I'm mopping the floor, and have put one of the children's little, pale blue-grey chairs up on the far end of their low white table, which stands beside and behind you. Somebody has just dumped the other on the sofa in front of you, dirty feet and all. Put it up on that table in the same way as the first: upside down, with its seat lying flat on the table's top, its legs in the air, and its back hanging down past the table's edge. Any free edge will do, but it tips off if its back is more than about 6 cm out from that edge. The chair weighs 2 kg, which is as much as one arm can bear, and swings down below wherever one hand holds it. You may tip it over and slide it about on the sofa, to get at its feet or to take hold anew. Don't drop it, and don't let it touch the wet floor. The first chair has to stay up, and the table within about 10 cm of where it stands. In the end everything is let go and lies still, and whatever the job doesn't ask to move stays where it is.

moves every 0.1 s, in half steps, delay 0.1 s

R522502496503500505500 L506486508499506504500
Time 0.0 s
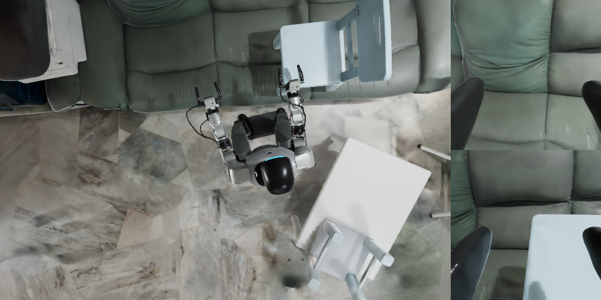C601 R525887292481507598598509518078e541887202 L428883272468512594595512530078e459877185

R544502491506498508500 L514472516495512509500
R567496483511500511500 L523458523494518513500
R578490480516500511500 L527452524492522514500
R580486478518502511500 L526456519491520516500
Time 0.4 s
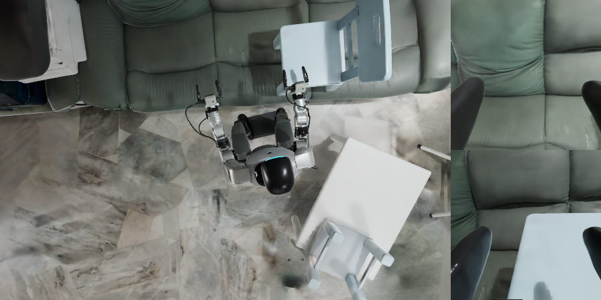C601 R532887290480503598597512519078e545887199 L431879274475513596596518523078e457876186

R583480477518502509500 L524456517491518516500
R582480474519504507500 L527458516491518516500
R584480473519504505500 L525456513491518518500
R583480469519504505500 L526456511493516519500
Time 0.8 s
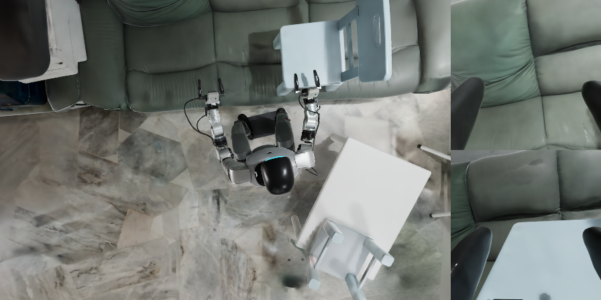C601 R546885285481491598597516520078e550887194 L436870278487516598595529508078e452872189

R586480465517506505500 L525456509493514519500
R586480465515508504500 L525456509493514519500
R586478465516508502500 L523456506492514521500
R587480463516510502500 L524456504492512521500
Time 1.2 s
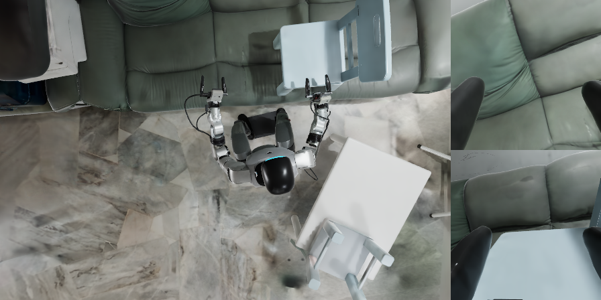C601 R558883280483483597597517520078e553886191 L441863279494518598592539499078e448869192

R587480461514510502500 L522454504494512521500
R587480461514512502500 L522454502494510523500
R588476460515512500500 L521454499496510524500
R588478460515512500500 L521454498496508524500
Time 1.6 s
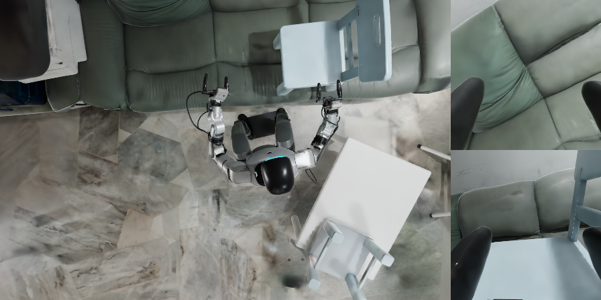C601 R571880274488475596597517517078e557885189 L446855280500522598586550489078e444864196

R590474460515514500500 L520452495495508526500
R591472463516514502500 L521450493497508526500
R587472463516514502500 L519454493497506526500
R561482475510510501500 L509470496498502516500
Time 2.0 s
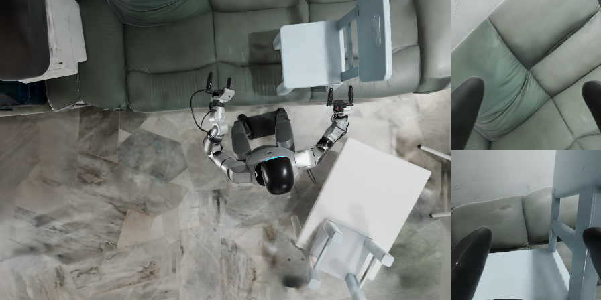C601 R585876268495465594598518512078e560884189 L452846279504524597574564481078e441856200

R552480485510510503500 L507472496500500516500
R549476495510508503500 L506470493500500516500
R553474496510508503500 L506462493503502519500
R547480494508508502500 L504468495502500515500
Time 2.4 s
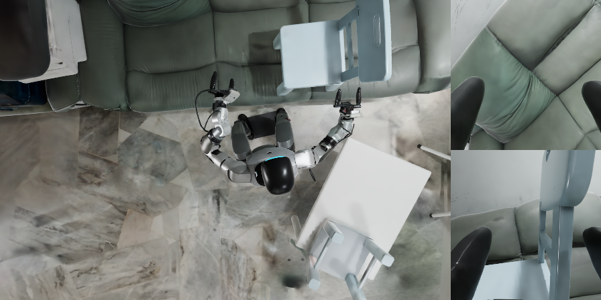C601 R592872267499459591597520510078e562883192 L456842278505526596566572477078e439851202

R539484494505508504500 L501472496501500511500
R539478502507506504500 L502468494503498513500
R543472510509506506500 L502464492504500518500
R536480506507504506500 L499472496503498511500
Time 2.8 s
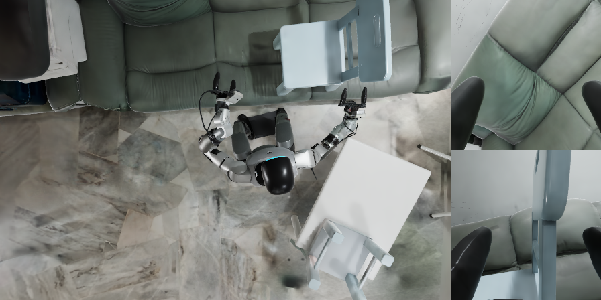C601 R598869268503455589597523509078e564882195 L459838277506527596559577475078e438847204

R523494498 L492482500503496505500
R512498495 L487488503502494499500
R509494496 L487486503504494499500
R509492496 L487484503504494499500
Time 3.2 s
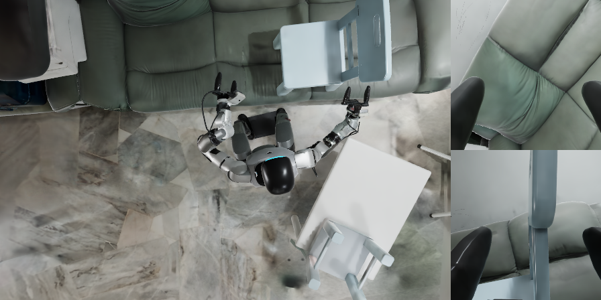C601 R599869268504454589596525508078e565881197 L459837277505527596556578474078e438845204

R509492496 L487484503504494499500
R507496496 L489488501
R505498497 L489492501
L494494500
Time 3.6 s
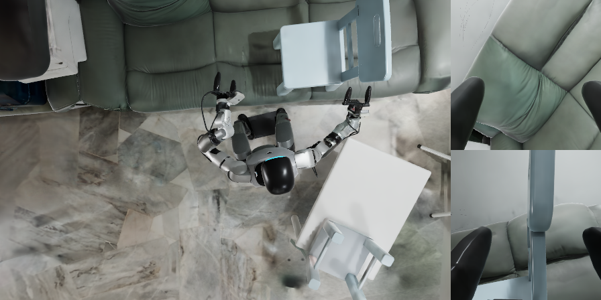C601 R600868268505454589597524508078e565881197 L458836277503526596557579477078e438845205

L496498501
hold
hold
hold
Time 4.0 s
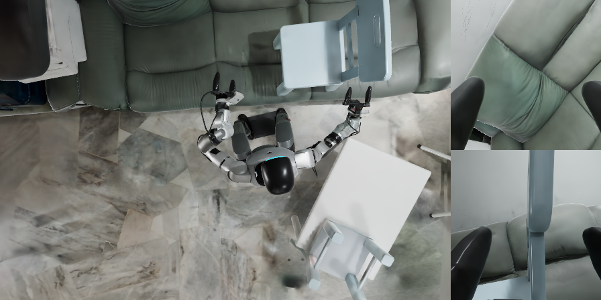C601 R600868268504454589597524508078e566881197 L458835277503526597557579477078e438845205

hold
R502496509
R503492519
R505484536
R504482547
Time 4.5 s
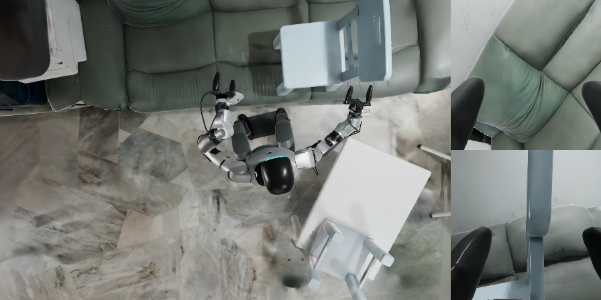C601 R601866270505453588597524508078e567880200 L457836277503526597557579477078e438845205

R504480553
R504482555496498501500
R501482556495498503500
R499482556493498502500
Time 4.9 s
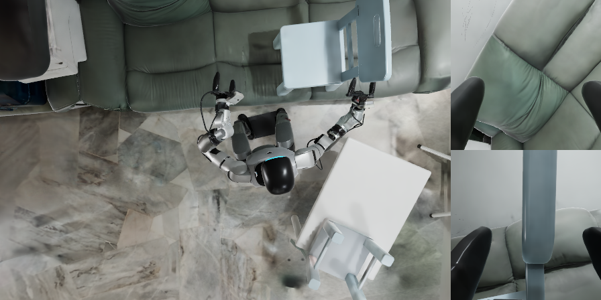C601 R603861280505453588596525508078e568876207 L457836277503526597557579477078e438845204

R498488547
R496490536
R496498522498498499460
R495498511498498499460
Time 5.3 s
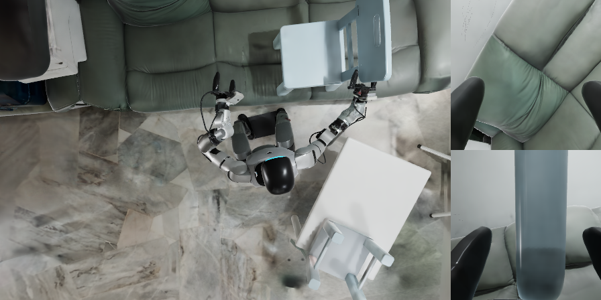C601 R603859286505455589596527508065e569873212 L457836277503526597557579477078e438845204

R495498505499500498460
R493496504501500498460
R492496506501498498466
R496500505500500500475
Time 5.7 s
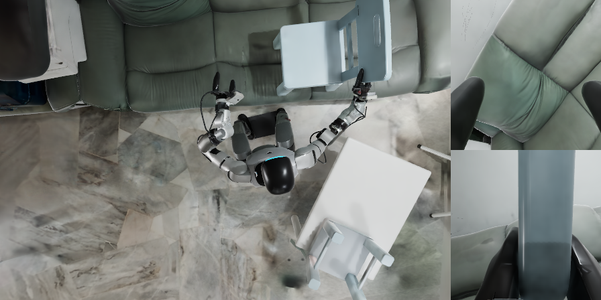C601 R603859286504455589596526509025e569873212 L457836277503526597557579477078e438845204

R497500503500500500475
R497500503500500500475
R493496504 L505494497501502504500
R489492503501500498490 L507490496502504509500
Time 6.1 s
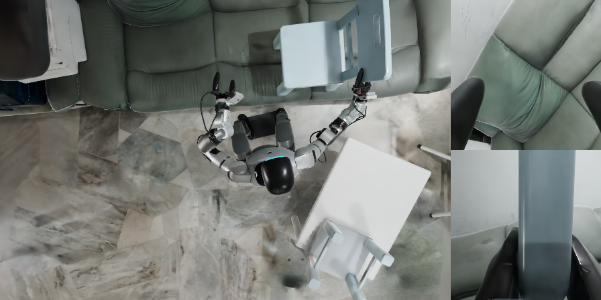C601 R602859287504455589597525508025e569873212 L457835277503526597557579477078e437845204

R481486501502500494490 L514486493501506513500
R475480500504500493490 L519484493502508517500
R465472499505498489490 L521480491501508521500
R455464498508498486490 L522480489501508525500
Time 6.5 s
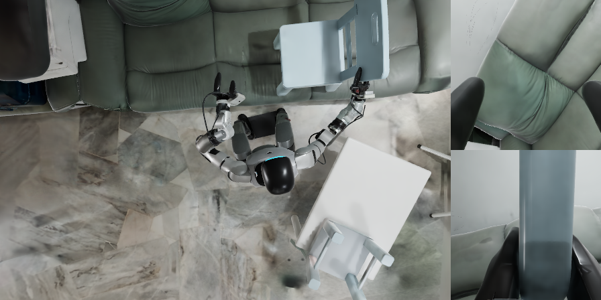C601 R600857287505456590597523506025e568875210 L459832276504524597549584477078e436841204

R439454494511496482490 L523478485500508531500
R425444492513492481490 L522478481501508534500
R411434490516490478490 L520476479501508535500
R401426492517488476490 L520478479501508535500
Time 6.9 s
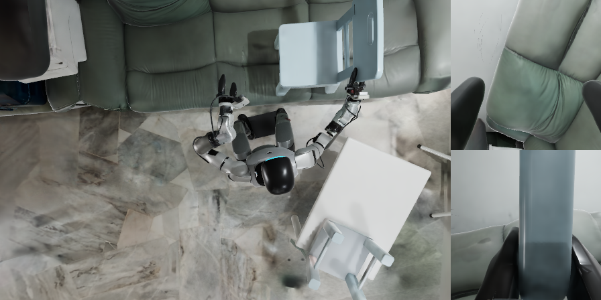C601 R592854286505455589598517504025e566878207 L463826273504523597530593477078e435833204

R413434491516488478490 L515484483498506529500
R414438489516488478490 L515488483499504527500
R410438488518488478490 L515484483501504527500
R409438486518488478490 L513484483501504527500
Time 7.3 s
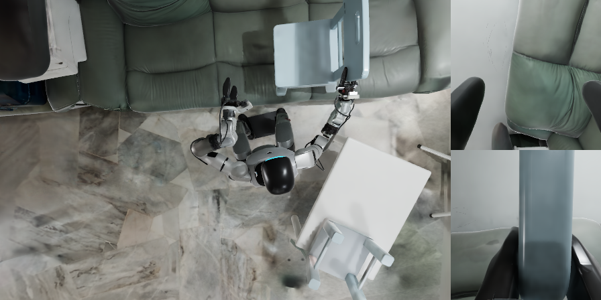C601 R581848286500452588599509505025e564880204 L466821269504521598512597478078e435826202

R405440484518488478490 L511484482501504527500
R401440483519488476490 L512484480502504530500
R403442484519488476490 L511484482503504528500
R401446482519488476490 L511488484501504525500
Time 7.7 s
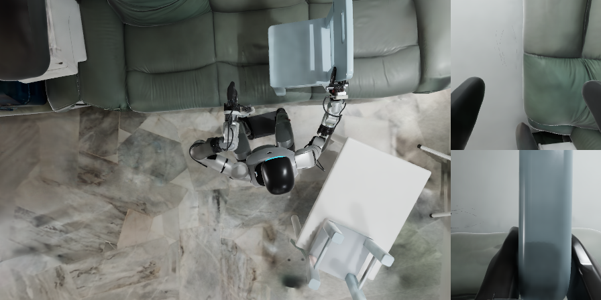C601 R569842286494450586600501507025e562881204 L468816266503519598495598481078e435819200

R398448480519488476490 L509486482501502527500
R402450480518488478490 L507486483501502525500
R400454479518488478490 L507488483501502525500
R399456477518488478490 L506490485501502525500
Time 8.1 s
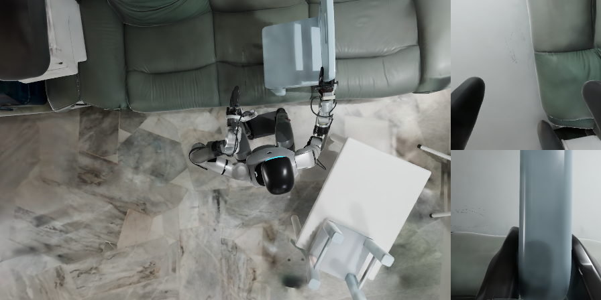C601 R555838285487447584599490509025e560882205 L470812262503517598479596484078e435814197

R408460479518490480490 L504488485503500526500
R407462477516490479490 L502492486501500525500
R403464476518490480490 L502492486501500527500
R409466475517492482490 L501492488501500525500
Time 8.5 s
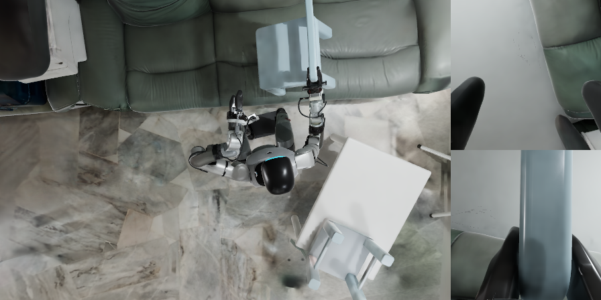C601 R542835284481446582598481511025e558882207 L472809259502514599463592488078e435811194

R407468475517490482490 L499496489501498525500
R407470475517490482490 L495498488500496525500
R413472476517492482490 L494498490500496523500
R411476476517492482490 L491500494498496522500
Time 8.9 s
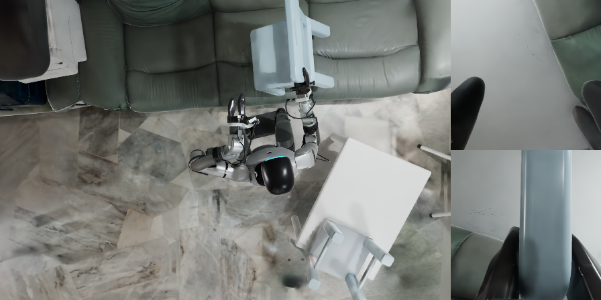C601 R529833283474445580596473512025e555882210 L472806256501512599451587490078e436809191

R409478475517492482490 L491502495498496522500
R416480475515492483490 L490502497499496520500
R414482474515492483490 L490504499498496522500
R413484476515492481490 L487506501496496522500
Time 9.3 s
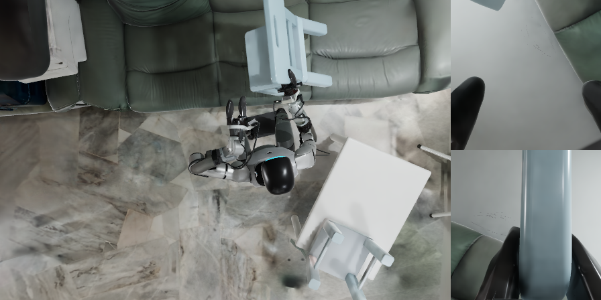C601 R515832281467445576592464514025e551882213 L472805254498511599440579490078e435808189

R421486479515494483490 L487506501497494520500
R421488479517494484490 L486508505497494520500
R419490478517494484490 L484508506497494520500
R438490483514496487490 L486508507498496516500
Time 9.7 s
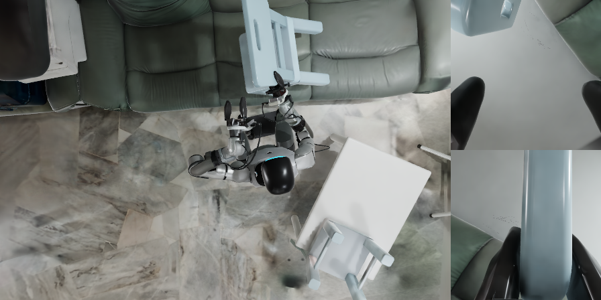C601 R500832279458445572587454516025e546882216 L471806254495511599429569489078e435807187

R444490485511496489490 L488508507498496514500
R450490486511498491490 L490508508497496512500
R450492486511496491490 L488510507497496512500
R460490487511498491490 L488508507495496509500e495510503
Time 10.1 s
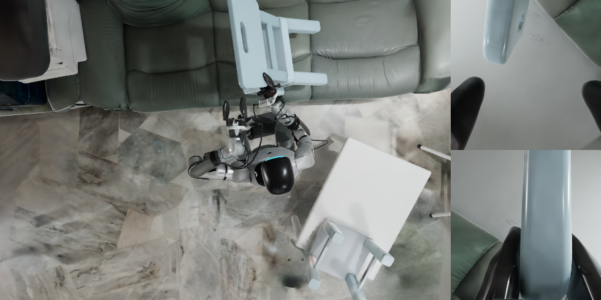C601 R491834277454446570584449516025e542881218 L470806254494510599423563489078e435808186

R468490489510498492490 L488508507496496507500e495512505
R472490490510498494490 L492502506498498506500
R477488492510498494490 L495496505
R487486494509500496490 L495500505
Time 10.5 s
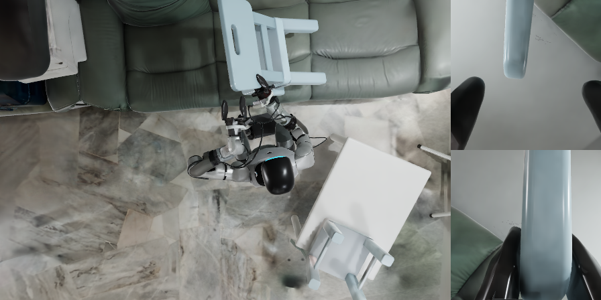C601 R486835276450447569582445517025e540880218 L469807254493511599420559487078e434809186

R493484496509502498490 L492502506499498502500
R492484498509502498490 L492502506
R490484497509502498490 L492504506499498504500
R492484498509502498490 L495506505
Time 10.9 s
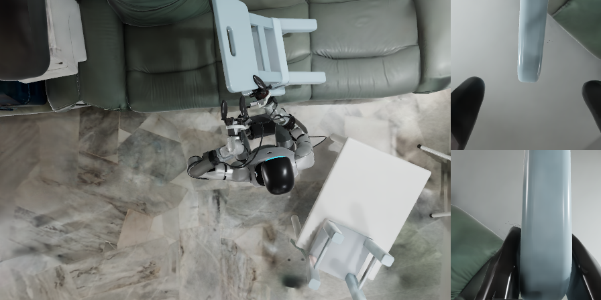C601 R483835275447448567580443518025e539880219 L468807254492510599419558488078e434809185

R499482498508504500490 L495506503
R504482501508504502490 L497504503
R506480502508504502490 L497504503
R508480502508504502490 L498504501
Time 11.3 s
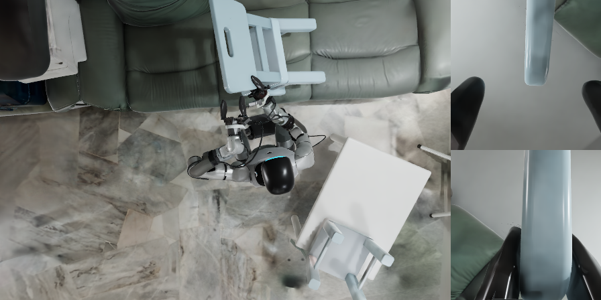C601 R481836275447448567579442518025e539880219 L468808255492511599419557487078e434809185

R508480500508504502490
R508482500508504502490
R506482500506504502490
R503484497
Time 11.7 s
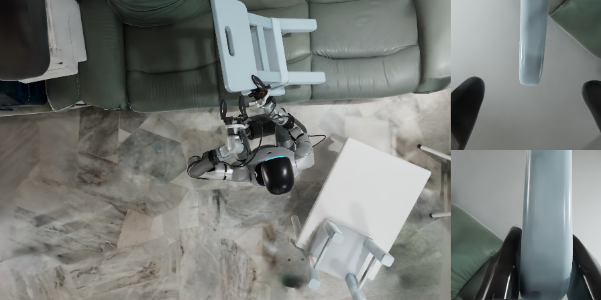C601 R482835276448448567580442517026e538880219 L468808255492511599419557487078e434809186

R501488496
R500490494
R498490493
R498490493
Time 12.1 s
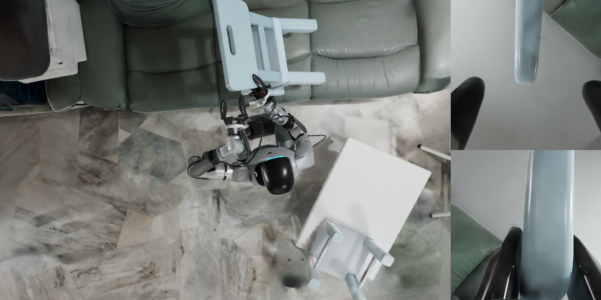C601 R483835276449448568580441515026e538880219 L468808255492511599419557487078e434809186

R498492493
R498492493
R498492493
R497492495
R497494495
R497494495
R499494496
R499494496
R499494496
R499494496
R499494496
R499496498
R499496498
R499496498
R499496498
R501496498
R501496498
R501496498
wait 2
L501498513
L500498523
L497500543498498501500
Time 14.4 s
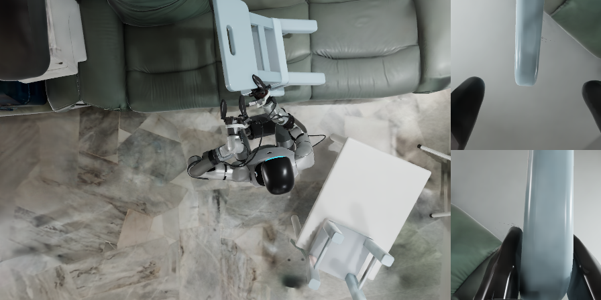C601 R483834276448447567580441515026e538880219 L468808256492511599419557487078e434809187

L494500552498496501500
L494502561497494503500
L491502558499494502500
L493500542
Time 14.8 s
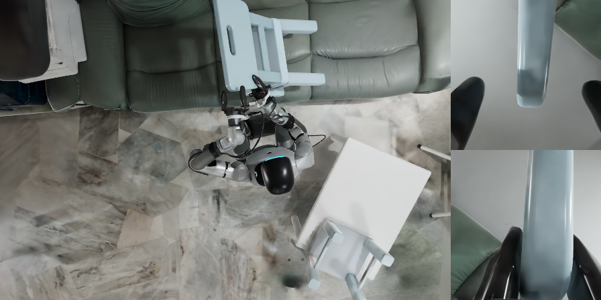C601 R483834275448447567580441515026e538880219 L468809265491513599418556485078e436810193

L493498533
L496498530
L498500529499498502500
L498498524
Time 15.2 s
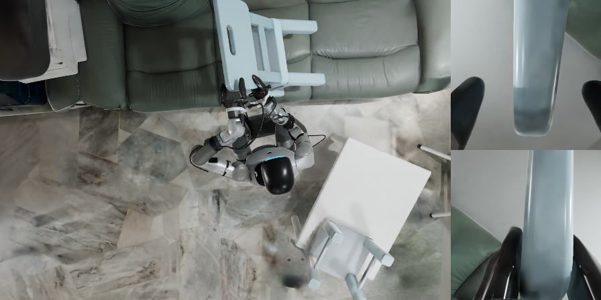C601 R483834275448447567580441515026e538880219 L467809271489513599418555484078e437810197

L499496518
L500494516
L502494515
L502496515
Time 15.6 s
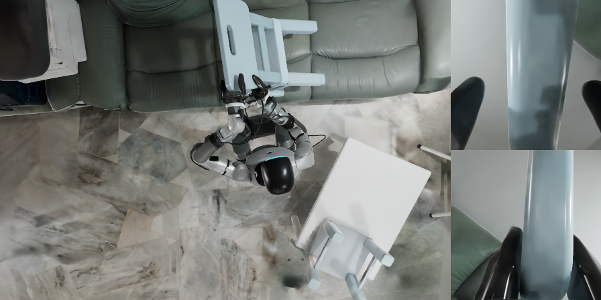C601 R483834275448447567580441515026e538880219 L467810275488514598418555482078e438811200

L501496513
L502494509502500501460
L503494503502500501460
L504494501502502501460
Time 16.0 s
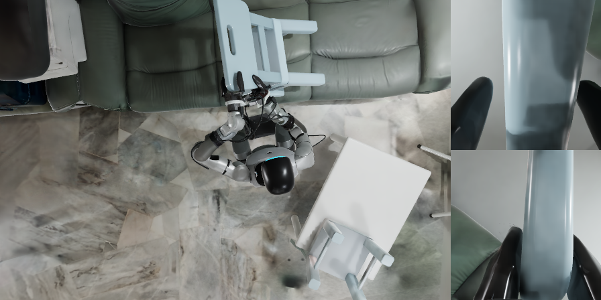C601 R483834276448447567580441515026e538880219 L466811277488514598418555482045e439811201

L502492499502502499460
L504492499502502499468
L501496498501500498476
L501496498500500500475
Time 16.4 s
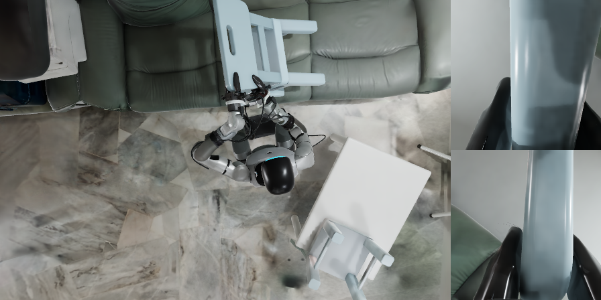C601 R482834275448447567580441515026e538880220 L467810277488513598418555483026e439811201

L501496498500500500475
L501496498
L501496498
L502496499
L502496501
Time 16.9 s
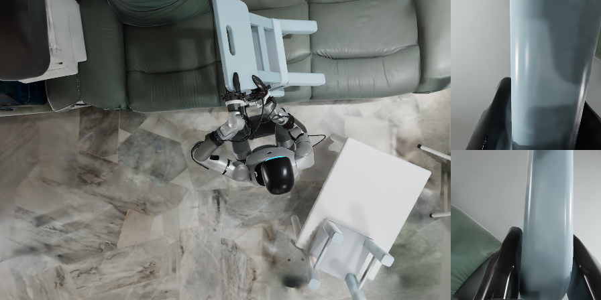C601 R482834275448447567580441515026e538880220 L467810277488514598418555483026e439811201

hold
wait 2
R499502502500500500540
R499502502500500500540
R498512506494500498540
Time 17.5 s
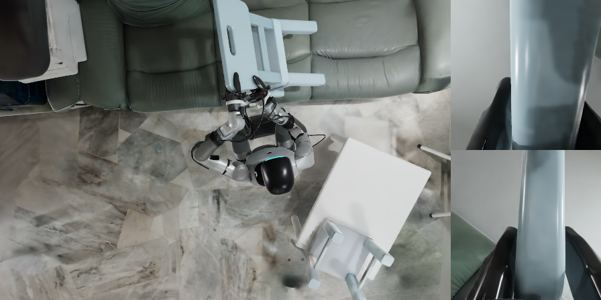C601 R483827272451438561583445511052e538879220 L467810277489514598418554483025e439811201

R500500500500500500525 L500500500500500500490
R500500500500500500511
R498514506
R499526512491502495500
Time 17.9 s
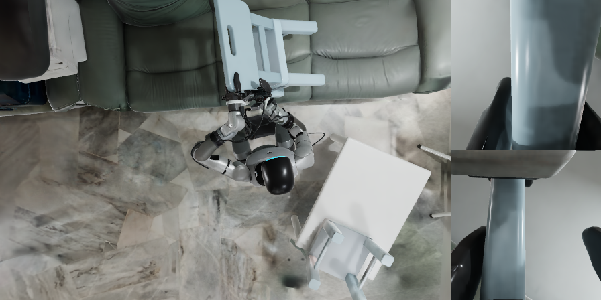C601 R484822270453433557585448508078e537878222 L467810277489514598418554483025e439811201

R498528514489502495500
R498528514489502495500
R498528514489502495500
R498530516489502495500
R496528515489502495500
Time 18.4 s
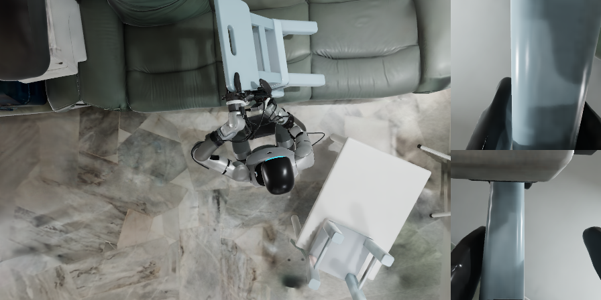C601 R484822270453432557585448508078e537878221 L468810277489514598417554483025e439811201

R496528514489502493500
R496526514489502493500
R496524514491502494500
R494516507495500495500
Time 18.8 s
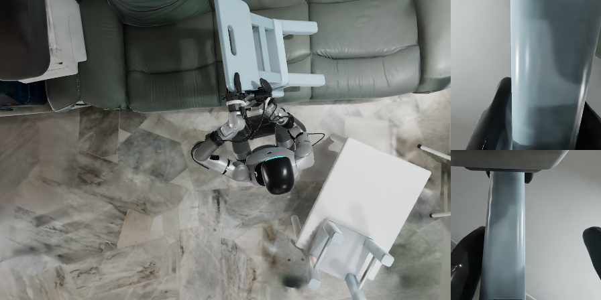C601 R485823271454433559585448508078e537879221 L468810277489514598417554483025e439811201

R493512504
R496508501
R496504499
hold
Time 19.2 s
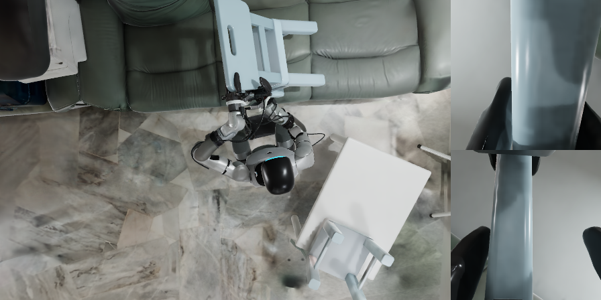C601 R484825272453436560584446509078e538879221 L467810277489514598418554483025e439811201

hold
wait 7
R504514493499498502500
R509528484501496502500 L502500501
R514546473501494504500 L504500501
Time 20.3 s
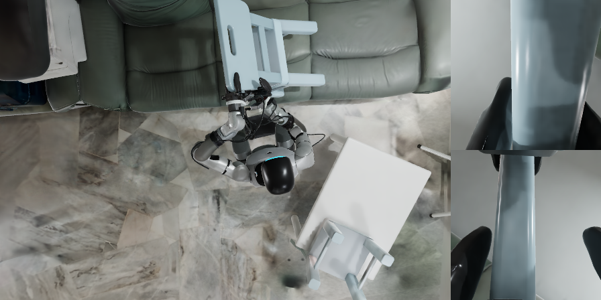C601 R484827271453435560584447509078e538879220 L467810277489514598418554483025e439811201

R517552467501492504500 L506500502
R520554464499492504500 L504500501
R522552465497492503500 L504500501
R525550469495494503500 L502500501
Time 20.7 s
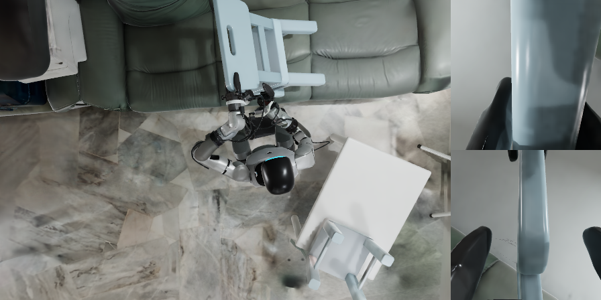C601 R488838265451436559584448513078e545883212 L467810277488514598418554482025e439811201

R528548474492496500500 L500500500
R526540482492498498500 L498500499
R525534486490500497500 L494500498500500500490
R530542489488502492500 L488502497
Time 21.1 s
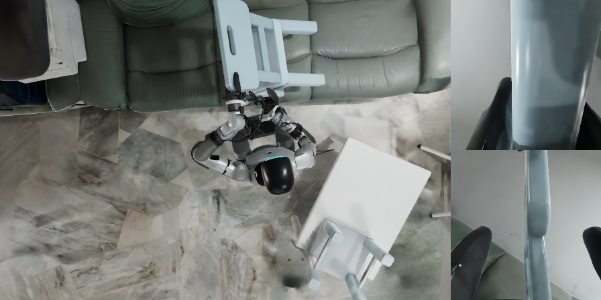C601 R492845262449439561584448517078e551885206 L467810277489514598418554483025e439811201

R540554490483504487500 L483502495499498498490
R546564492476506483500 L477504494
R550564493472508482500 L473504493499498496490
R540548496477506485500 L479502492
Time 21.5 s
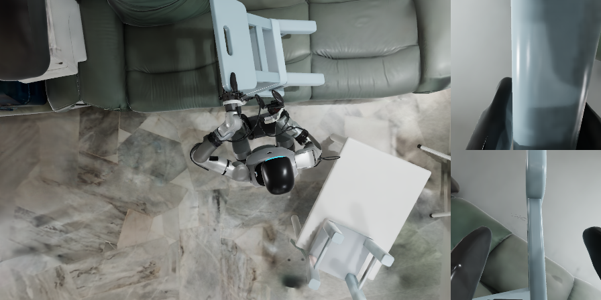C601 R500857260446454570579443522078e558884198 L463811276488514598419556482026e437811198

R542550499473508486500 L479502492499500498490
R546558500466508487500 L478504490499500498490
R535546501472508488500 L482502491
R533542501471508492500 L482502491499500498490
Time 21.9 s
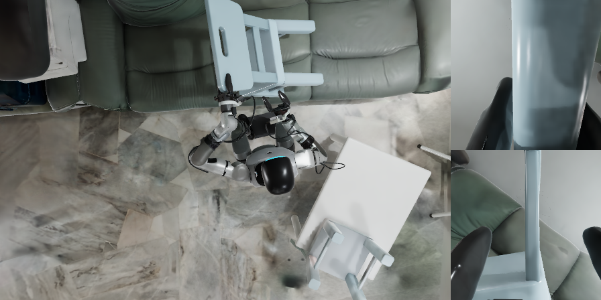C601 R506865259446468578575441528078e563882191 L459812276487515598421558481026e435812196

R537550500464508494500 L480502490
R547564496455510496500 L474504489499500496490
R545564496454510500500 L474504489
R541562495453512504500 L476504489499500496490
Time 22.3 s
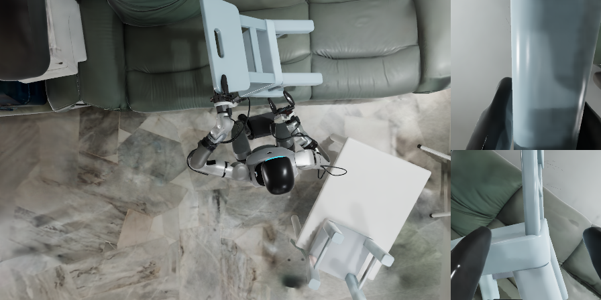C601 R513875259450490586576447538078e566880186 L454814274488516598423560480026e434813192

R539564494453512504500 L476504489
R539564494453512506500 L478504490499502496490
R538564492454510508500 L477506492
R536562491453510512500 L475506491499500496490
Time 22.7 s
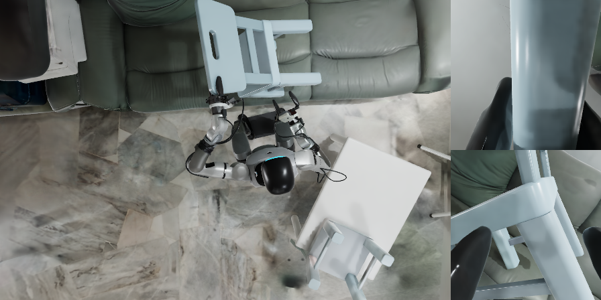C601 R518883259455509589580460545078e567879182 L450816273488517598424562480026e432814188

R535562493453512514500 L474506491499500496490
R535560495454512517500 L472508490500500494490
R533558492456512517500 L472508490
R533556492457512521500 L472508490499500496490
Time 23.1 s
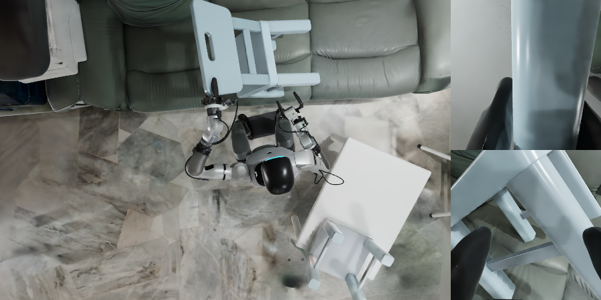C601 R524893259459529586586482547078e565879180 L444818272489517598427565480026e432814184

R533556494456512523500 L474508491499500496490
R532552496460512526500 L472510490499498496490
R530548498462512527500 L469510492500498494490
R526544497463514529500 L469510492
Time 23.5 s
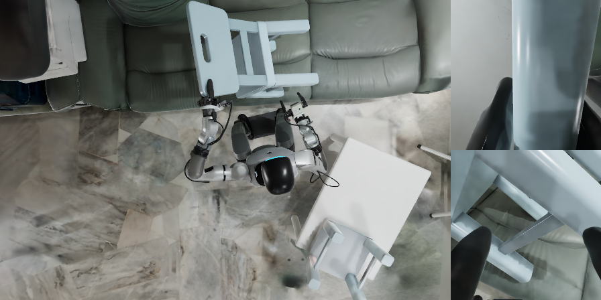C601 R529901259459541581590506542078e564880180 L440820271490518598428567481026e431814181

R523540498464514532500 L471510492499498496490
R522536496466514534500 L474508491501500496490
R522534496469514537500 L475508491501498496490
R520530495471514538500 L475508491499498496490
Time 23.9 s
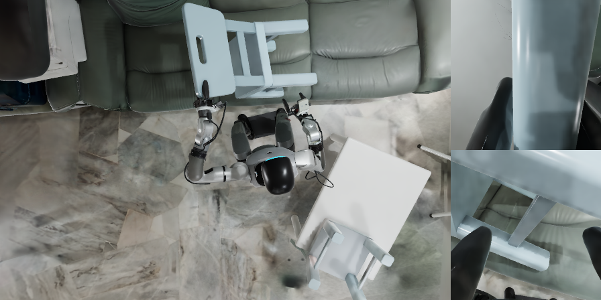C601 R532906260456547577589531532078e562882182 L435822270490517598430569481026e431815179

R519528497473514538500 L477508492499498496490
R518522496475514539500 L475508493499498496490
R516520496476516541500 L475508493501498496490
R513516497478516542500 L477508492501500496490
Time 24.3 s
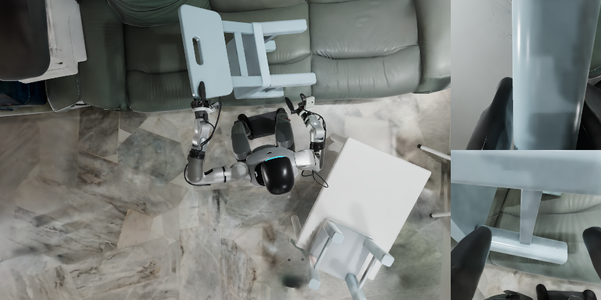C601 R534909261452546575583552520078e560883183 L432824269490518598432571481026e431815177

R513514499480514542500 L477508492501500496490
R513510499482514543500 L479508492499498496490
R511508499482516543500 L481506493
R509506498484516543500 L481506493499498496490
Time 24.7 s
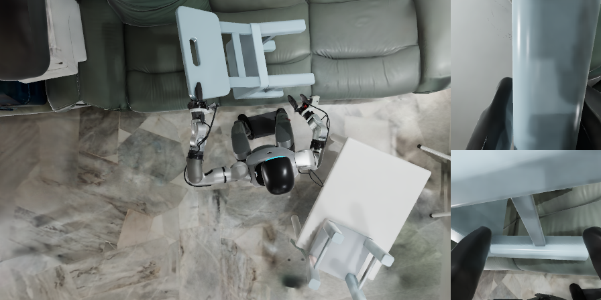C601 R535911262448541575569572507078e558884185 L429826268491517598434572481026e431815176

R508504500486516544500 L479508492
R510500503488516544500 L479508492501498496490
R508498502489516547500 L479508492501498496490
R508496502491516547500 L481508493
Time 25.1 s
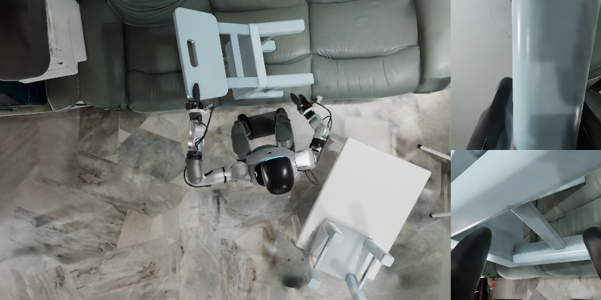C601 R537911263446532578545589495078e555885187 L426828267491517598435574481026e431815175

R508496502492516545500 L481506493499498496490
R507496504492516545500 L481506493
R507496504494516546500 L481506493499498496490
R507496506494516546500 L481508493
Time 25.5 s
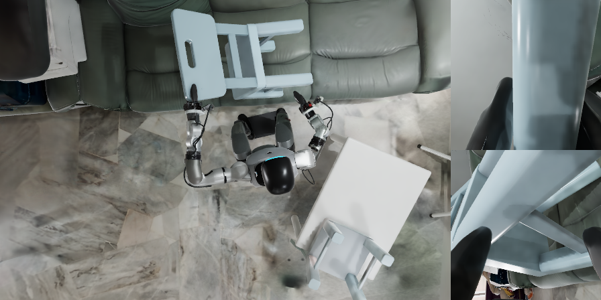C601 R537910265447521582520597488078e553886188 L423829267491517598436575481026e431815175

R507494506496516546500 L481508493501498496490
R507494506496516546500 L481508493
R507496504496516546500 L481506493499498496490
R508496502496516545500 L483506493
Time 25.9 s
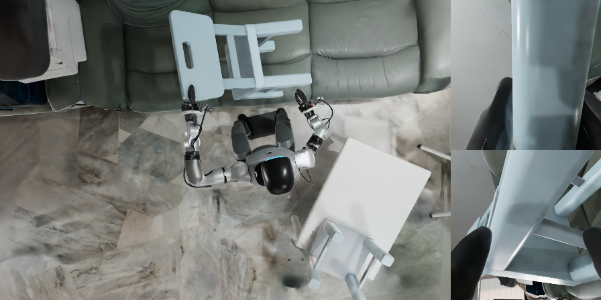C601 R538909267451509587492599486078e551887190 L421831266491517598438576481026e431816175

R508498502497516541500 L485506494499498496490
R506498500497512532500 L487504494
R506500500497510526500 L489502495
R504500499498506516500 L493500496
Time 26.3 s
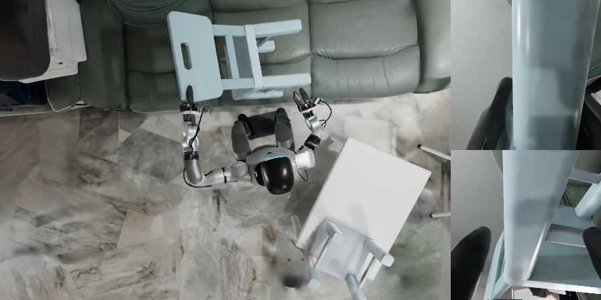C601 R539909267458501591472595486078e549887191 L419832266491517598439577481026e431816175

R503500497499502510500 L495500496
R501500496 L495498496
R501500496 L495498496
R501498496 L497498497
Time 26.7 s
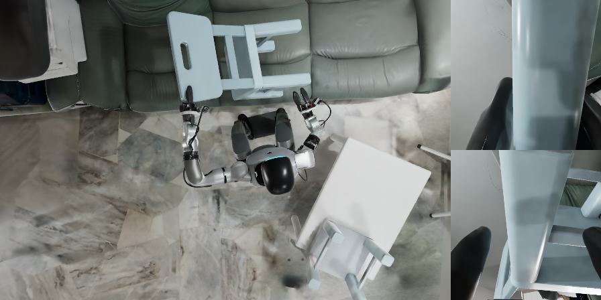C601 R539909268459500591469594486078e548887192 L419832266492517598439577481026e431816175

R501500496 L497498497
R501500496 L497496497
L499496498
hold
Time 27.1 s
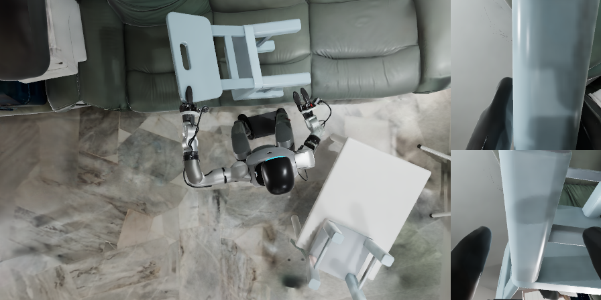C601 R539909267459499591468594486078e549887192 L418832265491518598440577480026e431816175

L500496500
hold
L498496499
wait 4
R497500510
R497500518
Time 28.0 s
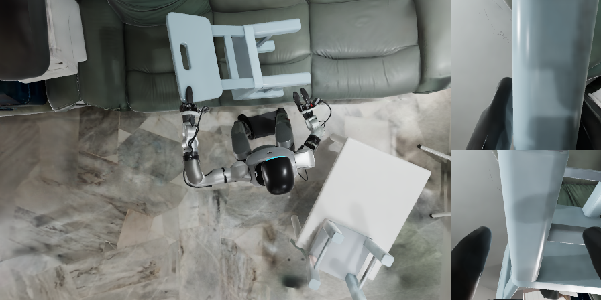C601 R539909267458500591468594486078e549887193 L419832265491518598440577480026e431816174

R492498535498502501500
R492500545496502501500
R488500553493502502500
R485502554493502502500
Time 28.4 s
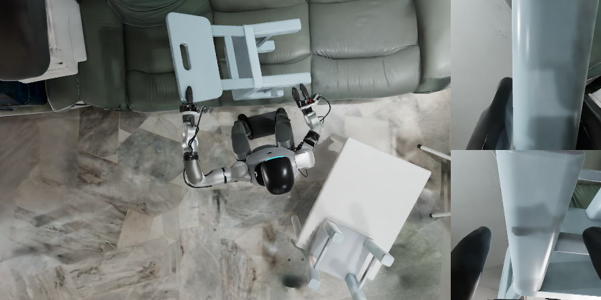C601 R537908275458500591467593485078e548887198 L419832265491518598440577480026e431816174

R485502554495504503500
R482504551
R483506539494502498500
R483506531
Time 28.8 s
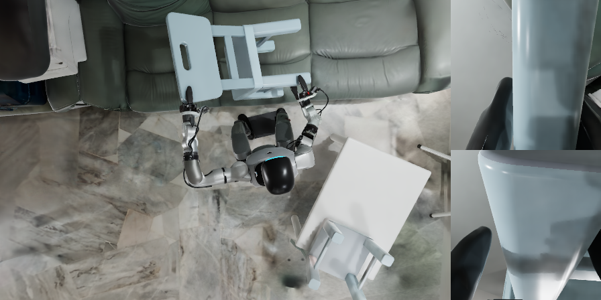C601 R534908283460501592464592483078e547886204 L419832265491518598439577480026e431816174

R489502518497500497460
R492502508499498498460
R496500505501500498460
R495498505501498498460
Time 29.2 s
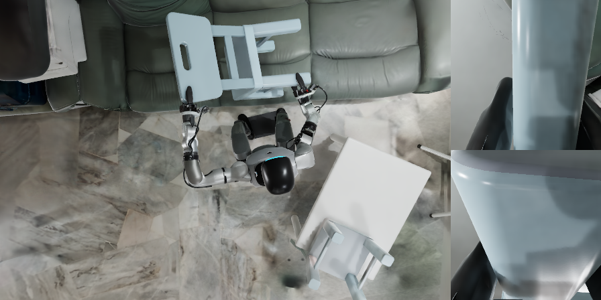C601 R534908285460502592465592482055e546885206 L419832265491518598439577480026e431816174

R495498505501498498460
R495498505501500498460
R494494513497498495490 L496502501499496496490
R494488523496498493490 L491506504498494493490
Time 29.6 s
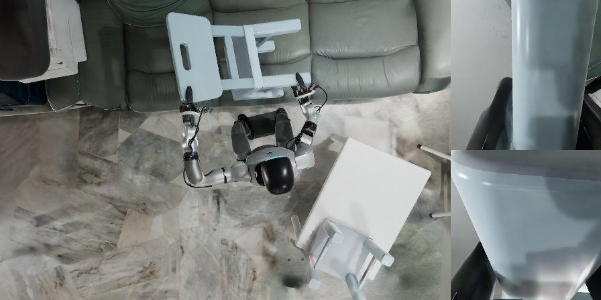C601 R533908285460503592465592482055e546885207 L418832265491519598440577480026e431816174

R496488524496498493490 L491506504496492493490
R497490520496498493490 L495506505496494493490
R498492516497500495490 L499504504498496493490
R498492514497500495490 L499504504498496493490
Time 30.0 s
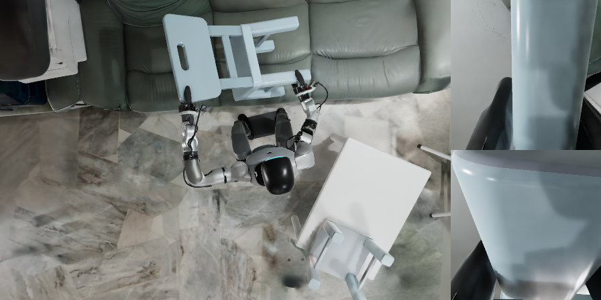C601 R533906289458507591470593479055e546885209 L416833265487521597443578476026e431816175

R498492514497500495490 L499504504498496493490
R500490515495500495490 L499504504498496493490
R502488517496500493490 L498506506496496493490
R503486519494500492490 L498508506496496493490
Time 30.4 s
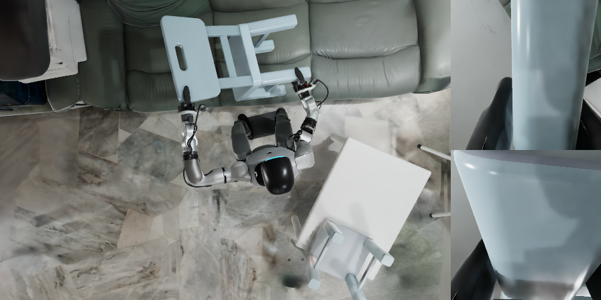C601 R532905291458510590473593476055e545884211 L415834265485523596446579472026e431816175

R504484522494500490490 L498510506494494490490
R506484522494500490490 L500512506492494490490
R508480523493500488490 L500514506493494488490
R510478523493500488490 L500516506492494485490
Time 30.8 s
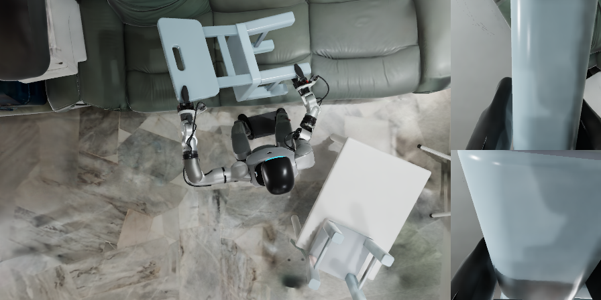C601 R532902295458517589477593472055e544883213 L413835265481527594450580467026e431816176

R514474525492500485490 L500520506490492485490
R518472526490502483490 L504522507488494482490
R524466525489502480490 L506526508484492481490
R528464526487504478490 L509530506483494479490
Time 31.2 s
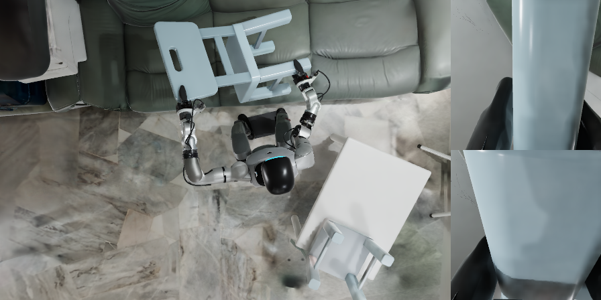C601 R531899298457525587484593466055e543882217 L410837265477532592457581461026e431816177

R535464524486504475490 L514532508482494476490
R537464523486504474490 L517538507482496476490
R545464516485506473490 L523540506480496476490
R546466513485506473490e498478531 L525540507480498476490
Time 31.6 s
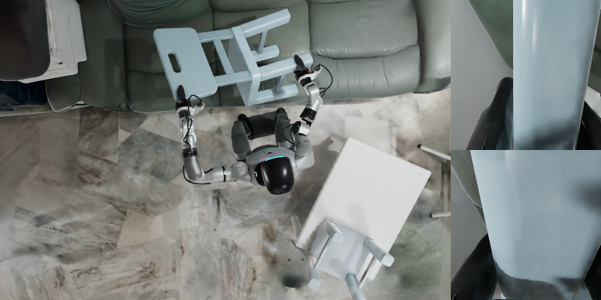C601 R533894302460540582497589455055e542878222 L409841264473544586470581449025e430817179

R552468508485508473490e500478529 L531542508480500476490
R552470506486508474490 L533542509482502476490
R559470504488510474490 L541540511482504476490
R563464505491510473490 L544540512484504475490
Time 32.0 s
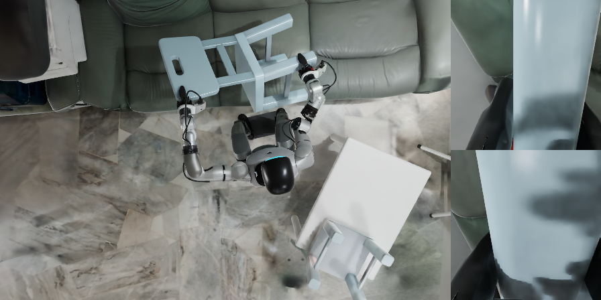C601 R538892302466554577508583445054e542876225 L409847264474556579480577439025e430817182

R574458501491512471490 L553546519484506475490
R583464498489512470490 L559558518483508472490
R589470493489514470490 L568568518482512474490
R590474489489514470490 L570574517482514474490
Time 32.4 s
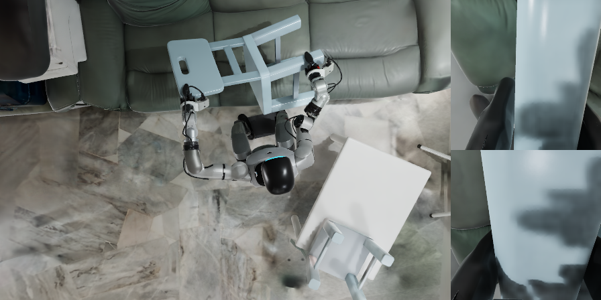C601 R548886302478562575517578440054e545872228 L415853267481564575491574434026e430819186

R586478488493514471490 L571572515483514477490
R582478487495512474490 L569566514485514477490
R560480492497510481490 L556548509488514484490
R547474496502508486490 L547534509493512486490
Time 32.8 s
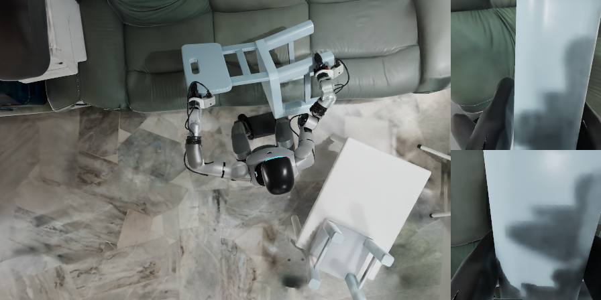C601 R559886299491570570523570433055e549871229 L423864268491572569496569428026e430822190

R539470502505506489490 L539522510499510489490
R541466501506506487490 L542524512499510489490
R538464504509506488490 L541518511501510490490
R533462507511506491490 L536510512503508490490
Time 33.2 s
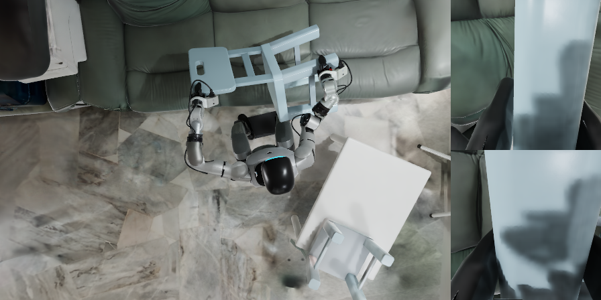C601 R563886297495573568525567430054e551870229 L425868268494575566498566425026e431823192

R533458509513506491490 L536508514505508491490
R533458509513506491490 L536506514505508491490
R530456510513504491490 L534504513504508493490
R528454510514504493490 L533502515506508493490
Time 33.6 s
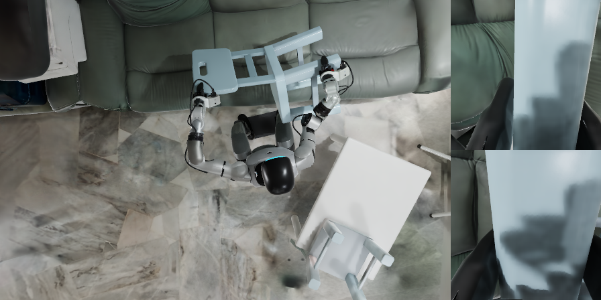C601 R565886296497574567526565429055e552870229 L427870269496576565499565424026e431824193

R528454510514504493490 L533502515506508491490
R522456512514504493490 L528498512506508493490
R517456515516504496490 L524494513505508495490
R515456514516504496490 L524490513507508496490
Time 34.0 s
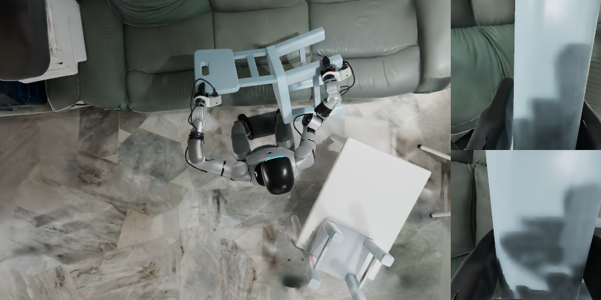C601 R567886296499575567527564428055e553869229 L428872269498576565499565424026e431825193

R515456514516504496490 L522490512507508496490
R515456514516502496490 L522490512507508496490
R515458514516502496490 L522490510505508495490
R511464513513502497490 L518492509505506497490
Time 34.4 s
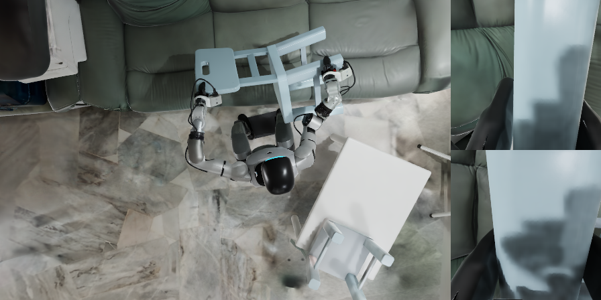C601 R568884297501573568527566430054e553869229 L430871270499575566499566425026e431825194

R504474509509500498490 L513496506
R500486506 L508502500
R497492503 L507504498
R497494503 L505506497
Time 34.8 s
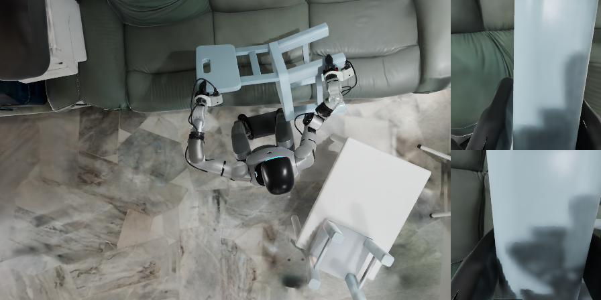C601 R570881297502571570527567431055e554868230 L430870271500573568499568427026e431824194

R495496503 L503504497
R495496503 L502504499
R495496503 L502504499
R495496503 L502504499
R497498503
R497498503
R497498503
R498498501
R498498501
hold
R498498501
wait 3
R507498498502502501490 L508506500499502498490
R516498496 L515510504
R529498491501506496490 L527518507497504495490
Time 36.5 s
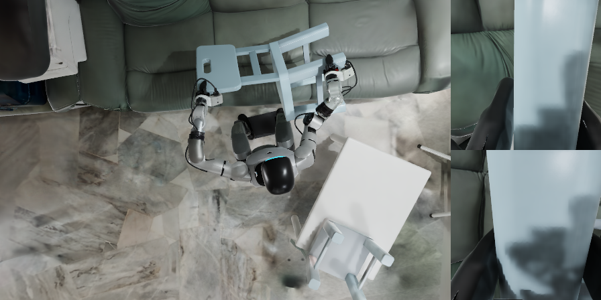C601 R570881297503571570527567431055e554868230 L431870271501573568499568427026e431825194

R539496488502506494490 L535524508498506493490
R546498482500508492490 L542530507496506493490
R556494478500510492490 L548534507496508491490
R568490471501512490490 L561538506495510488490
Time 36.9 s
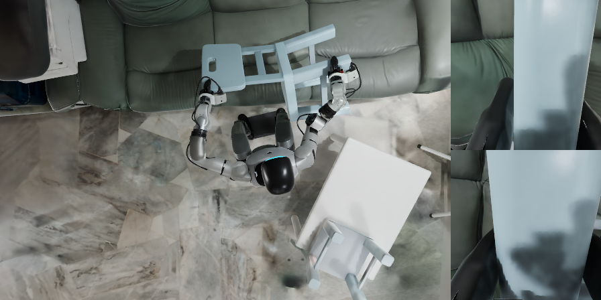C601 R578881295508571570527566430055e558868228 L437874273505574568498568426026e432827197

R575488469499514487490 L569542506495510488490
R581488462500514485490 L576546504493512488490
R582488458498514485490 L579548501492512485490
R561492467499512489490 L559536497493510488490
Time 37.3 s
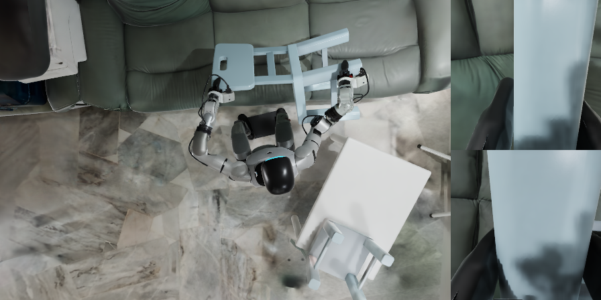C601 R590879289518570569527564428055e563867226 L449881276513574566498567426026e434831201

R561488467499512489490 L559536495495510488490
R566488462501512488490 L566538495495510488490
R564488463501512490490 L562534494494510490490
R563488459499512489490 L565534491494510490490
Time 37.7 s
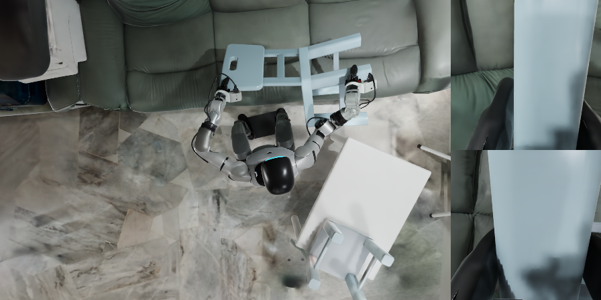C601 R600877284526569568527562427055e567867223 L458886276520574565498566425026e436835205

R566486456499512487490 L567536489495512488490
R561486459499512489490 L561534490495510488490
R562484455499512487490 L566534487495510488490
R565484451499514487490 L568534485495510488490
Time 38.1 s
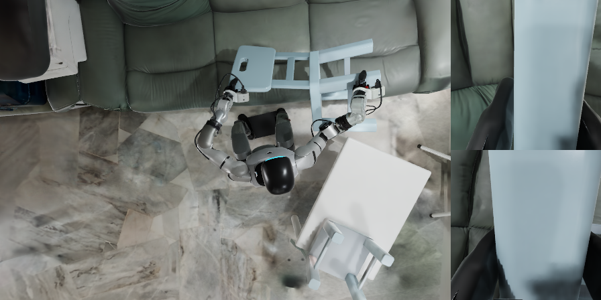C601 R607875278532567567527561425055e571866219 L466891276526573563499566425026e438838207

R560482454499512487490 L562530486497510489490
R561476450499512487490 L567532483495512488490
R562474446499512487490e522486481 L569532483497512487490
R559472450499512487490e521486485 L562528484497510489490
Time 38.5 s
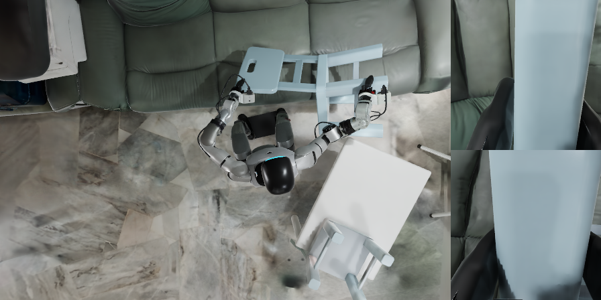C601 R616872272539564566528560425055e574864216 L476895275533571562500566425026e441842209

R560468448498514485490 L568528479495510486490
R561466444498514485490 L571528476495512486490
R557466449498514485490 L564526478495510486490
R556458447498514483490 L567524475495510486490
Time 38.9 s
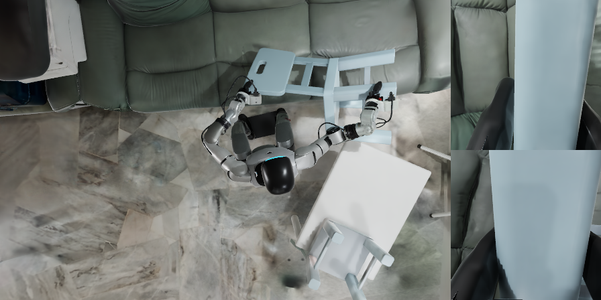C601 R624867265547561564528558423055e577862214 L486899274540569561501566425026e444847211

R556454445499512481490 L569524473496510484490
R552452448498512483490 L563520474497510487490
R550444445497512481490 L566520470496510484490
R548440447498512479490 L569520469496510482490
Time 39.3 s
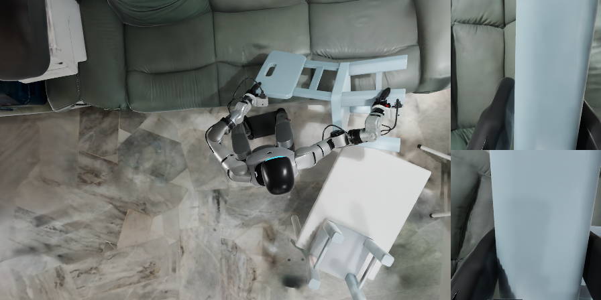C601 R629861259552558563530556423055e581859211 L494902272545566560503566425026e447851212

R544442452497512481490 L560518471496510484490
R542434451496512478490 L562514469495510482490
R538426452496512476490 L567512468495510482490
R535430454496512478490 L558512468494508484490
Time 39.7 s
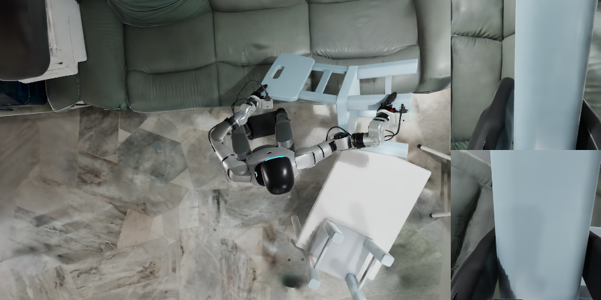C601 R634853254559553561533554422055e583855208 L503905269553562558507565424026e450855211

R531422455496512476490 L559512466495508482490e517532490
R526418457494510476490 L561510465495508480490e520534487
R525424461496510476490 L554508469495506482490
R520416464497512474490 L556504470495508482490
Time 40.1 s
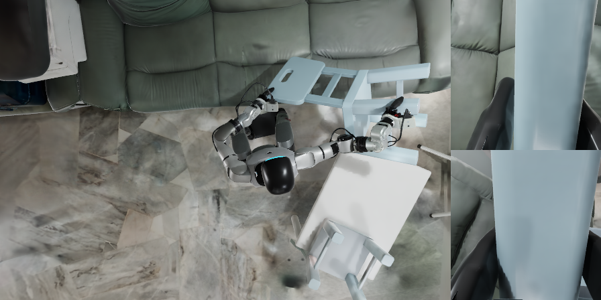C601 R638843249565547560537549421055e585849207 L512906265559558556511562423026e454859210

R513412466495510474490 L556504468495506480490
R513414468494510476490e510454478 L550506468495506482490
R508410469493512473490e508450479 L551504466493506481490
R501410473492512475490 L549506464491506481490
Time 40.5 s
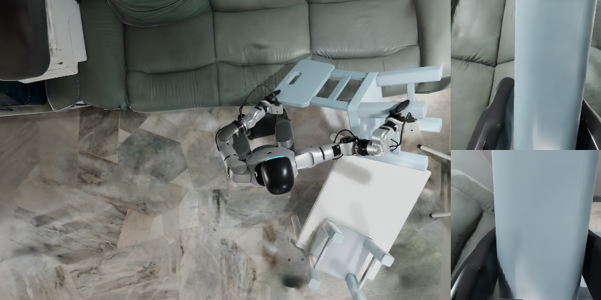C601 R639834246570541559540546421055e586844205 L518907263564554554515561422026e457862210

R500416477494510478490 L541504472494504484490
R496408478494510476490 L543502470494504484490
R492412477492510475490 L545508465492504483490
R487408478491512473490 L546512459488504482490
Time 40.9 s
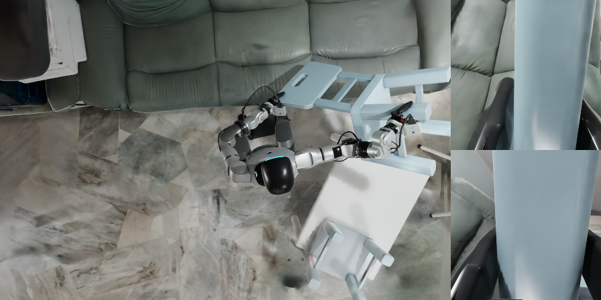C601 R637823245573536558544541420056e586838204 L523907261569549554520558421026e459864209

R485408479493512473490 L544510460488506484490
R490432483493512479490 L529508469490504491490
R489440487495510482490 L524510471492504492490
R489444487495510482490 L525512469490504491490
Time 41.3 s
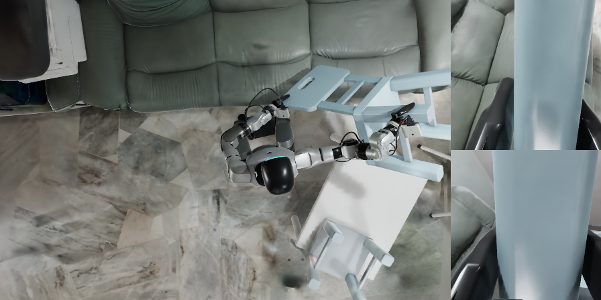C601 R635813243577530557546535419056e586832203 L529906258573544552524555420026e462866208

R489442487495510482490 L525512469490504491490
R489444487495512482490 L522512471491504494490
R489450489494512484490 L518512472491504495490
R489454489494512484490 L516512471491504495490
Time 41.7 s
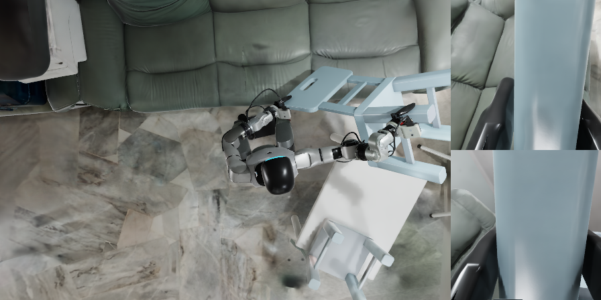C601 R634808243578527556548532418056e585829203 L532906256575542551526553419026e463867207

R491456489495510486490 L516512473491502495490
R491456487495512486490 L516512473491502495490
R491456487495512486490 L518512474491504495490
R491458487495512486490 L516514473490504497490
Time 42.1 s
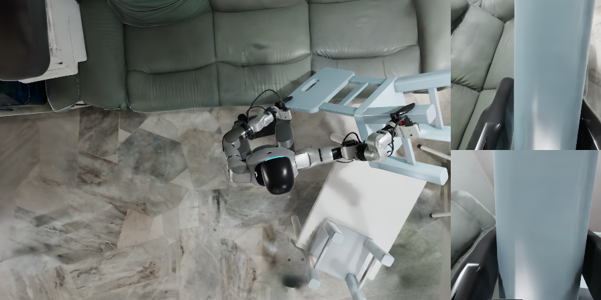C601 R633805243579525556549531418056e584827203 L533906256576540551527552419026e464868207

R493462488495512486490 L513514475490504497490
R495466488495512488490 L511514474492502500490
R494470490497512489490 L509514475492502500490
R497470489497512489490 L509514475492502500490
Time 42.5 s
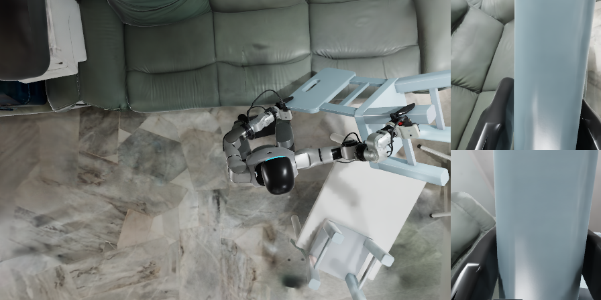C601 R632804243579524556549530418056e584827203 L534906255577540550527551418025e464868207

R496472491497510489490 L508514477492504500490
R497474489496512491490 L508514477492504500490
R499478487498510493490 L507512481494504500490
R499478489500510494490 L506510485
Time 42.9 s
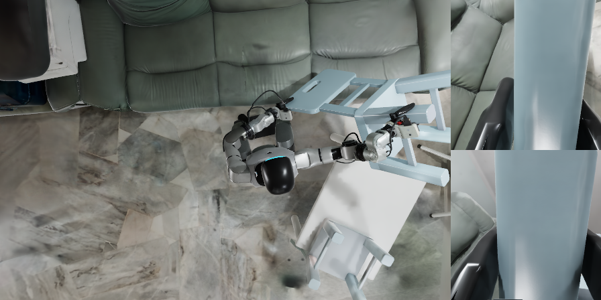C601 R632803243580523555549527417056e584826203 L534907254577540549527549417025e464868206

R501480490502508494490 L503508490
R502486492503508497490 L499506496
R502486492503506497490 L499506498
R502488492502506499490 L497506497
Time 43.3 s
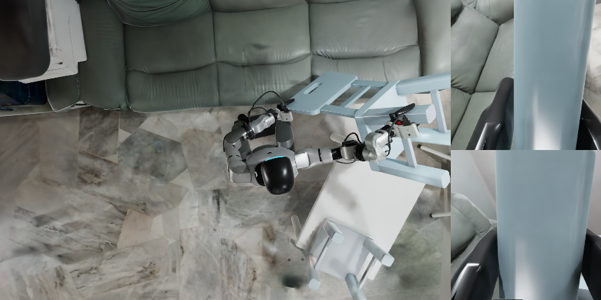C601 R631801242582522553548525416055e584825203 L535907252578540548527547416025e464868206

R504494495 L496504499
R503498497 L494506500
L494506500
L494506500
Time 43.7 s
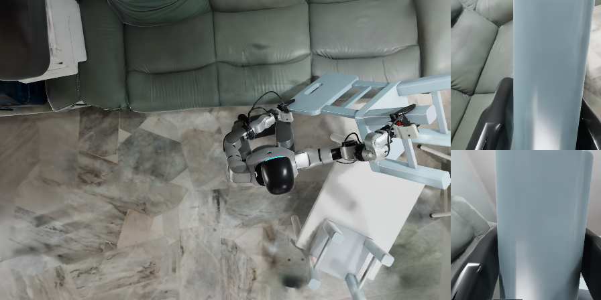C601 R632801241583521552547525415055e583825203 L536907252578540548527548416026e465868206

L496506501
L496504501
L498504501
L498504501
L498504499
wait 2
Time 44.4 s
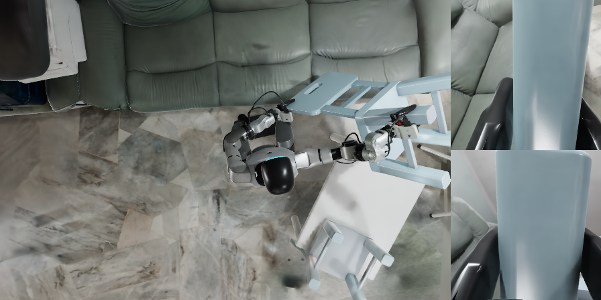C601 R632801241583521552546525415055e583825203 L536907252578540548527548417025e464868206

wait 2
L498502499499500502540
L498502499499498502540
L504494501501498496540
R497500503 L523472500504502486526
R497502503 L518476501503502490512
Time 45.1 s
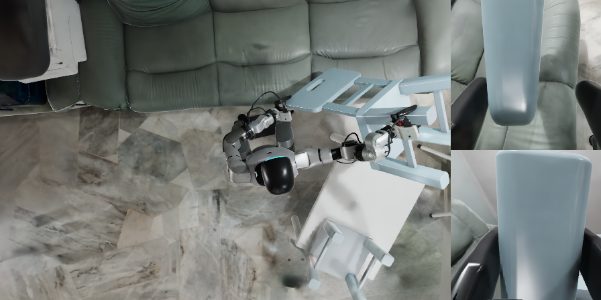C601 R632800241583521551545527415055e583825203 L534910252576544548525548416074e464869206

R497504503 L509486505
R497504503 L505490504
L501494502
hold
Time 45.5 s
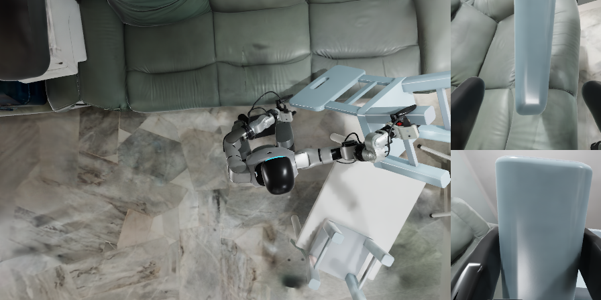C601 R632801241583521552546526415054e583825203 L535908252577542548526548416078e464868206

R502500501 L489492495
L478488490
R502500501 L465478478499502498500
R498498501498500499490 L459472468
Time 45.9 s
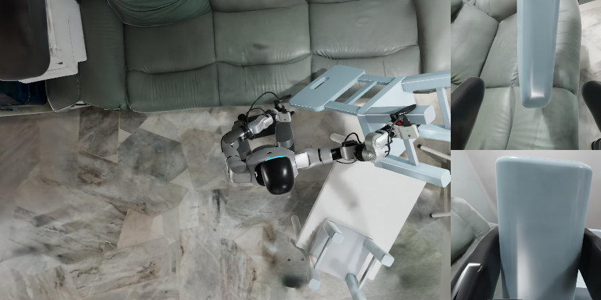C601 R632800242583521552547526416054e583824203 L531906251577542548526548416078e459867205

R495498503498498499490 L454468463
R492496506498494501490 L455466461
R498496501498498499490 L467474470
R504500495498502499490 L479480480
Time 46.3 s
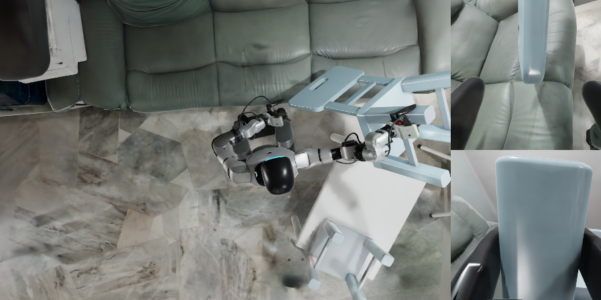C601 R631800242582522553548525416055e583824203 L522901245577542548526547416078e450865201

R514506487498510499490 L489488489
R520508481498516499490 L489494493
R523512477498518499490 L491498495
R525512476498520499490 L491498495498500501500
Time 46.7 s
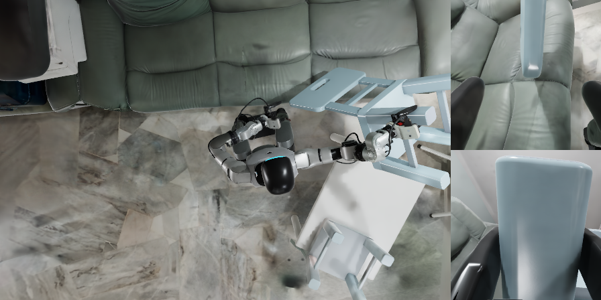C601 R633801240584523548543524413055e583824203 L521899244578541547526547416078e447864200

R527512470498522499490 L490498497
R531512463498526499490 L492498498499502502500
R533516453496532499490 L492498500
R537520448496536499490 L492498500
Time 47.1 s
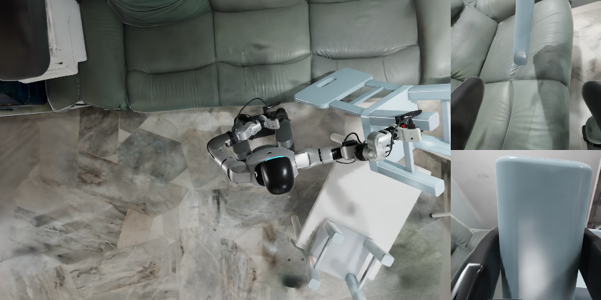C601 R638804234590524536530524408055e584827203 L519899244578542547525547415078e446863200

R537522440496538499490 L494496500
R536522435496540499490 L494496500501502502500
R531522432496540499490 L494496500
R530524427496540499490 L494496500
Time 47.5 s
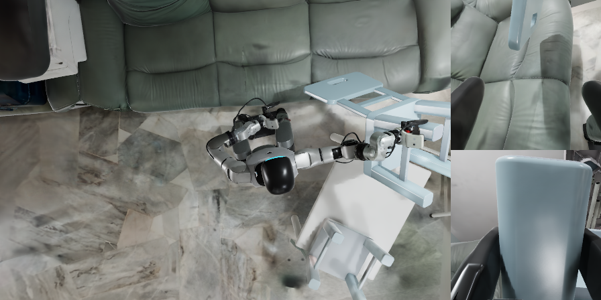C601 R644809226595525518512524404055e585830203 L519899244578542546524547415078e445863200

R525524424496540499490 L494498500
R523524421494540500490 L494498500
R518522418494540500490 L494498500
R515520415494540500490 L494500500
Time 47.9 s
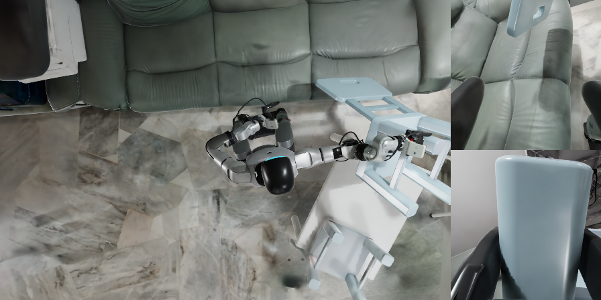C601 R648814213596527497490525404055e586835203 L518898243578542546524548415078e445862199

R512522416494538500490 L496500501
R510524418492538500490 L496500501
R505514443492526498490 L496500501
R505518445492524500490 L496498501
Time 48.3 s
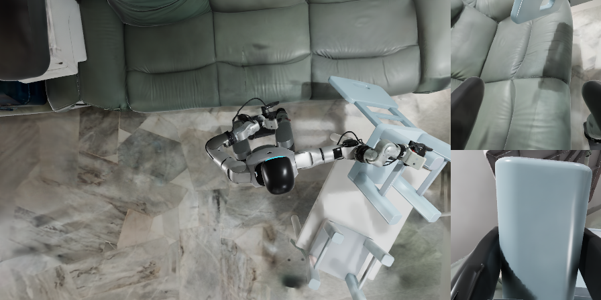C601 R651821197592531474466526409055e587839202 L518898244578543546524548415078e445862199

R506522446492522500490
R506520456490518499490
R509528453489518501490 L499500502502500501500
R511534453487516501490
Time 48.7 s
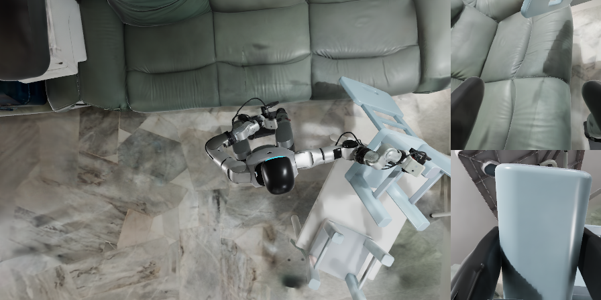C601 R652827189588533466457526414054e587843201 L518898244578543546524548415078e444862199

R510526463490510499490
R511530466490506499490
R516530465490504497490
R516522473488502497490
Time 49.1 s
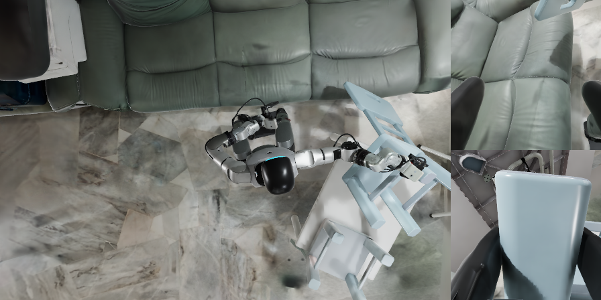C601 R654836183585537463452525416054e587847199 L517898244578543546524548415078e444862199

R515528467490502499490
R518532463488498499490 L501500498
R515520475488498497490
R515522477490496497490e498516485
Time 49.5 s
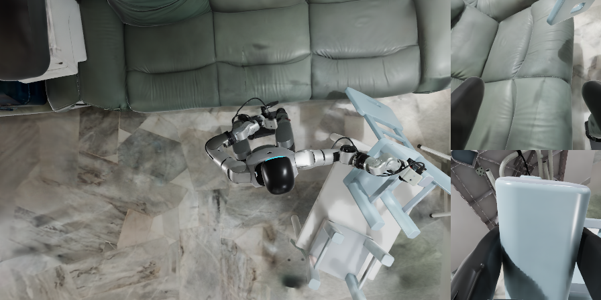C601 R658847177584540465453524415054e586853194 L517898244578542547524548416078e444862199

R516520473491494495490e496516482
R520524472491490495490
R517524476488490497490
R510504478489498495490
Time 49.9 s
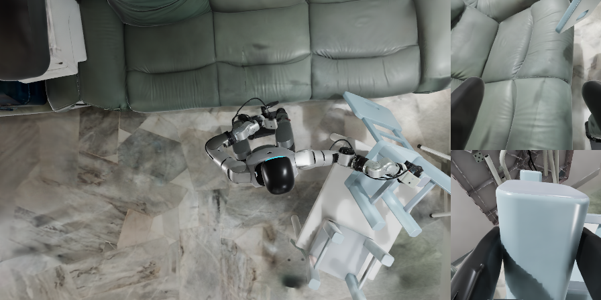C601 R660856175585543471458525413054e585857192 L518898244578542546524548416078e444862199

R510498480489498493490
R511492482490496491490
R512488485488494491490
R512484487491496489490
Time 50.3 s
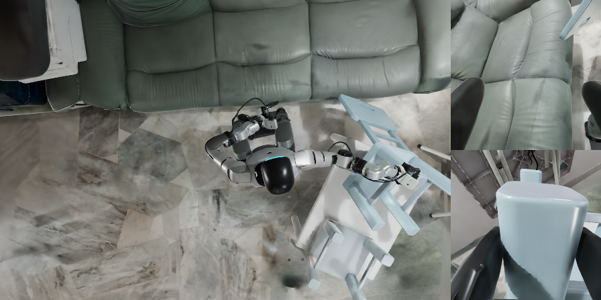C601 R660862173585546473459525412054e585859190 L518898244578542546524548416078e444862199

R510482486491498489490
R509482484490498491490
R508478486488498491490
R508476486488498491490
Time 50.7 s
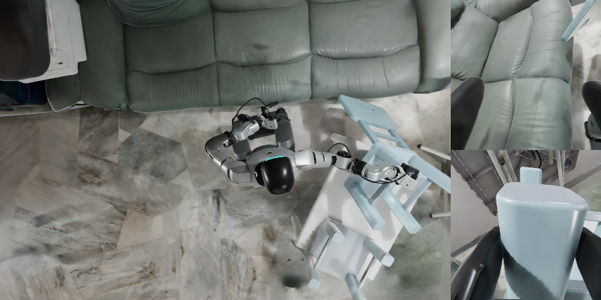C601 R661865172585547476461526412054e584860188 L517898244578542546524548416078e444862199

R509478484488498491490
R508476486489498489490
R508470486489500489490
R508464488489500489490
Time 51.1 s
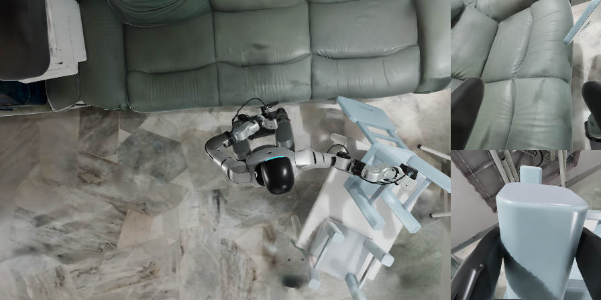C601 R661868172585548478462526411054e583861187 L517898244578542546524548416078e444862199

R509458488487500486490
R508458488487500486490
R508458488487502486490
R508458488487502488490
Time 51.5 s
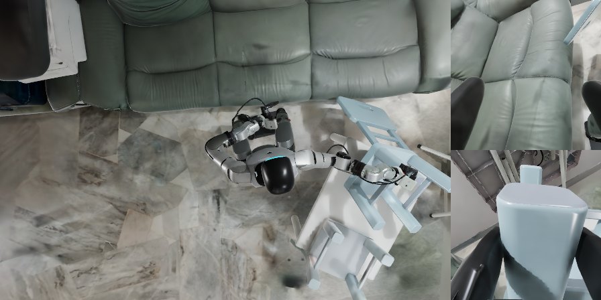C601 R661868172586547479463526411054e583861187 L517898244578542546524548416078e444862199

R506462487489504489490
R505472489492504492490
R504482495497502495490
R501494502
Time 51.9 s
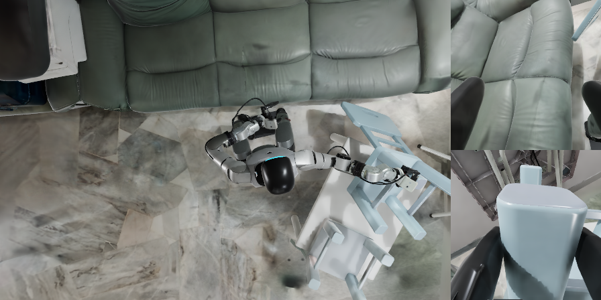C601 R662863169587542474462523410054e583860186 L517898244578542546524548416078e444862199

R501500504
R499504504
hold
hold
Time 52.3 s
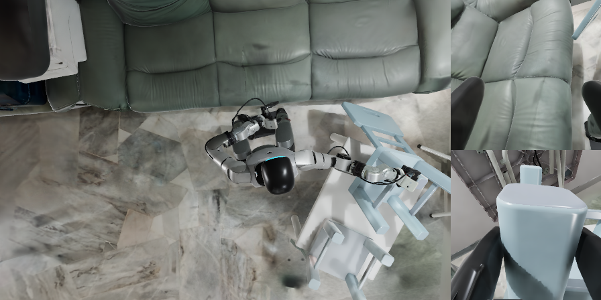C601 R662863170587542475464523410054e584860186 L517898244578542546524548416078e444862199

hold
hold
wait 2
R498506499501496502490
R496514499503494505490
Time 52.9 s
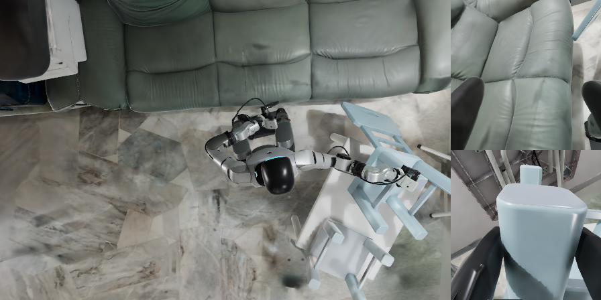C601 R662863170587542475463523410054e583860185 L517898244578542546524548416078e444862199

R492526500502490509490
R490536499503490511490
R487542501501490513490
R487540501498492514490
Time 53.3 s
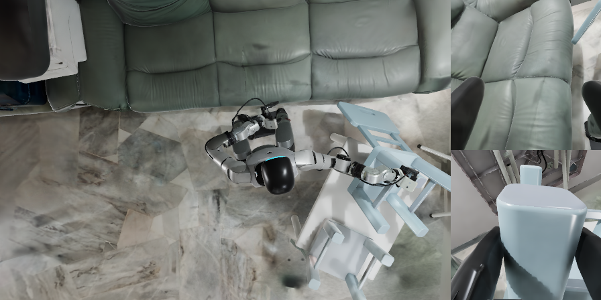C601 R661866171587546481468524408054e583861184 L517898244578542546524548416078e444862199

R491534504497494512490
R494526509494496509490
R496524514492496506490
R498526516493498504490
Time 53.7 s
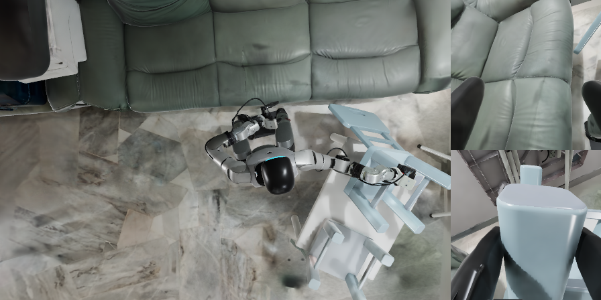C601 R660870173585549483470520407054e582862184 L517898244578542546524548416078e444862199

R498526514493500504490
R497526512490502506490
R498528516488502505490
R497532520484504506490
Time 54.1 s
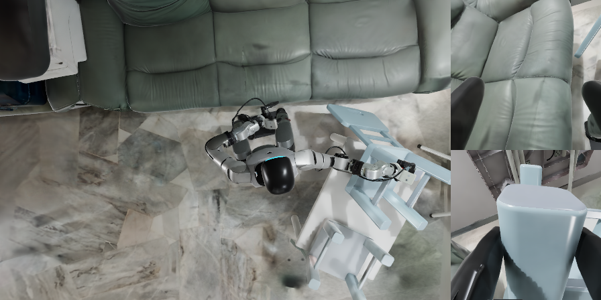C601 R661872178586549484472518405054e582863186 L517898244578542546524548416078e444862199

R497540528482506505490
R495544532482508505490
R492550535482508504490
R490554537482510504490
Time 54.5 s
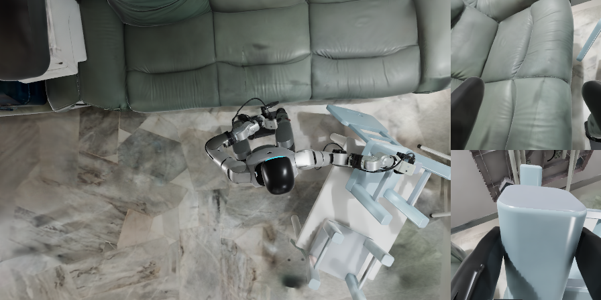C601 R661876186586547479471510405054e581866192 L517898244578542546524548416078e444862199

R485558539481510503490
R482564543481510503490
R478568544481508503490
R474570543481508503490
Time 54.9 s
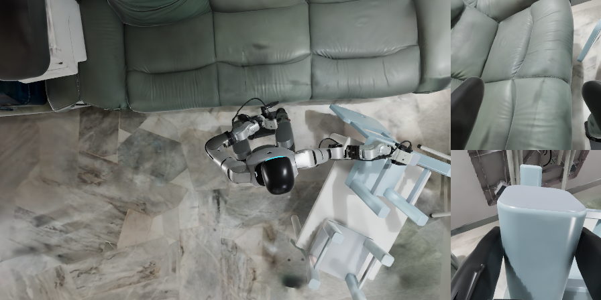C601 R660882194587540471467504406054e578870197 L517898244578542546524548416078e444862199

R470572542481508501490
R466574542481506501490
R460576539483506502490
R456580540483504502490
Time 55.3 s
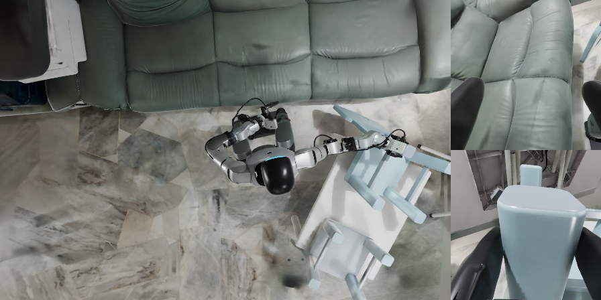C601 R658887200588533466464500407054e574873201 L517898244578542546524548416078e444862199

R450580538483502502490
R446584537483502502490
R441586536484500504490
R439584533486500505490
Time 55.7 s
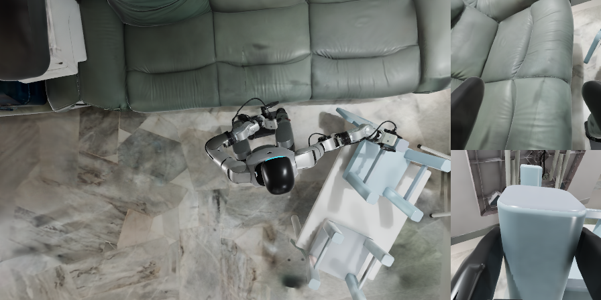C601 R652895206590522462462496407055e569877204 L517898244578542546524548416078e444862199

R438582529488500505490
R437582526490500508490
R437582524491498510490
R440580523490498514490
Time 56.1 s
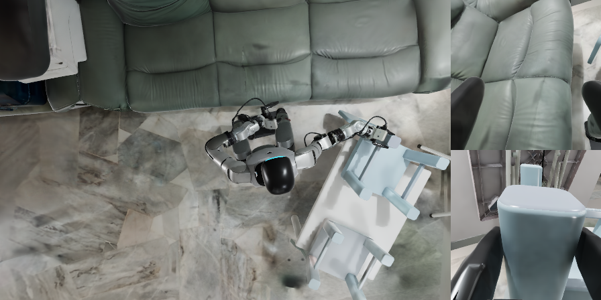C601 R646900208591514462462495408055e566879205 L517898244578542546524548416078e444862199

R449570519491498516490
R451566520493498517490
R450566517493498517490
R452564518495500517490
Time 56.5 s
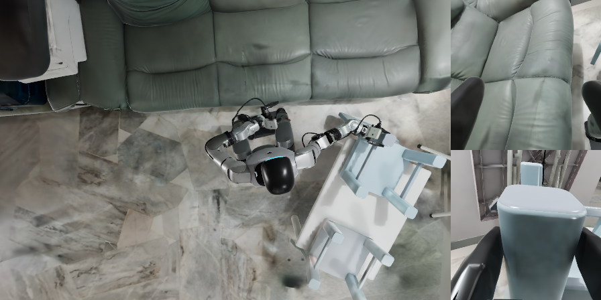C601 R643903209592512463463494407055e564880206 L517898244578542546524548416078e444862199

R452564518495500517490
R454562518495500517490
R452562518495500517490
R452564518495498519490
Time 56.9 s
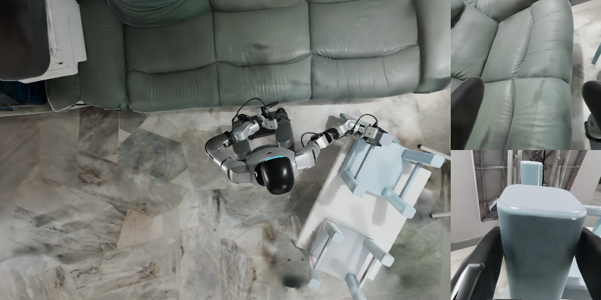C601 R641905210592510463463494407055e563880206 L517898244578542546524548416078e444862199

R452564518495498519490
R456560517495498519490
R460556516497500520490
R462552517496500522490
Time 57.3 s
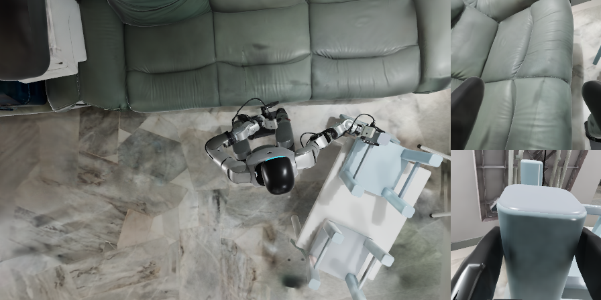C601 R639906210593509464464494407055e562881206 L517898244578542546524548416078e444862199

R465552515496500522490
R465552515496500522490
R467550516497500520490
R474540512496500515490
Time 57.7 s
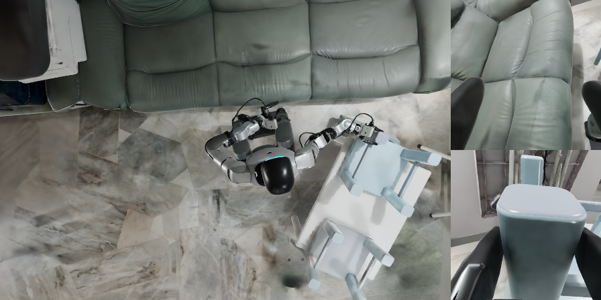C601 R637909211593513464465492407055e561881207 L517898244578542546524548416078e444862199

R482526504497502512490
R489516501496500507490
R496510501
R498506499
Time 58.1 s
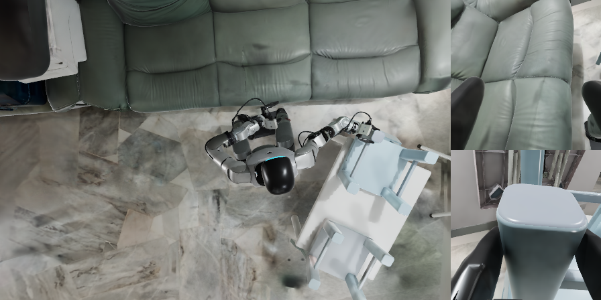C601 R635912212592516463464491407055e560881207 L517898244578542546524548416078e444862199

R498506499
R498506499
R498506499
R498506499
R498504499
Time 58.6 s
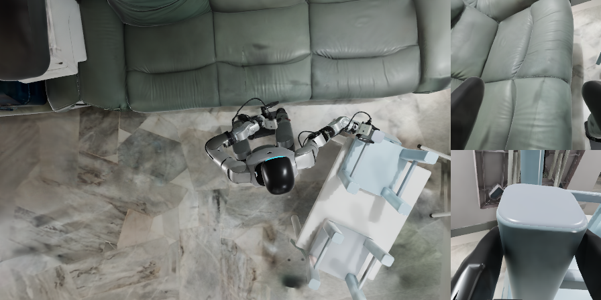C601 R635912212592516463464491407055e560881208 L517898244578542546524548416078e444862199

hold
hold
hold
hold
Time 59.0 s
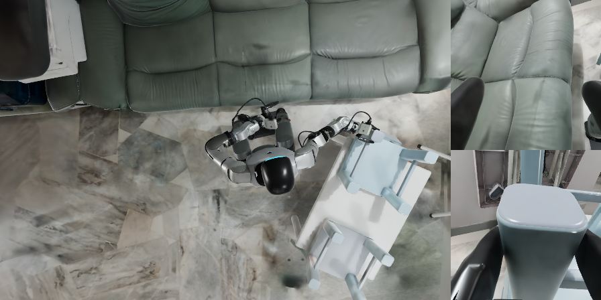C601 R635912212592516463464490407055e560881208 L517898244578542546524548416078e444862199

R498502499500500500523
R500502500500500500523
R500502500502500501520
R497506503503500503505
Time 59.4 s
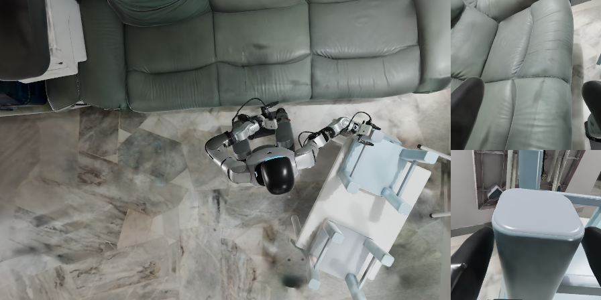C601 R635911211592514463464489407076e560881207 L517898244578542546524548416078e444862199

R495508505
R495508503
R498506501
R491502504
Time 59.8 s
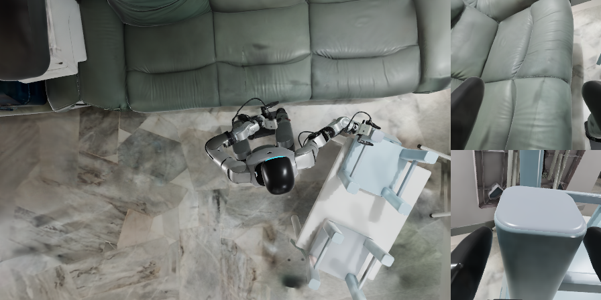C601 R635912212592516463464489407077e560882207 L517898244578542546524548416078e444862199

R483500508
R471492515501500498500
R463486521
R454482523503500497500
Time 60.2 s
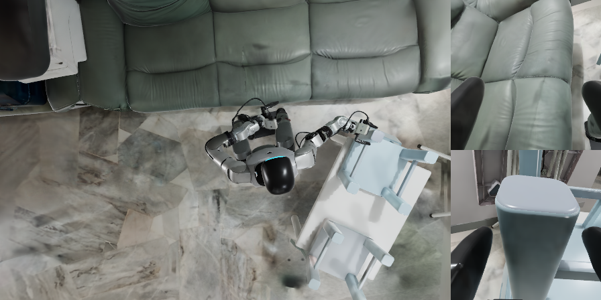C601 R630913213591517463464490407077e555883207 L517898244578542546524548416078e444862199

R456474523505502497500
R471478517
R477476517504502499500
R479480515506502500500
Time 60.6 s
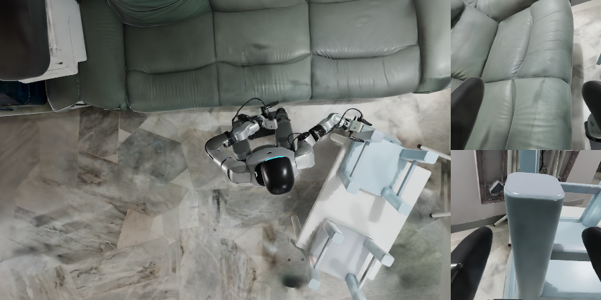C601 R623910216591518462463493408077e548885207 L517898244578542546524548416078e444862199

R475484516506502502500
R482484514504502499500
R485486510502502501500
R487486511504502501500
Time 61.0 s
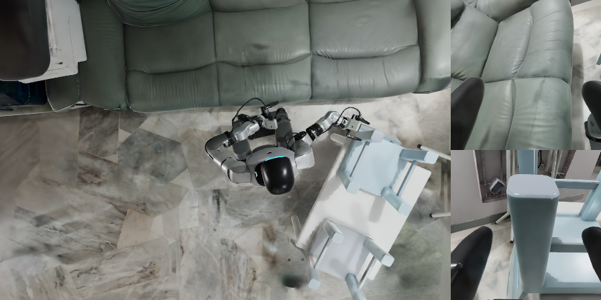C601 R620908218590520461461496408077e545885207 L517898244578542546524548416078e444862199

R487488511504502501500
R486488513504502501500
R487490511504502501500
R489492509
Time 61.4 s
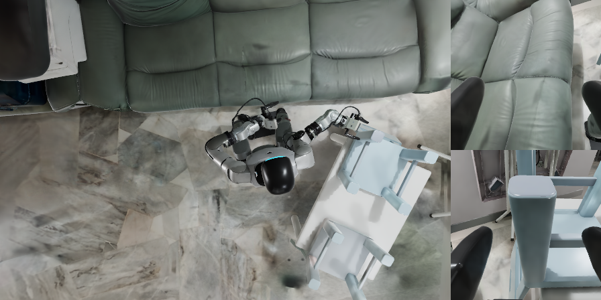C601 R618907219589522460459497409077e544885208 L517898244578542546524548416078e444862199

R494494507
R498494506
R498496506
R498496506
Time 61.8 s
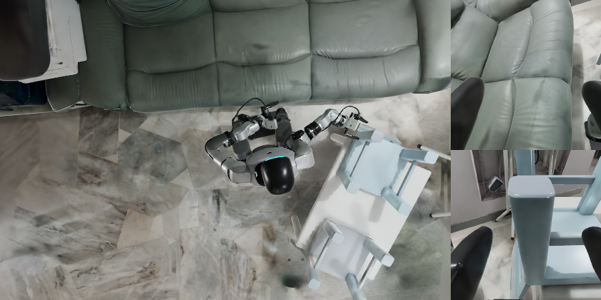C601 R617906219588523459459498409077e543885208 L517898244578542546524548416078e444862199

R499496504
hold
hold
hold
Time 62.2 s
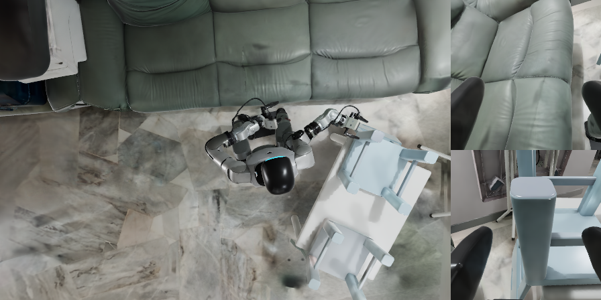C601 R617906220589523460459498409077e543885209 L517898244578542546524548416078e444862199

hold
hold
hold
hold
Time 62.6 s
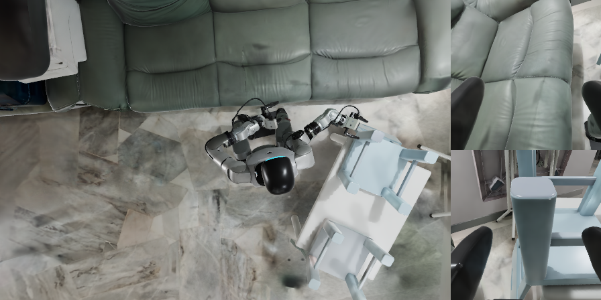C601 R617906220589523460459498409077e543885209 L517898244578542546524548416078e444862199

hold
hold
hold
hold
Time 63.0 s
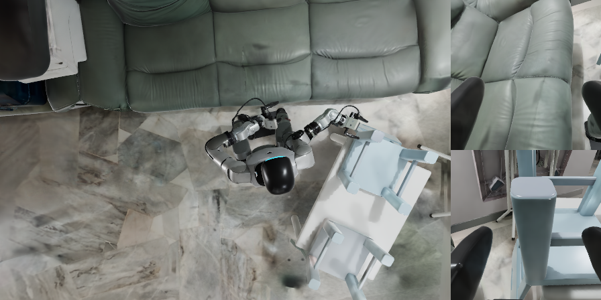C601 R617906220589523460459498409077e543885209 L517898244578542546524548416078e444862199

hold
hold
hold
hold
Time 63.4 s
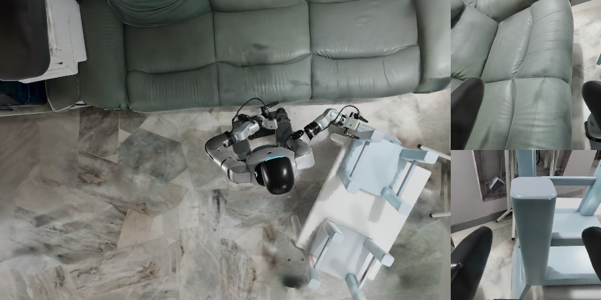C601 R617906220589523460459498409077e543885209 L517898244578542546524548416078e444862199

done
